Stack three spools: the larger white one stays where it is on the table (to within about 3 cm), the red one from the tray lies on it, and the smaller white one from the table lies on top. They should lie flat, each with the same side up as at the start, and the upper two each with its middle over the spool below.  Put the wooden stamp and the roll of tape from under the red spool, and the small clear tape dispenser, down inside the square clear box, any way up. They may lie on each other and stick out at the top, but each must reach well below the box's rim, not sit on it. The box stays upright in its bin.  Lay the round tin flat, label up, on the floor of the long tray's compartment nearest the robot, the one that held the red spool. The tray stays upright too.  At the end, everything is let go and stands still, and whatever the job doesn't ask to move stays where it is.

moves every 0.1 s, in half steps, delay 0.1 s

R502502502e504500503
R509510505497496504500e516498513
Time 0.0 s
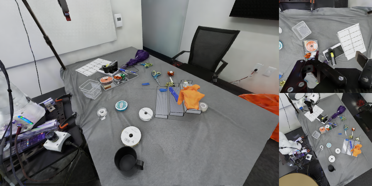C542 R396522434486599509449485584088e334452333

R521520511495492507500e538496528
R536536519492486511500e561494550
R552552528487480516500e588498572
R568572532483474520500e609504597
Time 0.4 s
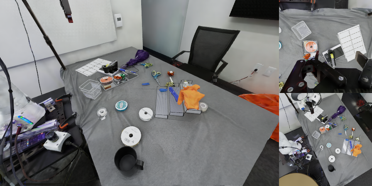C542 R399526436482598506446485582088e339452338

R578592534478470523500e626514618
R586612535474468524500e633530637
R590632532470466524500e635548654
R591650526466464523500e631570665
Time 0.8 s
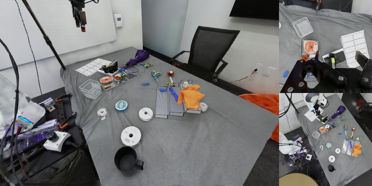C542 R409542439471596494436486576088e355455353

R591664516462462523500e622590672
R588674505459460520500e610612674
R586678495457460518500e594630672
R581678486455460518500e576646665
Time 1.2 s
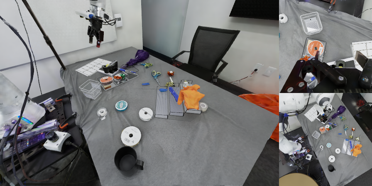C542 R421569439464589472425491565088e370466374

R574670477455458516500e560656653
R568658468456458514500e544662638
R562640465456460510500e529660620
R554620464458462508500e515652601
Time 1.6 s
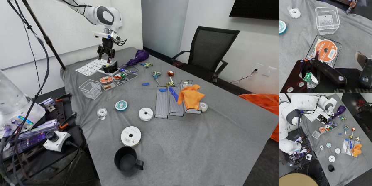C542 R429596433465578448414496551088e378486394

R547596467463466507500e508640582
R541574472467470505500e503622563
R536550477473476504500e499598546
R528526486479482503500e500570530
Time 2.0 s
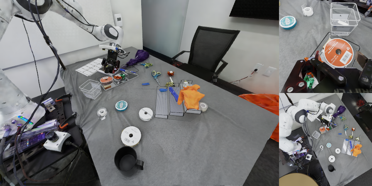C542 R433612428472567431407500538088e379502404

R521504493488490502500e499544518
R516490498492494501500
R512482500496496499500
R508480501
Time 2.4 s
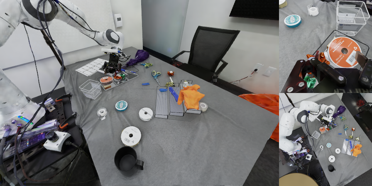C542 R435614427475564428406501534088e379509407

R504482499
R502484498
R502488498
R500492498
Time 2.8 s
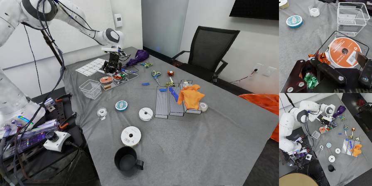C542 R436613427475564427406501534088e379509407

hold
hold
hold
hold
R498506486496500499464
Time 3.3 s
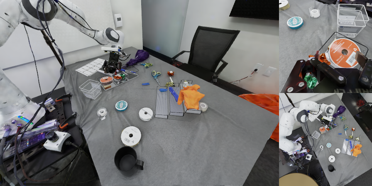C542 R436612427475564427406501533088e379509407

R494512475494500499464
R489518464494500499466
R486520459494500499476
R489518468496500499485
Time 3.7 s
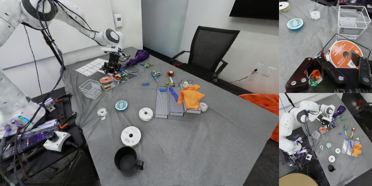C542 R435613423475561425406502533058e378509407

R493514481500500498494
R497510491
R500508498
R502508500505500497500
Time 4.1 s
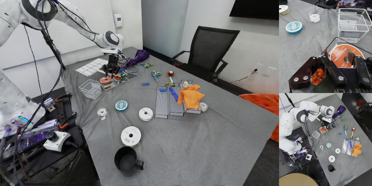C542 R434614421474559423406502533052e378509407

R502512500505500497500
R500516498
R498516498
R496518499
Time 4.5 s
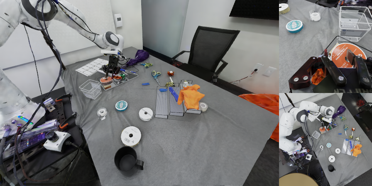C542 R435616421475560424406502533052e378509407

R496520499
R496522501
R496524501
R498526502
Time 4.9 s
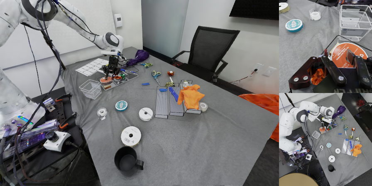C542 R434617420475560424406503533052e378509408

R497524504
R497520504
R497516506
R497512508
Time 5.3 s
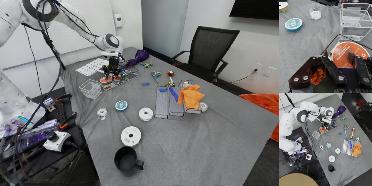C542 R434618420475560423405503532052e378510408

R497512508
R497512508
R497510508
R495510505
R495510505
R495510505
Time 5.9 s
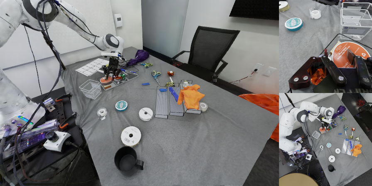C542 R435619420476560424405503532052e378510408

R497508506
R497508506
R497508504
R497508504
R497508504
R497508504
R497508504
R497508504
R497508504
R497496506
R497484508
R495476507505500497500
R495468507509500493500
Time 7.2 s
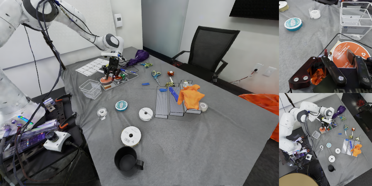C542 R434619421475561424406503533052e378509408

R495466505509500495500
R492466497
R491466491
R492470487
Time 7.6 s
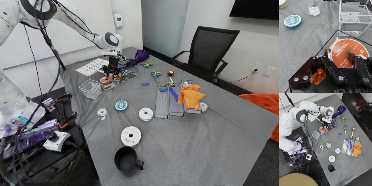C542 R435618423476564427406504534052e377507407

R494478487
R494482487
R496488487
R498494490
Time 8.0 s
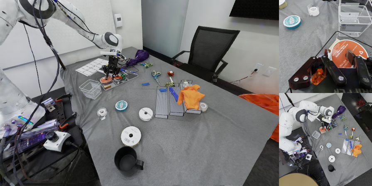C542 R434618422476564427406504534052e377506407

R498498490
R499500492
R499502492
R501504492
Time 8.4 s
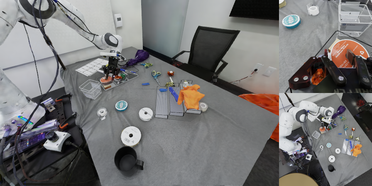C542 R434620422476565427406504534052e377506407

R503502492
R503500492
R505496495
R505496495
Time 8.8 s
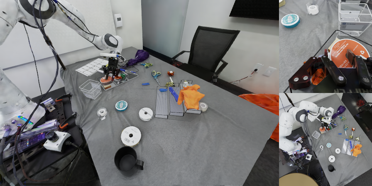C542 R434620422476565427406504534052e377507407

R505494495
R505494495
R505494495
R505494495
R505494495
R505494495
R505496495
R503496496
R503496496
R500496498
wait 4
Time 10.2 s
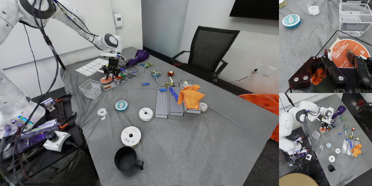C542 R434620421477564427406504534052e377507407

hold
hold
hold
hold
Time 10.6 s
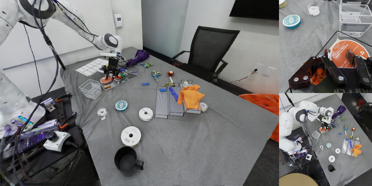C542 R434620421477564427406504533052e377507407

hold
R500500500500500500460
R500500500500500500460
R502500500500500500460
R500502500500500500460
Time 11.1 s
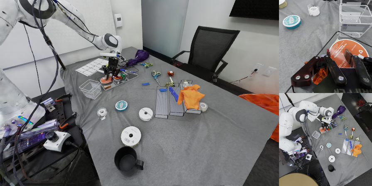C542 R434620421477564427406504533041e377507407

R500502500500500500460
R500502500500500500460
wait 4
R500480502
R500460502
R500416502
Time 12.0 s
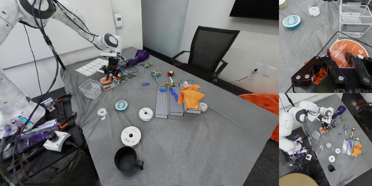C542 R434619421477563426406504533041e376505407

R499378504
R503346494
R505330481
R519350442506504501490
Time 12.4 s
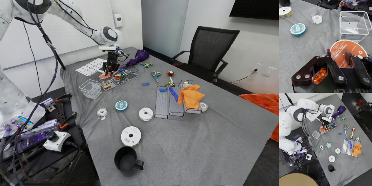C542 R436602421478562425406506532039e375499404

R528376407506506501490
R529422389506506503490
R525460388506506503490
R524490396506506503490
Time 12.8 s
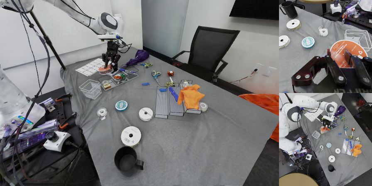C542 R443586408476562426407506535039e375489398

R517504428508502501490
R520512432508502499490
R524514433508500499490
R532516424508502499490
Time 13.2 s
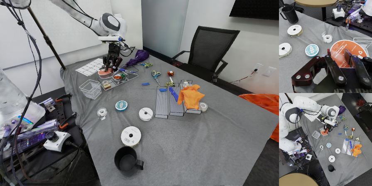C542 R447587396474562426407505537039e377485395

R525512439510502499490
R528516435510502498490
R530518434510502498490
R531522426510502498490
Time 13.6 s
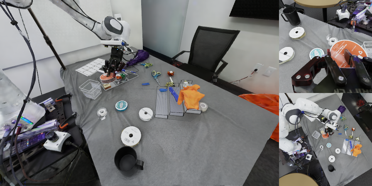C542 R452590385472562426408505539039e379485393

R525518441510502498490
R527520439510502498490
R530522436510500498490
R535526428509500497490
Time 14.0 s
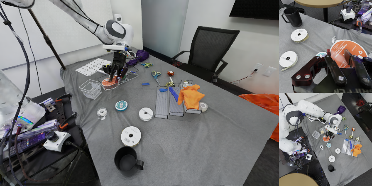C542 R457593375471563427409505540039e382485391

R527522441509500497490
R531524438509502497490
R536528435507502497490
R541532427507502497490
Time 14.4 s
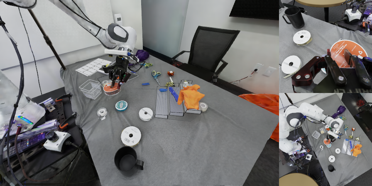C542 R461596365470564429409504542039e386485388

R535528441507500497490
R536530437507500497490
R538530435507500497490
R543532428507500497490
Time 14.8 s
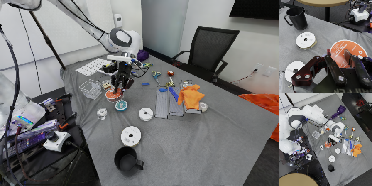C542 R465599354469564430410504543039e390487386

R537528441
R540530437505502497490
R542530434
R549532428
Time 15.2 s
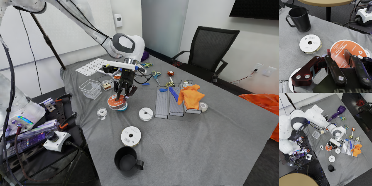C542 R469603344468564431411503545039e394489384

R545526442
R548528438505500497490
R550528437505502497490
R555530429505502497490
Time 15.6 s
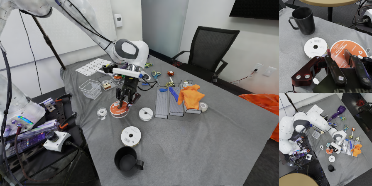C542 R474607334467564431411503546039e399493382

R549526443505502497490
R550530439505502495490
R552532437507502495490
R554534433507502495490
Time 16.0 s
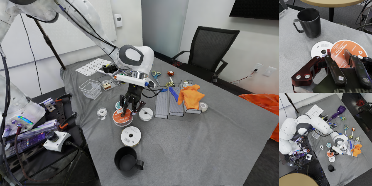C542 R479610323466564431412503547039e404497378

R547530444507502495490
R544530450507502495490
R540530460507502495490
R539530467507502495490
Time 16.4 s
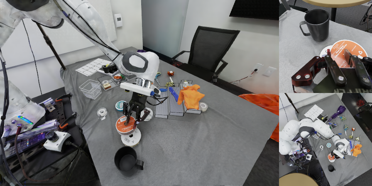C542 R483613313465564432412503548039e409502375

R537528471507502495490
R534526477507502495490
R529524482509500495490
R526520492509500495490
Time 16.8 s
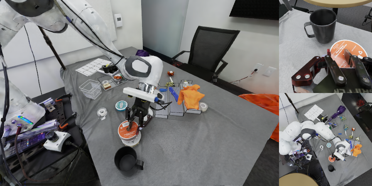C542 R486615308465564432412503548039e411505373

R520522499509500495490
R516526502509502495490
R514530504509502495490
R514532504509502495490
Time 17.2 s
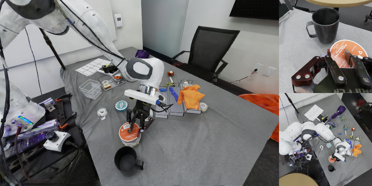C542 R487616307465564432412503548039e412507372

R514530504509502495490
R515526506509502493490
R515520508509500493490
R515516508509502493490
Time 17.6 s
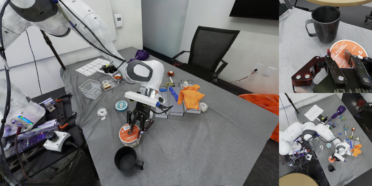C542 R487618307465563431412503548039e413508372

R513514510509502493490
R513514510509502493490
R509512507509502495490
R505508505507502497490
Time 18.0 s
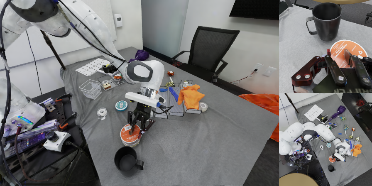C542 R488620307466566433412504548039e413508371

R502502502
hold
R499500504
R497500506
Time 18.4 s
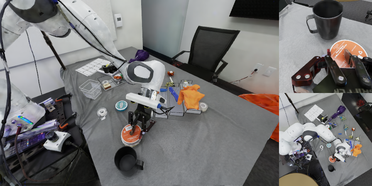C542 R489620307466567434413503549039e413508370

R497500506
R497500506
R497500504
R496500501
R496498499
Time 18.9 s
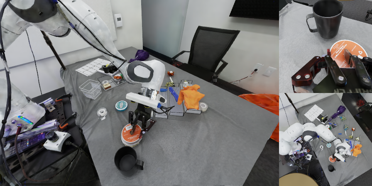C542 R489620308466568434413503549039e413508370

R496498499
R496498499500500500514
R496498499500500500509
R496498497498500500509
R496498497
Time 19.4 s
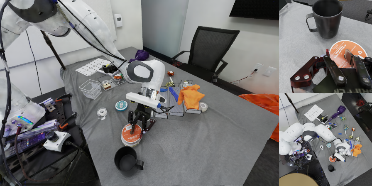C542 R489620308466568435413503549048e413508370

R499498496
hold
hold
hold
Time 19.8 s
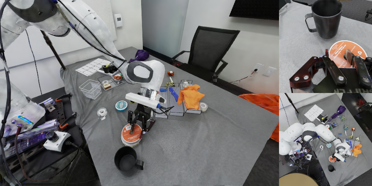C542 R489620308466568435413503549048e413507371

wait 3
R492482501
R482468501
R488436512503504496500
R497410522505510493500
R511412538513522484500
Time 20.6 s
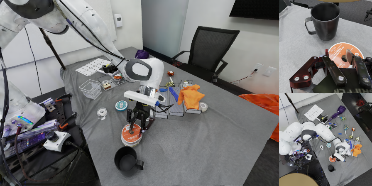C542 R488615309467568435413505549048e411503371

R515424551517532478500
R515456559522538477540
R517484561524540477540
R521508560524542477537
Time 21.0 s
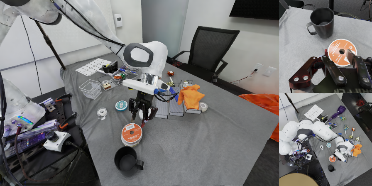C542 R492606316469578446423512562060e409496369

R526522558524542477529
R531530561524542475520
R537532562524542473512
R541534563525540471500
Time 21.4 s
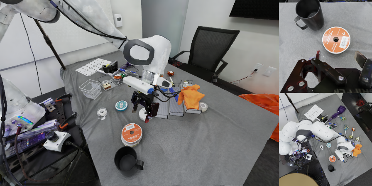C542 R494609324470587461439514578088e409495367

R543534563525540471500
R543536563526540472500
R541538565527540470500
R539538562527538470500
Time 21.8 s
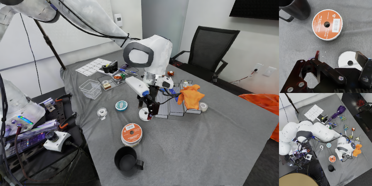C542 R501614333478595476458513590088e409495366

R532536559525536471500
R521526546519528481500
R516522539518524485500
R517520535516522486500
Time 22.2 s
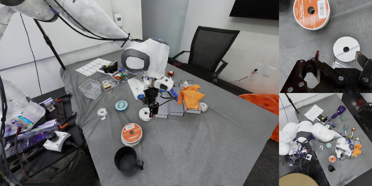C542 R505618340488598487474509596088e409495365

R517520533516520486500
R514518528514518488500
R509514524513512492500
R509512520511510492500
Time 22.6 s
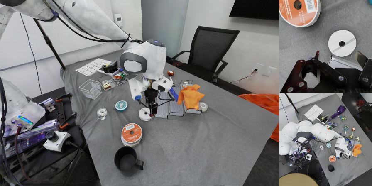C542 R507620344494600493483506598088e409495365

R509510520511510492500
R509512520511510492500
R509512522511512492500
R508512517511510494500
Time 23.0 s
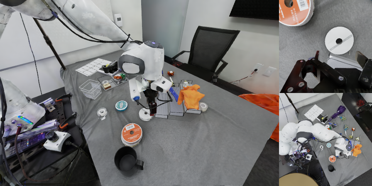C542 R508621346498600496488504599088e409494366

R506508513509506495500
R503506509506502499500
R503504507506502499500
R503504507506502501500
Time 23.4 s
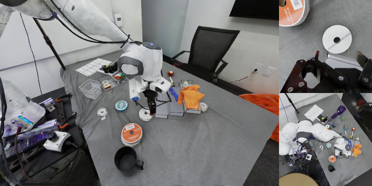C542 R509622347500600497491503600088e409494365

R501504506506500501500
R501504504
R502502502
hold
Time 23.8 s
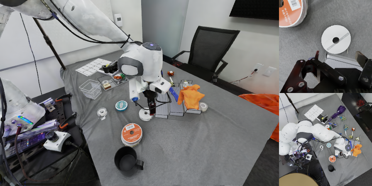C542 R509622348499600499492501600088e409494365

hold
hold
hold
hold
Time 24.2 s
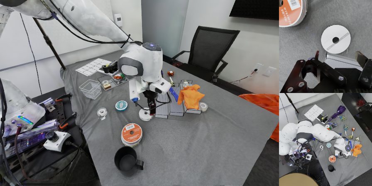C542 R509622348500600500491500600088e409494365

hold
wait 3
R501522496
R501540494
R501556494
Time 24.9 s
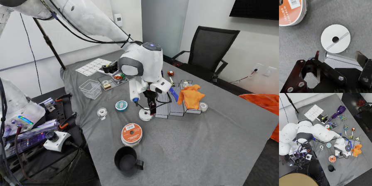C542 R509623348499600501491499600088e410495364

R503568492
R505564493
R509558493
R511540494497500495500
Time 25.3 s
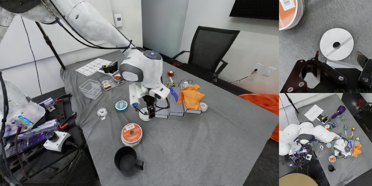C542 R507631348497600501491498600088e412498364

R513524494497500493500
R515514494497500493500
R515508494497500493500
R513508494497500495500
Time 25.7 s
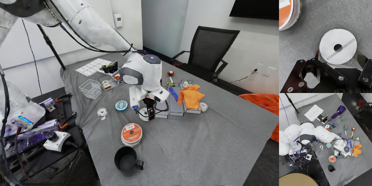C542 R507633348497600501491498600088e413500364

R511508494
R509510495
R507508497
R504506499498500498460
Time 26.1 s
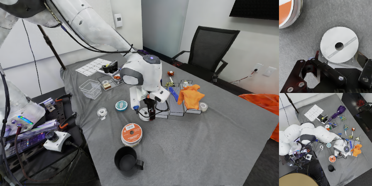C542 R508634347499600500491500600088e413501364

R502502500500500498460
R500500502500500500460
R498498502500500500460
R498498502500500500460
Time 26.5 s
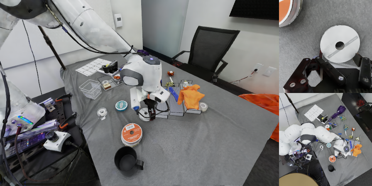C542 R509635347500600500491500600074e413501364

R498498500500500500460
R498498500500500500460
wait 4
R484488500
R472478500
R470450496
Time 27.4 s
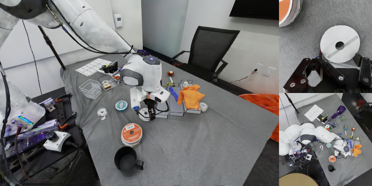C542 R509634347500600500491500600074e413500364

R469422491
R466390473
R456370455500496502490
R440370430499494506490
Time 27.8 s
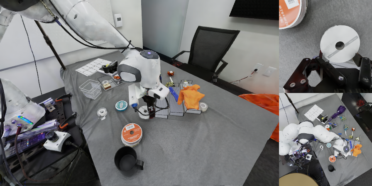C542 R508624344503600500491501600074e409494363

R426376416501492508490
R420410411501492508490
R418442413503492509490
R421468421503492509490
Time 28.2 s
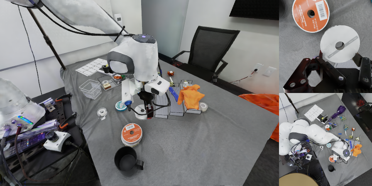C542 R503609331503600499488501599074e404483359

R426496424501490508490
R436512426501490506490
R446520431499492504490
R462516446500494502490
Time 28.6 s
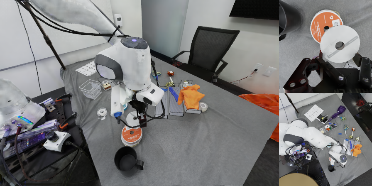C542 R494611319500600500484500599074e402480355

R474522468
R486526488
R492530497
R494532499
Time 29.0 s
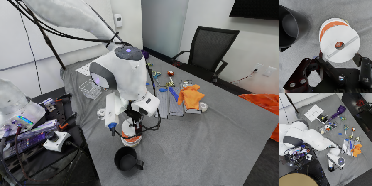C542 R491614315499600500483500599074e403480353

R497530495
R499526494
R499522494
R499520494
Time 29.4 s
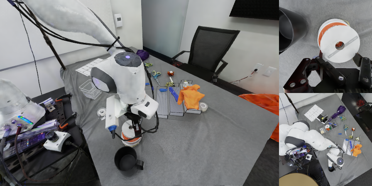C542 R490618315499600500483500598074e404482353

R501520494
R501520496
R501516496
R501510496
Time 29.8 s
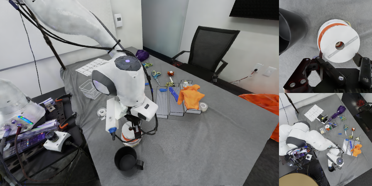C542 R490621315499600500483500598074e405483353

R503506494
R503502494
R503502494
R503502496
R503502496
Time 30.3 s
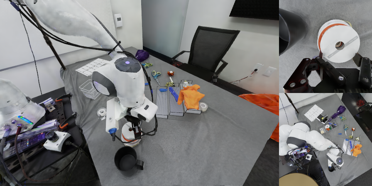C542 R490621315499600500483500598074e406483353

hold
hold
hold
hold
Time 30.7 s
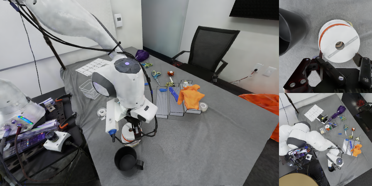C542 R490621315499600500483500598074e406483353

hold
R502500500500498500515
R502500500500498500515
R502500500500500500515
R500500500500500500509
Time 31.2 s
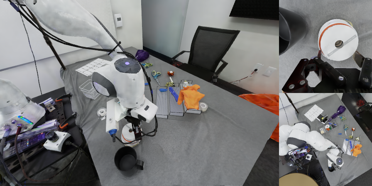C542 R490621315500600500482500598088e406483353

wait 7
R490486501
R481470503
R478432511
R473394518500504502500
R456366548501510506500
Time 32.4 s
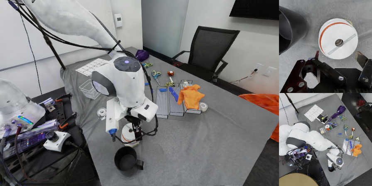C542 R491617314501600500482501598088e403480353

R438356578504516511500
R437392571505514509500
R425406584506518511500
R414414590506522515500
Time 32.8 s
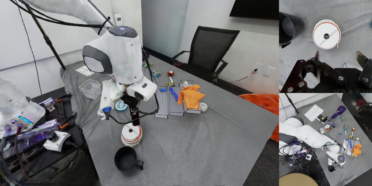C542 R488600324500600501487499599088e393471355

R406410603506526517500
R404400615506528517500
R403396621508528517500
R399396620508530517500
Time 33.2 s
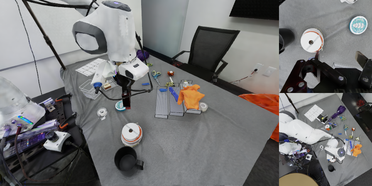C542 R480588340494600503499497600088e382463354

R403414607508530515500
R409434594508528515500
R413450582506528515500
R427468554504522515500
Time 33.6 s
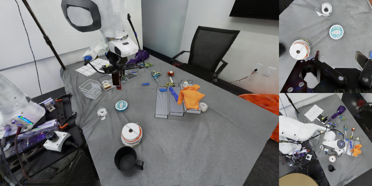C542 R471577357491599509512493599088e371457349

R431480554502522516460
R430488560504526517460
R426492574503528519460
R436494563502524516460
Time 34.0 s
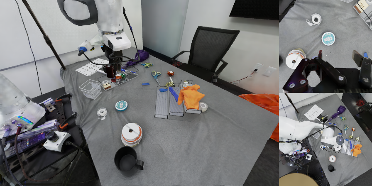C542 R466575366487598511523492597067e368456347

R435502569504526517463
R433510571506530517472
R428518578507534519481
R438516562506526517491
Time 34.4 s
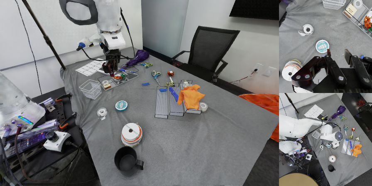C542 R460576376483597516535491593031e367455347

R440522562506526517500
R444528564506530517500
R441538572506534517500
R453534556502528514500
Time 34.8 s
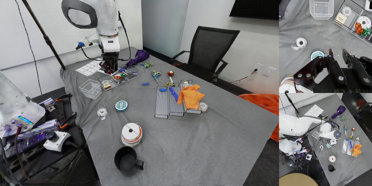C542 R453579386479595523547490588030e366456349

R455540556500528514500
R457542560500530514500
R453548570502534514500
R460540553500528512500
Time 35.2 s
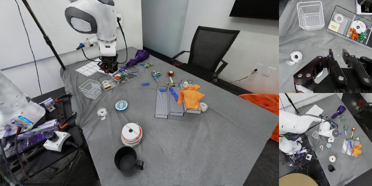C542 R448584396476593528559491581030e367456352

R458542554500528512500
R457542558500530514500
R451546568502534516500
R460538553498526512500
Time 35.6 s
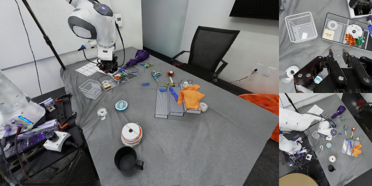C542 R443590406475591534569492572030e368458357

R460542553498526512500
R459546557500530514500
R454550566502534516500
R460542549498526512500
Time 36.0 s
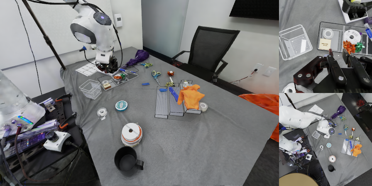C542 R438595415475588540578494562030e369459362

R466556537497520510500
R474562528497518510500
R476566523499516510500
R479564517497512508500
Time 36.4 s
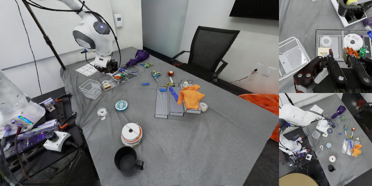C542 R434603421474587543584498555030e371462368

R486552514497508504500
R493542509498506502500
R497534506
R499528504
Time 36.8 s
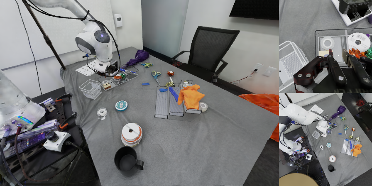C542 R433610423475587543585499552030e373465373

R500524502
R502522502
R502522500
R500524500
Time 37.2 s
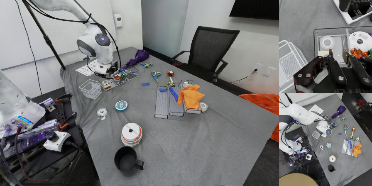C542 R433613423475587543586499552030e374467375

R500520500
R500514500
R500508500
hold
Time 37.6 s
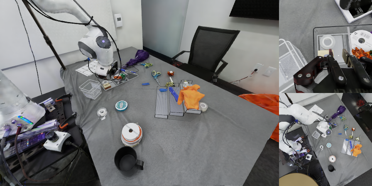C542 R433615423475587543586500552030e375468377

hold
hold
R493508509
R487518518
R482524526
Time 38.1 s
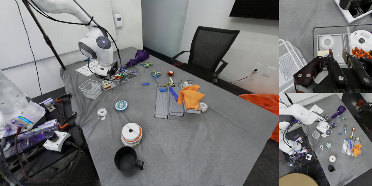C542 R432616424475587543586500551030e375469377

R479530529
R479532529
R479532529
R482530528
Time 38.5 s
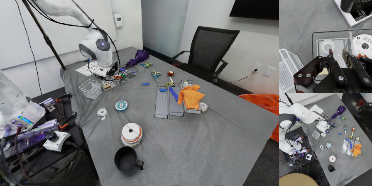C542 R429620428474586543586500551030e375471380

R484528526
R487522520
R492514513
R497508506
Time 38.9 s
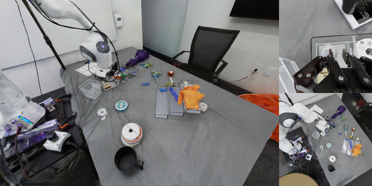C542 R427623432474586543586500551030e376473383

hold
hold
R498504502
R498510500
R498516500
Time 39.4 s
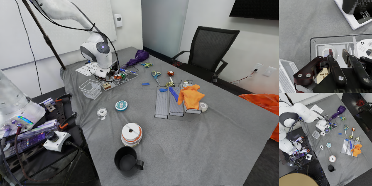C542 R427624432474586543586500551030e376474383

R498520500
R498522500
R498522502
R500516502
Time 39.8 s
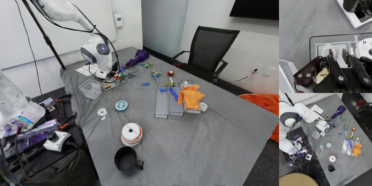C542 R427627432474586543586500551030e376475385

R500510502
R500506502
hold
hold
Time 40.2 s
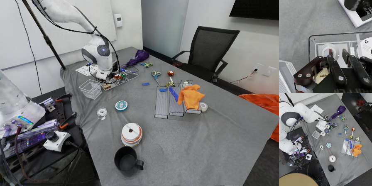C542 R427628432474587543586500551030e377476386

hold
R500500500500500500470
R500500500500500500470
R500500500500500500472
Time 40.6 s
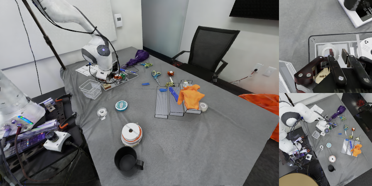C542 R427628432475587543586500551019e377476386

R498500498500500500481
R498500498500500500482
R498500498500500500482
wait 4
R497480495
R493460493
R493418493
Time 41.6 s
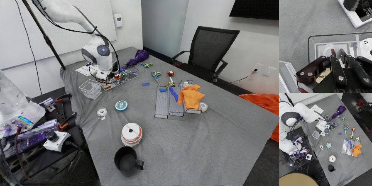C542 R427628432475587543586499551018e376475385

R491378493
R489340492
R485316490499504504490
R479356489501504504490
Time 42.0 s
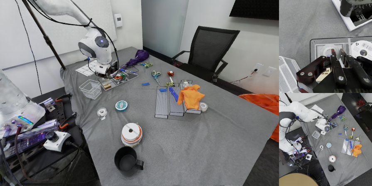C542 R429613432476588541585498552018e371468378

R461376462491514503490
R448398432480520499490
R441426408469528493490
R435440405467530491490
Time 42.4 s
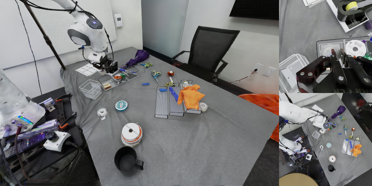C542 R427598425481592533589501546018e363458363

R442456429479526493490
R444470427479526493490
R453480424475528490490
R463484436479524491490
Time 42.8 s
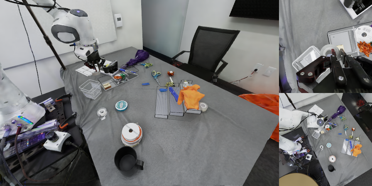C542 R420595414489597520594503535018e358454349

R466488442481524491490
R471492447483522491490
R477494448483520491490
R482496455485518492490
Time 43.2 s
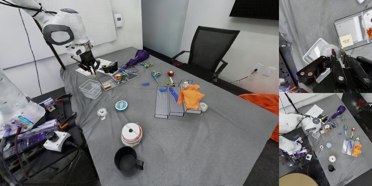C542 R415596407494599510597503526018e355452342

R489494466491514493490
R492494471493512493490
R494494473493512493490
R496496473493510495490
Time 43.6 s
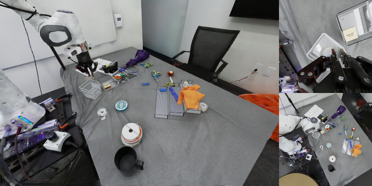C542 R414597403497600505598502521018e354452340

R496498475493510495490
R496498475493510495490
R496498475493510493490
R499496480495508495490
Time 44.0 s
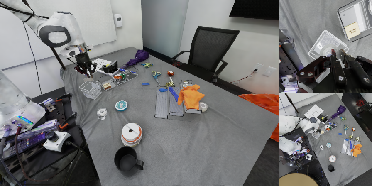C542 R412599400498600501598502517018e354452340

R500492484497506495490
R504490488499504496490
R506490489
R505490491
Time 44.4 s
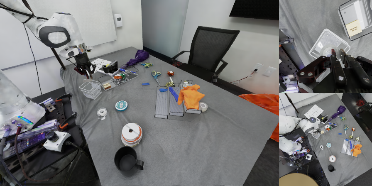C542 R412599400499600500599501516017e353452340

R505490491
R503490492
R499492494
R499494496
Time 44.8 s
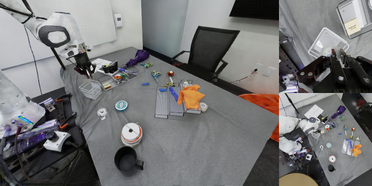C542 R413598399500600500599500515017e353452339

R496496497
hold
hold
hold
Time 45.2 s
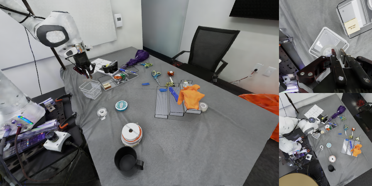C542 R412597399501600500599499515017e352452338

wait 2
R500512500
R498520502
R498530502
R499538504
R501542506
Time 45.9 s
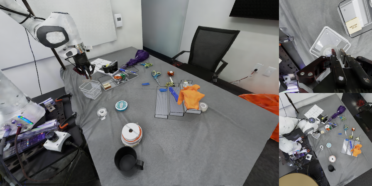C542 R412599398500600499599500515017e353452339

R503544509
R503544509
R502544510
R502544510
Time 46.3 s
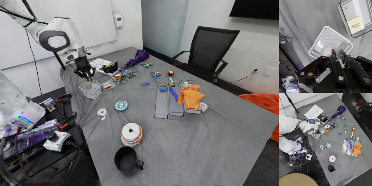C542 R412604397500600499599500514017e355453344

R502544510
R505544509
R505544509
R505544507
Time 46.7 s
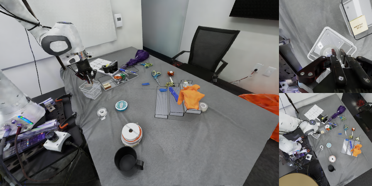C542 R411609398500600499599500513017e358454349

R505544507
R507544507
R507544507
R507534507
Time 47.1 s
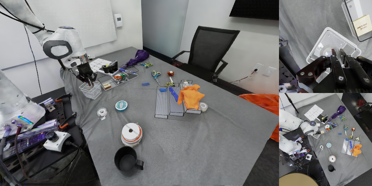C542 R410614398499600500599501513017e360455355

R511524506
R513516506
R515510508
R513508508
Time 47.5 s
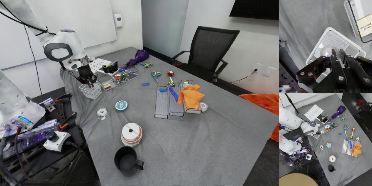C542 R410616397499600499599501514017e361456358

R513508508
R511508508
R507506505
R504504503500498500514
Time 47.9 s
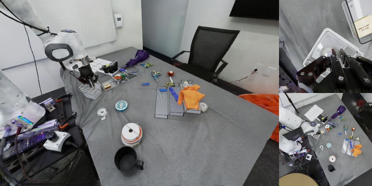C542 R412616398500600500599500515017e362456359

R502502500500498500512
R500500500500498500512
hold
hold
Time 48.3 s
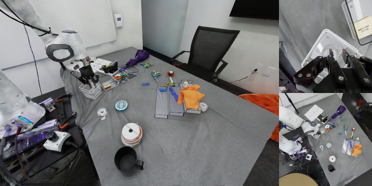C542 R412617399500600500599500516029e362457360

hold
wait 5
R497478495
R493458493
R495418495502488500500
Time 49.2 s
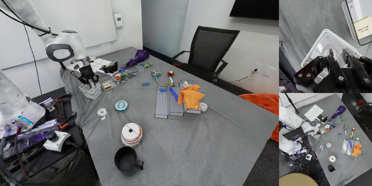C542 R413616399501600499598499518029e361456357

R490382497502478502500
R490356499504466503500
R492344499504458503500
R499356496504454503500
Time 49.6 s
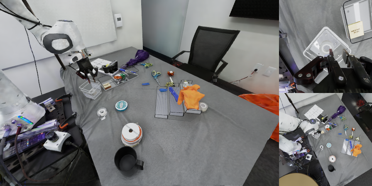C542 R413601400502600500594498533029e355453343

R507376491504450503500
R514410488502448502500
R518438489500446500500
R520466491498446500519
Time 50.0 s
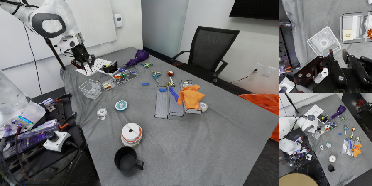C542 R415585401501600504582496556029e349452328

R521484495498444500519
R521498497496444501517
R522506499496444501508
R526516502496444501500
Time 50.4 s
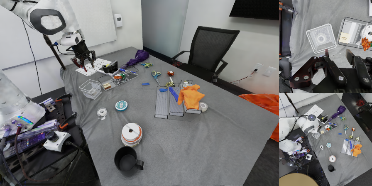C542 R417583401501600506563494577049e349452326

R530524504496444499500
R533532507498446500500
R535538511498446500500
R536544514500446500500
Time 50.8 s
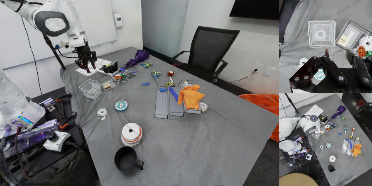C542 R420586402499600507538494592048e353452329

R538550514500446498500
R540552514498446498500
R541554512499446496500
R543556512499446496500
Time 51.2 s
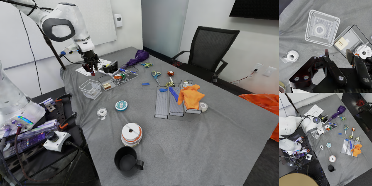C542 R423593403497600508511492599048e357453339

R543556512499446496500
R545558511497444495500
R545558511497444495500
R545560511497444493500
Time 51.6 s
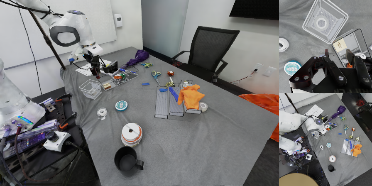C542 R427600405495599509483490598048e360454351

R545560513497444493500
R541560512497448495500
R537558510498456498500
R533552507498464498500
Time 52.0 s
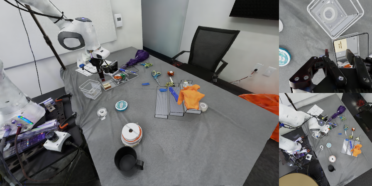C542 R431607406495600508457490590048e362458363

R528540504498474498500
R521534505498482498500
R517528507500488498500
R515528508500490500500
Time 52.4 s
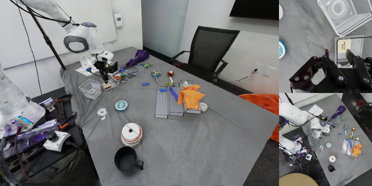C542 R433611406494600507447491584048e365461369

R513528506500490500500
R514528504500490500500
R514528504500492500500
R512522504
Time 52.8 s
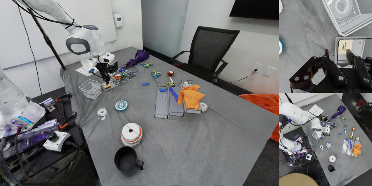C542 R434614407494600507442491581048e366462372

R511518506
R509512505
R509510505
R507510505
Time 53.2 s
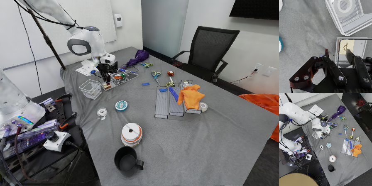C542 R434615407494600506441491580048e367463373

R508510503
R506508503
R504506501
R502504500
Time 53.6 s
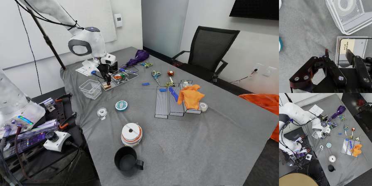C542 R435616407494600506442491581048e368464374

hold
hold
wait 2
R498512498
R498526498
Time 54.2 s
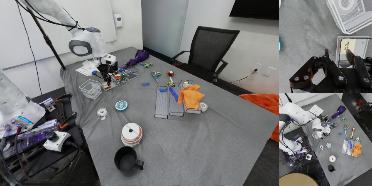C542 R435617407494600507442491581048e369465375

R499538494
R499546490
R504542486
R508538487
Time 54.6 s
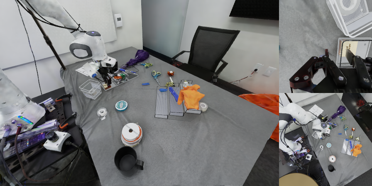C542 R434622406494600507442491581048e371467377

R512530490
R511526494
R509522497
R504520499
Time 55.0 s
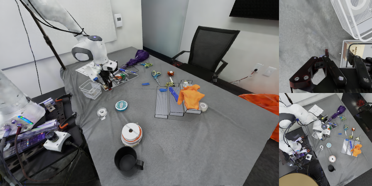C542 R435626405494600507442491581048e373469379

R504518501
R502518498
R502512498
R502510498
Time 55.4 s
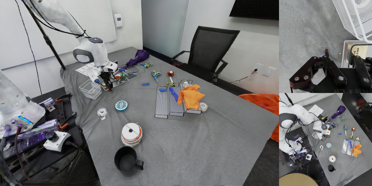C542 R436628405494600507442491581049e374471380

R502508498
R502508498
R500510498506500503500
R500512500513500508500
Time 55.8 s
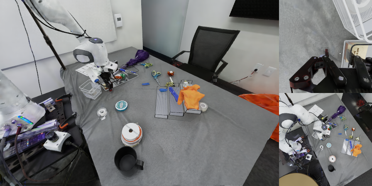C542 R436628405494599508442490581049e376471379

R500514500518500513500
R498514498520500517500
R494512501516498517500
R491510507512498514500
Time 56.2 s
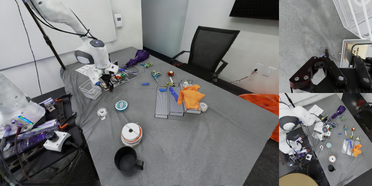C542 R436629405489598517442480579049e379471377

R489508508507498509500
R484506514507500509500
R479506517507500509500
R479506517507498509500
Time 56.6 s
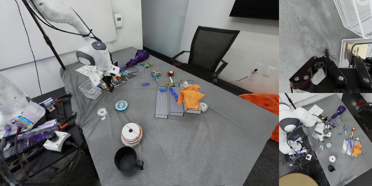C542 R436629406487597521443476579049e381471376

R482504513505498509500
R484504510503498509500
R485504508503498509500
R485504506501498508500
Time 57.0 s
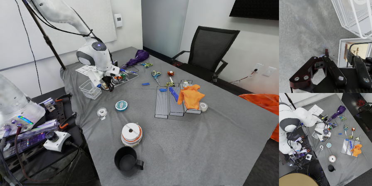C542 R435629407486597522443474578049e381472376

R485504506501498506500
R488504502
R490504501
R494504499
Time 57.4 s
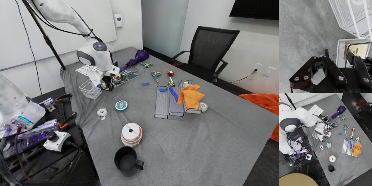C542 R434630408484596523443472578049e381472376

R494502497
R496502497
R496502497
R498502498
R498502498
R498502498
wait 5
R498494498
R498486498
R493466495
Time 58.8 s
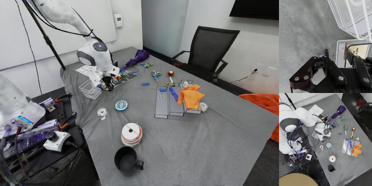C542 R434630408483596522443472577049e381472376

R489448490
R491406495
R491364503498506498500
R482346528492506489513
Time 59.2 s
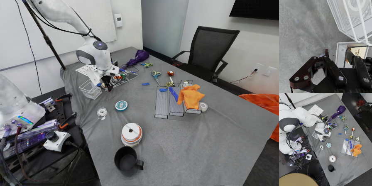C542 R433625407482597519441474577049e377469374

R466342550485508482513
R452398564481508479510
R448452563483508479500
R460494549485508480500
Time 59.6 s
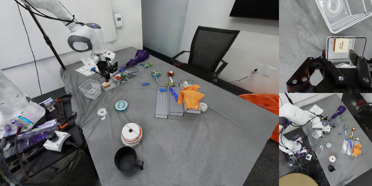C542 R428610415489599508440487579061e367462369

R481516532485508480500
R502510516490508482500
R514510512496506485500
R521508509500506488500
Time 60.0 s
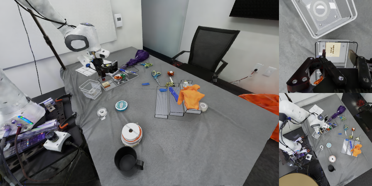C542 R422614418494600500439496579061e364462372

R521506509502506488500
R520506513503506490500
R517504519503506490500
R515504522505506491500
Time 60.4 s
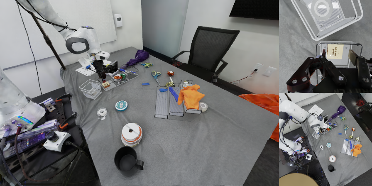C542 R423618417496600498439499580061e365464375

R515504524505506491500
R512502526505506491500
R515496524505506493500
R515490524507506493500
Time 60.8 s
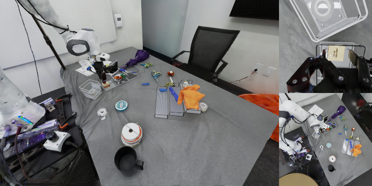C542 R423620417497600497439501579061e365465377

R514486526507508493500
R515484524509508493500
R515482524509508493500
R509484520507506495500
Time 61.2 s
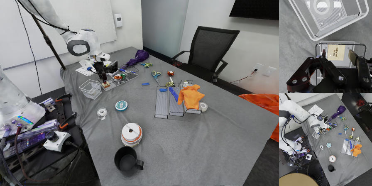C542 R424620418498600498440500580061e365465378

R504488513505504497500
R499490506
R498492502
R496494499
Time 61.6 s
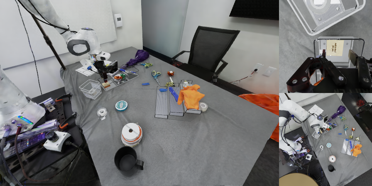C542 R425619420500600500442500581061e365465378

R496494497
R495498495
R495500495
R495500493
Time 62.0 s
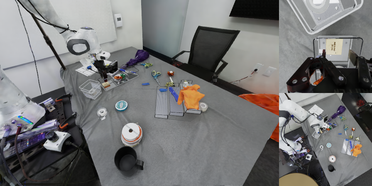C542 R425618421500600500442500581061e365465377

R497500495
hold
hold
hold
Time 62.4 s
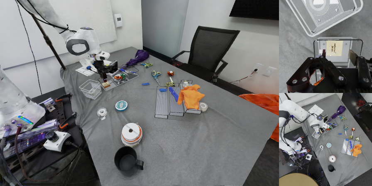C542 R425618420500600500442500581061e365465377

hold
R504508499
R508516499
R510526498
R512534498
R512542498
R512546498
R514540498
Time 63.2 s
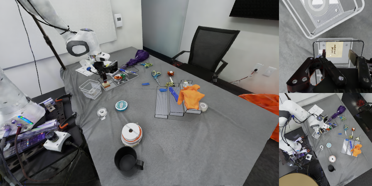C542 R424621420499600501443499582061e366466378

R514538500
R516534502
R516534504
R516534504
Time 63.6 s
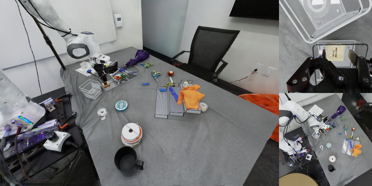C542 R424624419500600500443500582061e367468380

R516536504
R516536504
R516532504
R516526504
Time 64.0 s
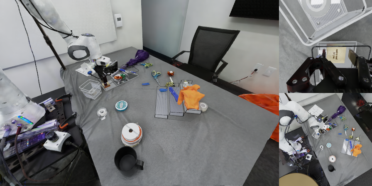C542 R424627419500600500443500582061e368469382

R516522504
R515518506
R515516506
R514516504
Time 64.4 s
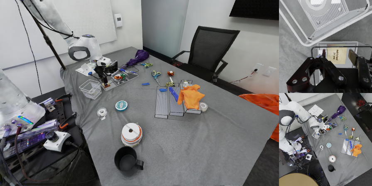C542 R424628419500600500442500582061e369470383

R510512501
R504508501
hold
hold
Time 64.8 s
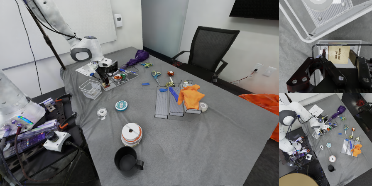C542 R426630419500600500442500581061e370472384

R498496502
R498494500
R498496500
R498496498
R498496498
R498496498
R498496498
R498496498
R498496498500502500460
R498496498500502500460
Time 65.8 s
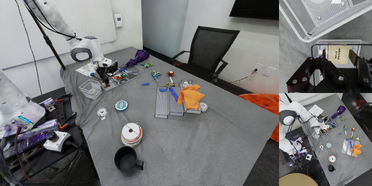C542 R426630420500600500442500581058e370472384

R498496498500502500460
R498496498500502500460
R496496497500502500460
R496498497500502500460
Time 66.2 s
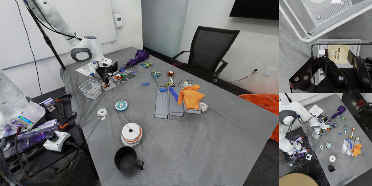C542 R426630420500600500442500581050e370472384

hold
hold
hold
hold
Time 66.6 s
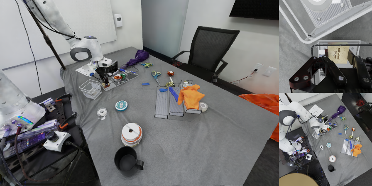C542 R425629419500600500442499582050e370471384

R491488491
R482476483
R482440483
R484410487
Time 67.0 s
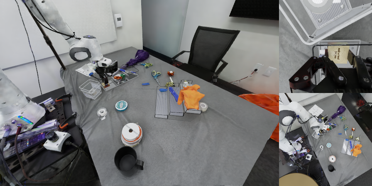C542 R425627418500600501443500582050e368469381

R485374494
R482348497
R479334493499500506490
R475328488501500506490
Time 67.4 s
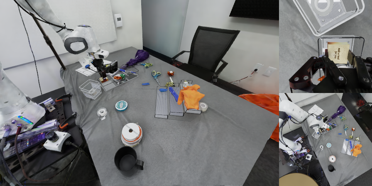C542 R426609418502600500443501582050e362461369

R459370462501508506490
R444410439501514506490
R438450428499518506490
R437490424497520504490
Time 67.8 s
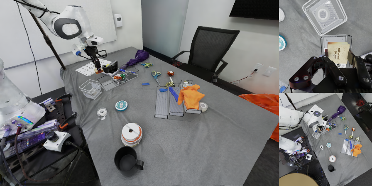C542 R421593413500600501448499585050e357453348

R446514427498520502490
R459526433498518500490
R472528445498516498490
R488520462499512496490
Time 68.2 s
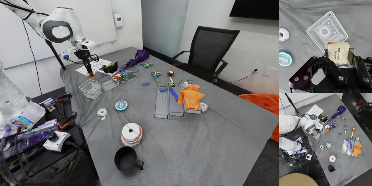C542 R412596403498600501456499590050e356452338

R494516471499508496490
R499512478499508496490
R503512480499506496490
R505510482499506496490
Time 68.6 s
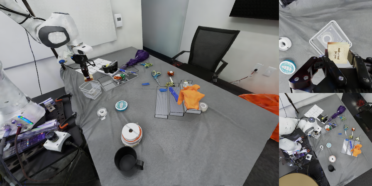C542 R408599400498600500461499592050e355452336

R506508485499504496490
R506508485499504496490
R508508485499504496490
R508508485499504496490
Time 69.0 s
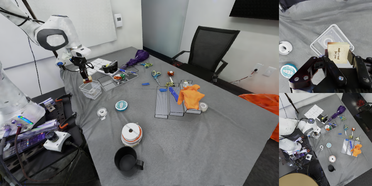C542 R407601398497600501463498593050e355452336

R512504490
R515500492
R517498494
R519498497
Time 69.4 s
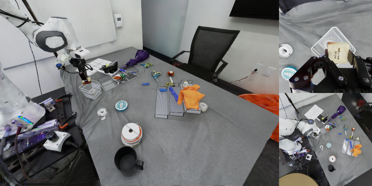C542 R406602397497600501464498593050e355452336

R517498496
R517498496
R515498496
R512498498
R508498501
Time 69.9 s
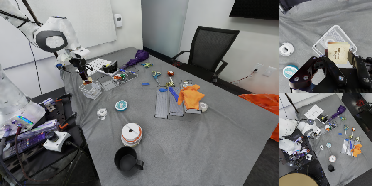C542 R408602396499600501464499593050e355452336

R506500503
R504500503
hold
hold
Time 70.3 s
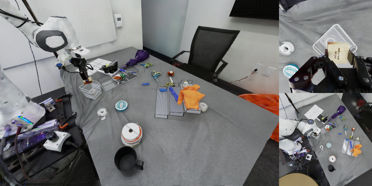C542 R408602396499600501464499593050e355452336

hold
hold
hold
hold
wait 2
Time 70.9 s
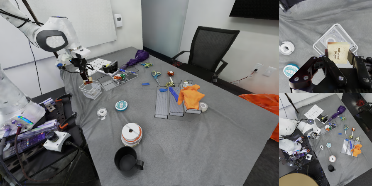C542 R408602396499600500464500593050e355452337

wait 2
R500512500
R502526498500502500490
R502538498
R500548498
R498552500
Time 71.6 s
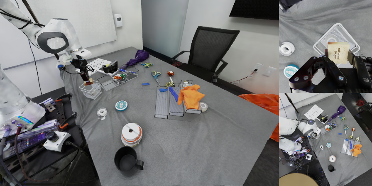C542 R409605396500600500466500594050e356453342

R498554498
R501552496
R503550494
R503546494
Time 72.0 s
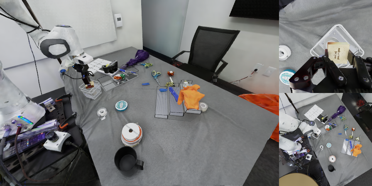C542 R408612396499600500466500594050e359454352

R503542496
R504530499
R506518499
R508508499
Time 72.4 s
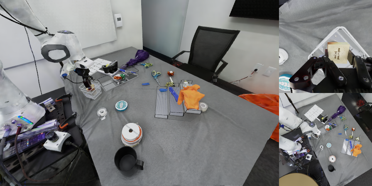C542 R407617396499600499466500594050e359456359

R508500499
R508498499
R506498499
R504498499
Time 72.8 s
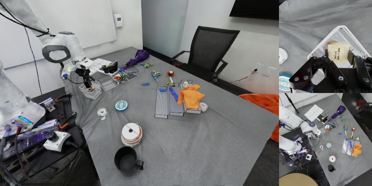C542 R408618396499600499465500594050e360457361

R503498496
R501500496502500498514
R501500496500500500506
R499500496500500500506
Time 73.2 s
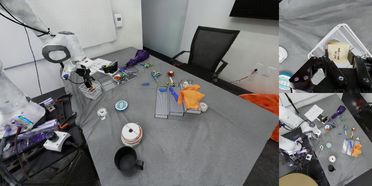C542 R409617396500600500465500594055e360457361

R496500497
R496500497
R496500497
hold
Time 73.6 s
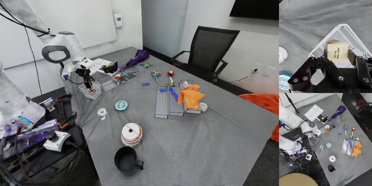C542 R408618396500600500465500594056e360457361

hold
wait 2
R498478500
R494460497
R492418497502504500500
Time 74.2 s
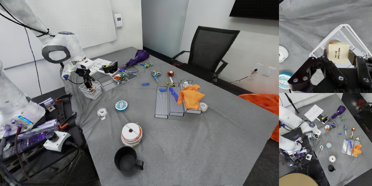C542 R410617395502600499463502593056e359456357

R484384498503508505500
R490356486505520507500
R502338474507530505500
R517370456507542505500
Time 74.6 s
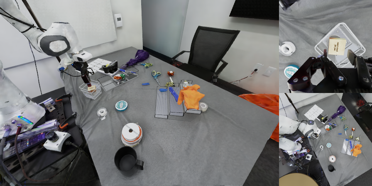C542 R410602394501600498468502595056e356453337

R524410445506550503500
R523460439502554502517
R522498436497556504517
R520524436493556505514
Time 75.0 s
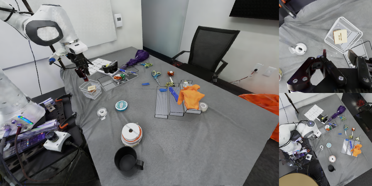C542 R415591386501600503492497600067e349454320

R525536439493556505505
R531544440493558503500
R537552443496560501500
R537556443496560501500
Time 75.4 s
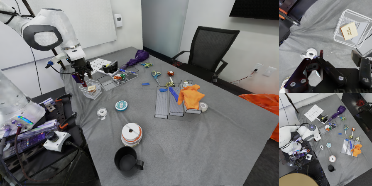C542 R419595378501600502519498598072e349453322

R537560443497560504500
R539562441497560504500
R541562439495560503500
R544562438494560501500
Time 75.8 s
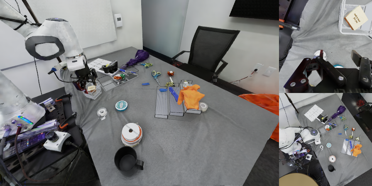C542 R423603370500600503546497589072e355453330

R548560438494560501500
R550560439494558501500
R549558443492554501500
R543544456490538501500
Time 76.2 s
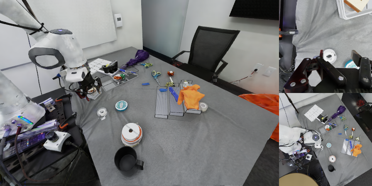C542 R428611362500600504571497571072e362454341

R540540461490532501500
R535536471492528499500
R532532474496526499500
R530530474496524499500
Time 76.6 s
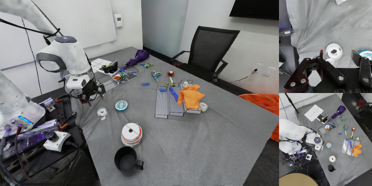C542 R432615357501600502581499558072e367456350

R525522481496516501500
R522518485498512502500
R520516491498512502500
R520516491500512500500
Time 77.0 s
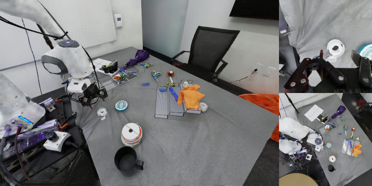C542 R434618354501600500586499551072e371458354

R520518491500514500500
R520518491500514500500
R518518490498512502500
R515514496498506502500
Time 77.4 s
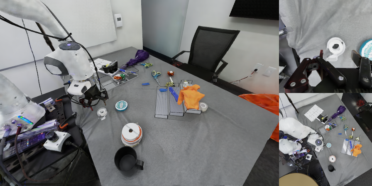C542 R435619352501600500589499545072e373459356

R514510500
R512508504
R509506505
R509506507
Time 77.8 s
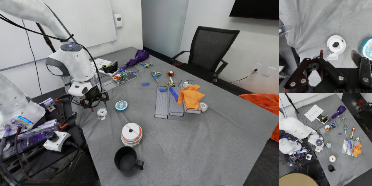C542 R435620351501600499589500545072e374460357

R507506507
R507506505
R504506503
hold
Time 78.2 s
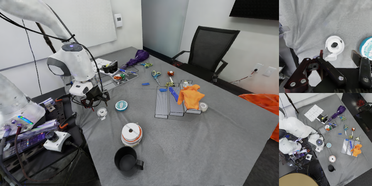C542 R437621352501600499590500544072e374461358

hold
hold
R497498504
R497496504
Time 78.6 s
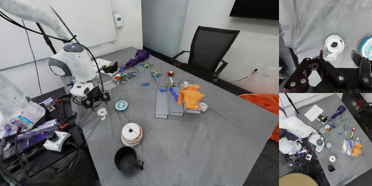C542 R437621352500600499590500544072e375461359

R498496502
R498496502
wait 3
R498508502
R498518502
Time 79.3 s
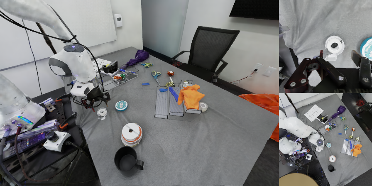C542 R436621352500600499590501544072e376461359

R498528502
R500538498
R505544493
R508548489494498497500
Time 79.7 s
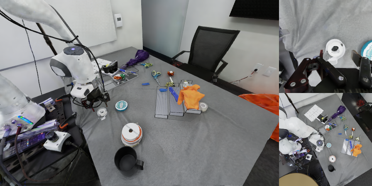C542 R435624354499600503590500544072e378462359

R508550487495498495500
R506550487493498495500
R504540486492500497500
R506528487492500497500
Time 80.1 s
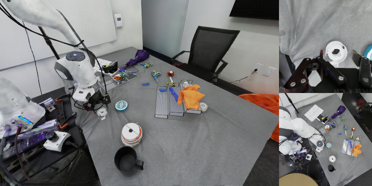C542 R435629353499600503590500545072e382465361

R506520489492500497500
R506514489493500495500
R506512489493500495500
R504510488493500495500
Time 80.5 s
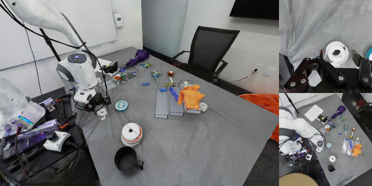C542 R436630353499600503590499544072e384467362

R501510490494500497500
R499508492
R501506496498500500460
R502502498500500500460
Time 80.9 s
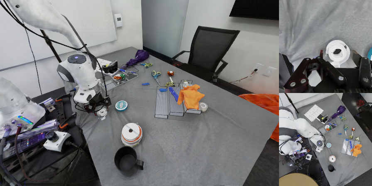C542 R435631352500600500590500545069e385468362

R502498500500500500460
R502498500500500500460
R502498500500500500460
R502498500500500500460
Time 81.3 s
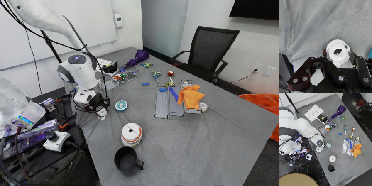C542 R436632352500600500590500545057e386468363

R502498500500500500460
hold
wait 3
R490482499
R482468497
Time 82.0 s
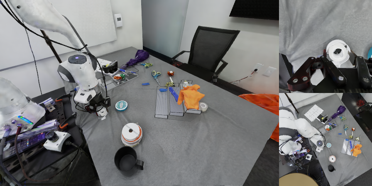C542 R436631351501600500589500545057e384467363

R476432511
R468400528
R450376561508506503490
R430366591512510504490
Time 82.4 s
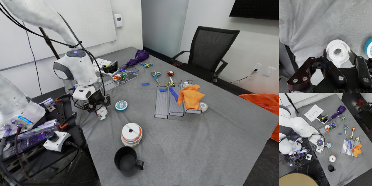C542 R439622349503600493589501546057e377463359

R425402584515510506490e388430303
R413402594517514507490e396452264
R410392600515516506490e391472257
R412384614514518504490e388488277
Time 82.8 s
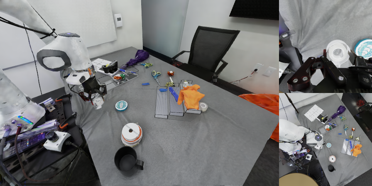C542 R431610359501600494590502544057e363455342

R436402590514514502490
R440402588512514500490
R440434578508514501490
R435456581504516501490
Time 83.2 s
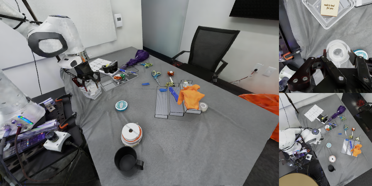C542 R424596374501600500592499538057e353453324

R435474581500516502490
R436500577498516502490
R441516572497514504490
R448526563497514504490
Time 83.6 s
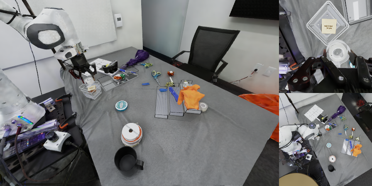C542 R416594386502600501594498533057e351453322

R460530553499512504490
R472528540500510502490
R477526533500510500490
R482524528500508500490
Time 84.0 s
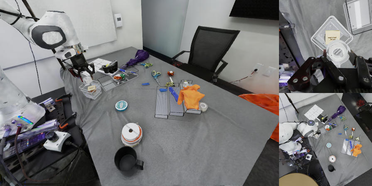C542 R412597392500600500596500529057e353453328

R484520528500508500490
R484520526500506500490
R484518524500506500490
R486516524500506500490
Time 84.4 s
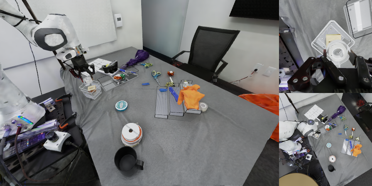C542 R410600394500600500596500527057e355452332

R487516522500506500490
R489514521
R491510517
R494506513
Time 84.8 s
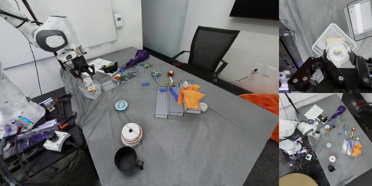C542 R409602396500600500596500527057e355452335

R494502513
R496500514
R496500512
R497502508
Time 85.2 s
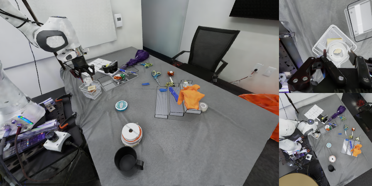C542 R409602397500600500597500525057e356452336

hold
hold
hold
hold
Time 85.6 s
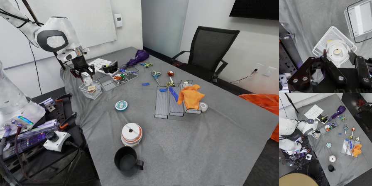C542 R408602397500600500597500525057e356452337

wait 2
R500506500
R500514502
R499522504500496500490
R498530502
R500534498498494500490
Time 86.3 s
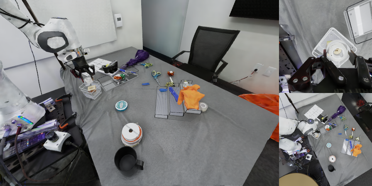C542 R408604399501600501597499524057e356453340

R503534494
R503534492
R505532491
R503530490
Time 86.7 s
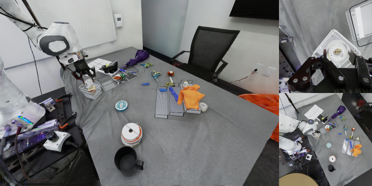C542 R407608399501600500597499524057e358453347

R504530488
R503522490
R505514491
R505506493
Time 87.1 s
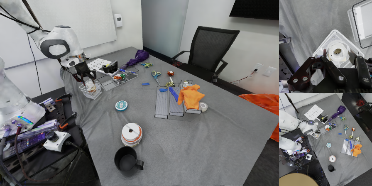C542 R407612399501600500597499524057e358454352

R505500495
R505498495
R503498494
R503498496
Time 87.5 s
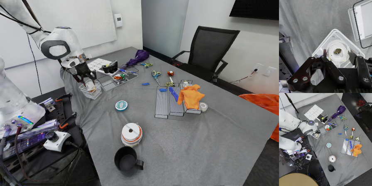C542 R408612398501600499597499525057e358454353

hold
R498498500502498500514
R498498500502500500507
R498498500502500500507
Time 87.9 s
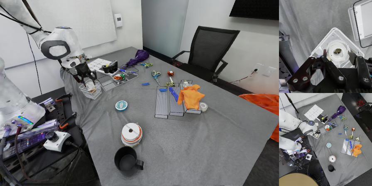C542 R408612398501600500596499527063e358454353

hold
R496500499
R496500499
R496500499
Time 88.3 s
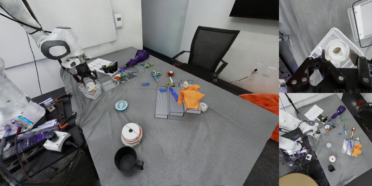C542 R409612398501600500596499527064e358454353

R496500499
R496500499
hold
R494480499
R494460497
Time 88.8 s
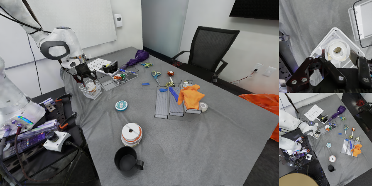C542 R408612398501600500596499527064e358454351

R508434487500492502500
R520412477499484504500
R544428462499474504500
R566450453500464502500
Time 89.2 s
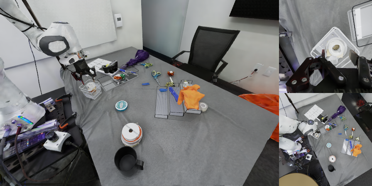C542 R410604397501600501594499535064e358453341

R577482445496454501500
R584508440492450501500
R586524440490448499500
R589532445488448498500
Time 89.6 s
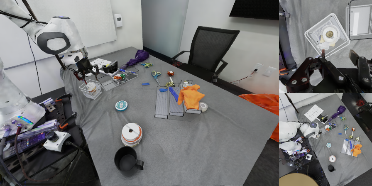C542 R419602390499600505583498556064e358453336

R595536449488446496500
R600538450489446494500
R605540449487444492500
R607540447487444492500
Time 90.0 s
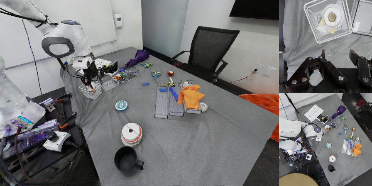C542 R429606384498600507565496576064e362454346

R605542445485444492500
R601544444487444494500
R597546446488444496500
R595548449490446499500
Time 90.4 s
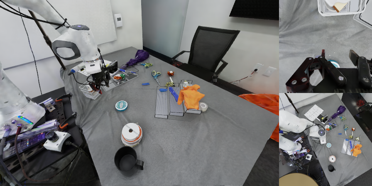C542 R441610377501600504542496591064e367458359

R592552453492446501524
R585552458491448503524
R563546471493462503522
R552546477493466505513
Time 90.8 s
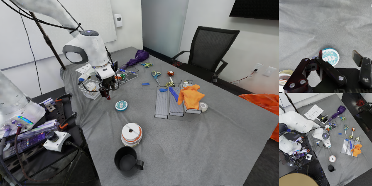C542 R453614369503600502518498598084e374463364

R543544484495470505500
R540540488497472506500
R536538489497476506500
R529534492499482506500
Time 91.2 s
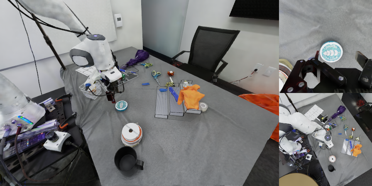C542 R459617367503600501504499600088e380466366

R523532495499486506500
R519532497499486508500
R519530497499488508500
R517532496499488508500
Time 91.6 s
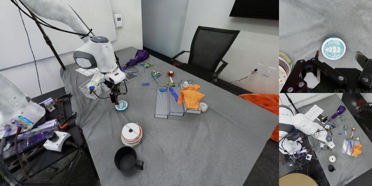C542 R462619365503600501497499600088e383468366

R517532496499488508500
R512530498499490508500
R508528501499492508500
R503524505501496508500
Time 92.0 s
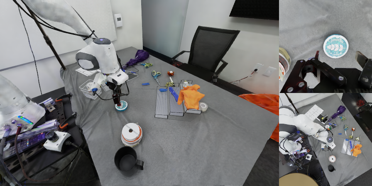C542 R464620364503600500492500600088e385469367

R501522506501498508500
R499522506501498508500
R499520506501498508500
R499518504499500506500
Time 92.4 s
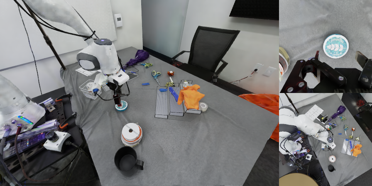C542 R464621364501600501491499600088e386470367

R502514500
R502508500
hold
hold
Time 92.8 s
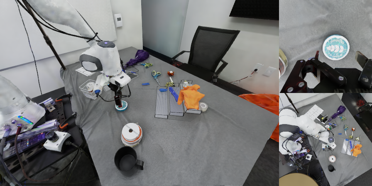C542 R464623364500600500491500600088e387471368

R498496500
R498496500
R496496499
R496496499
R496496499
R496496499
R496496499
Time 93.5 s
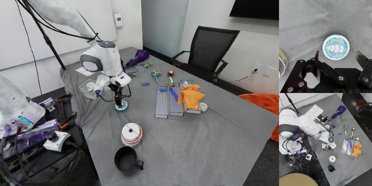C542 R464623364500600500491500600088e388472368

R496496499
R498514500
R500530500
R500544500
R503554496
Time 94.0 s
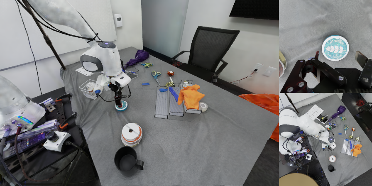C542 R463625365498600501492499600088e389472368

R507556495
R511554494
R515542494499496496500
R519530497499496494500
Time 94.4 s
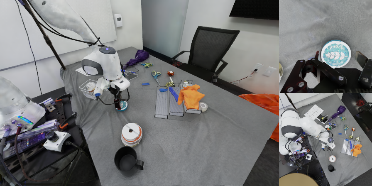C542 R461630365497600500492499600088e391475368

R521520497499496494500
R519516497501496494500
R517514496501496494500
R517514496
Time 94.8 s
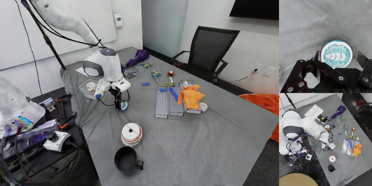C542 R462631365498600501492499600088e393476368

R513514496
R509512497
R504508501498500500460
R502502500498500500460
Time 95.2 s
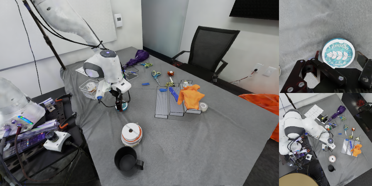C542 R464633364500600501491499600086e394477369

R502498502500500500460
R500496502500500500460
R498496502500500500460
R498498500500502500460
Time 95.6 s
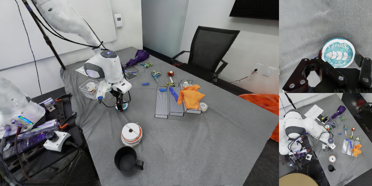C542 R464633364500600500490500600077e394477369

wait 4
R484488498
R472478496
R469448502
R471418508
R462392537
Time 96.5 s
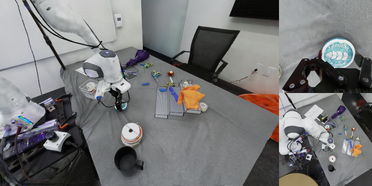C542 R463630364501600500491500600077e390475369

R448378563502502502490
R428380588503504505490
R418388601503506507490
R414396602503506507490e396432452
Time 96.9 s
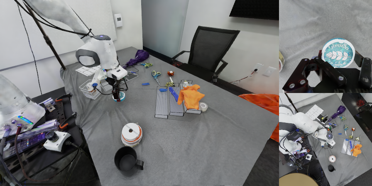C542 R459615376503600499492501600077e379466367

R415402598503506507490
R417406595501506506490
R419406593501508506490
R425418582501508506490
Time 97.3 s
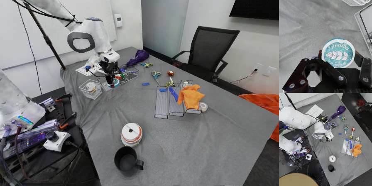C542 R450602393503600500495501600077e367459362

R433428573501508506490
R439438560501506506490
R443458558499506506490
R444472562497506506490
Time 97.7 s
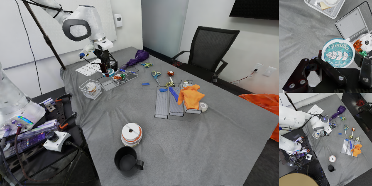C542 R442593406502600502498498600077e362456356

R446484567497506506490
R452514562495506505490
R461538555495506503490
R471558548493508503490
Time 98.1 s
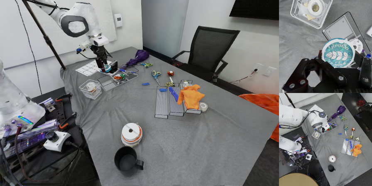C542 R434593416500600503500497600077e360456358

R482574540494508501490
R493580535494506499490
R498574528494506499490
R503564523
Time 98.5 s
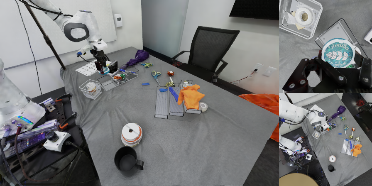C542 R430603422499600502505498600077e361459367

R507548519
R508538513
R509532509
R509526507
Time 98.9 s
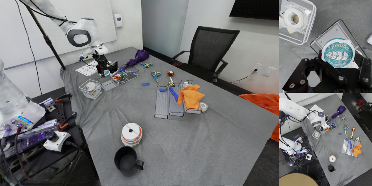C542 R429609424500600500506500600077e362462374

R509524505
R509524505
R507524505
R507522505
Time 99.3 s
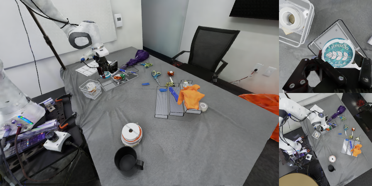C542 R429612425500600500506500600077e362464377

R508518503
R508512501
R508506501
R508504501
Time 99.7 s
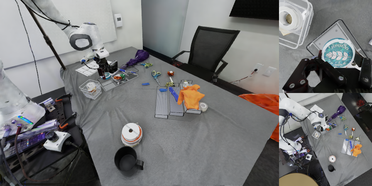C542 R429614425500600500506500600077e363465379

R508502501
R508504501
R506504501
R504504501
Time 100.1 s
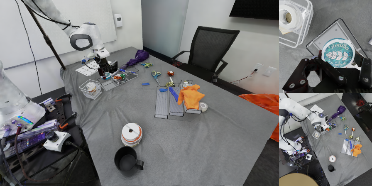C542 R430614425500600500505500600077e363465379

hold
hold
hold
hold
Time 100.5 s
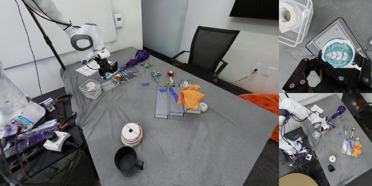C542 R430615425500600500505500600077e364466380

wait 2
R498506498
R499512496
R499522494
R501528492
R503532494
R503534496
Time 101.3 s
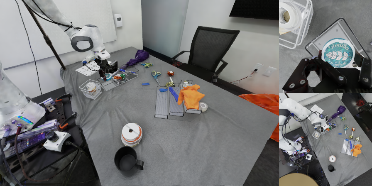C542 R430618425499600500505500600077e365467381

R502536498
R504536501
R504536501
R504536501
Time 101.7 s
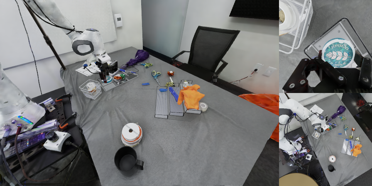C542 R429623424499600500505500600077e366470384

R504536501
R504536501
R504534501
R504534499
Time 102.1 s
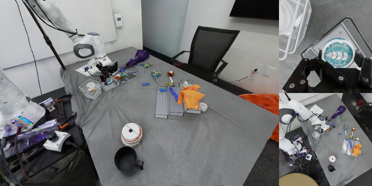C542 R429628424499600500505500600077e368473387

R504524499
R504514499
R506506501
R504500503
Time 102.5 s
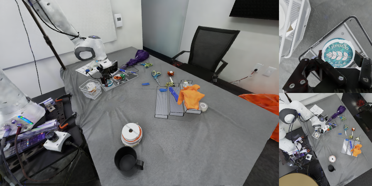C542 R429631424499600500505500600077e370475388

hold
hold
hold
hold
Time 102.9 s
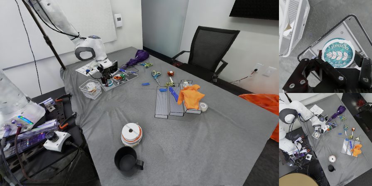C542 R430631424500600500505500600077e370475388

R500500498500502500514
R500500498500502500506
R500500498500502500506
hold
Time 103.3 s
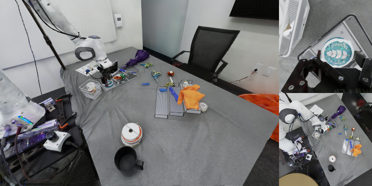C542 R430631424500600500505500600083e370475388

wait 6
R489490490
R480482483
R480458483
R482434485
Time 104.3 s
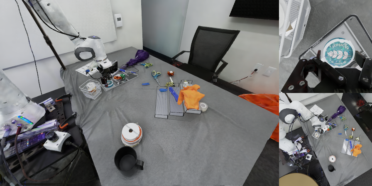C542 R429631423499600500506500600083e369473387

R485396490500500498506
R483370491500500500506
R475356492
R469352491501500506500
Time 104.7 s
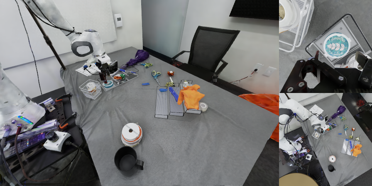C542 R431617423503600500505500600088e364467380

R468370487501500508500
R468392483499500508500
R470430481499502508500
R474460484497502506500
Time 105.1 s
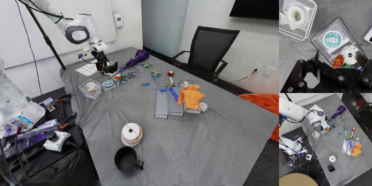C542 R430600424502600502505498600088e360459368

R476484484495500505500
R480494485493500505500
R482496487493500503500
R486494488495500503500
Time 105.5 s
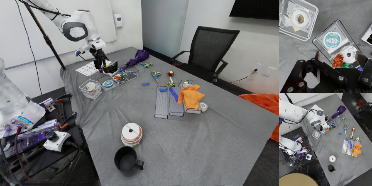C542 R429599423501600502505498600088e359458364

R489494492
R493492495
R496494497
R498494498
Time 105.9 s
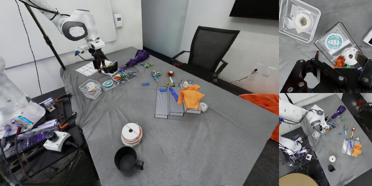C542 R427598422500600500505500600088e359457364

hold
hold
hold
hold
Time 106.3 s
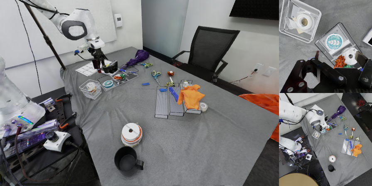C542 R427598422500600501505499600088e359457363

hold
hold
hold
hold
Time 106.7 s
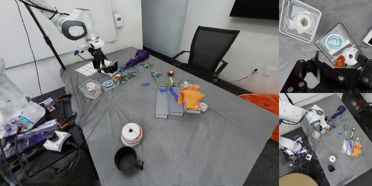C542 R427598422500600501505499600088e359457363

hold
hold
hold
hold
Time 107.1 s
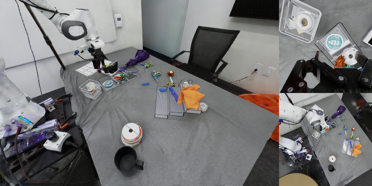C542 R427598422500600501505499600088e359457363

hold
hold
hold
hold
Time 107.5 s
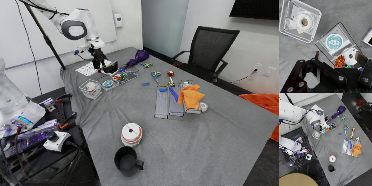C542 R427598422500600501505499600088e359457363

done
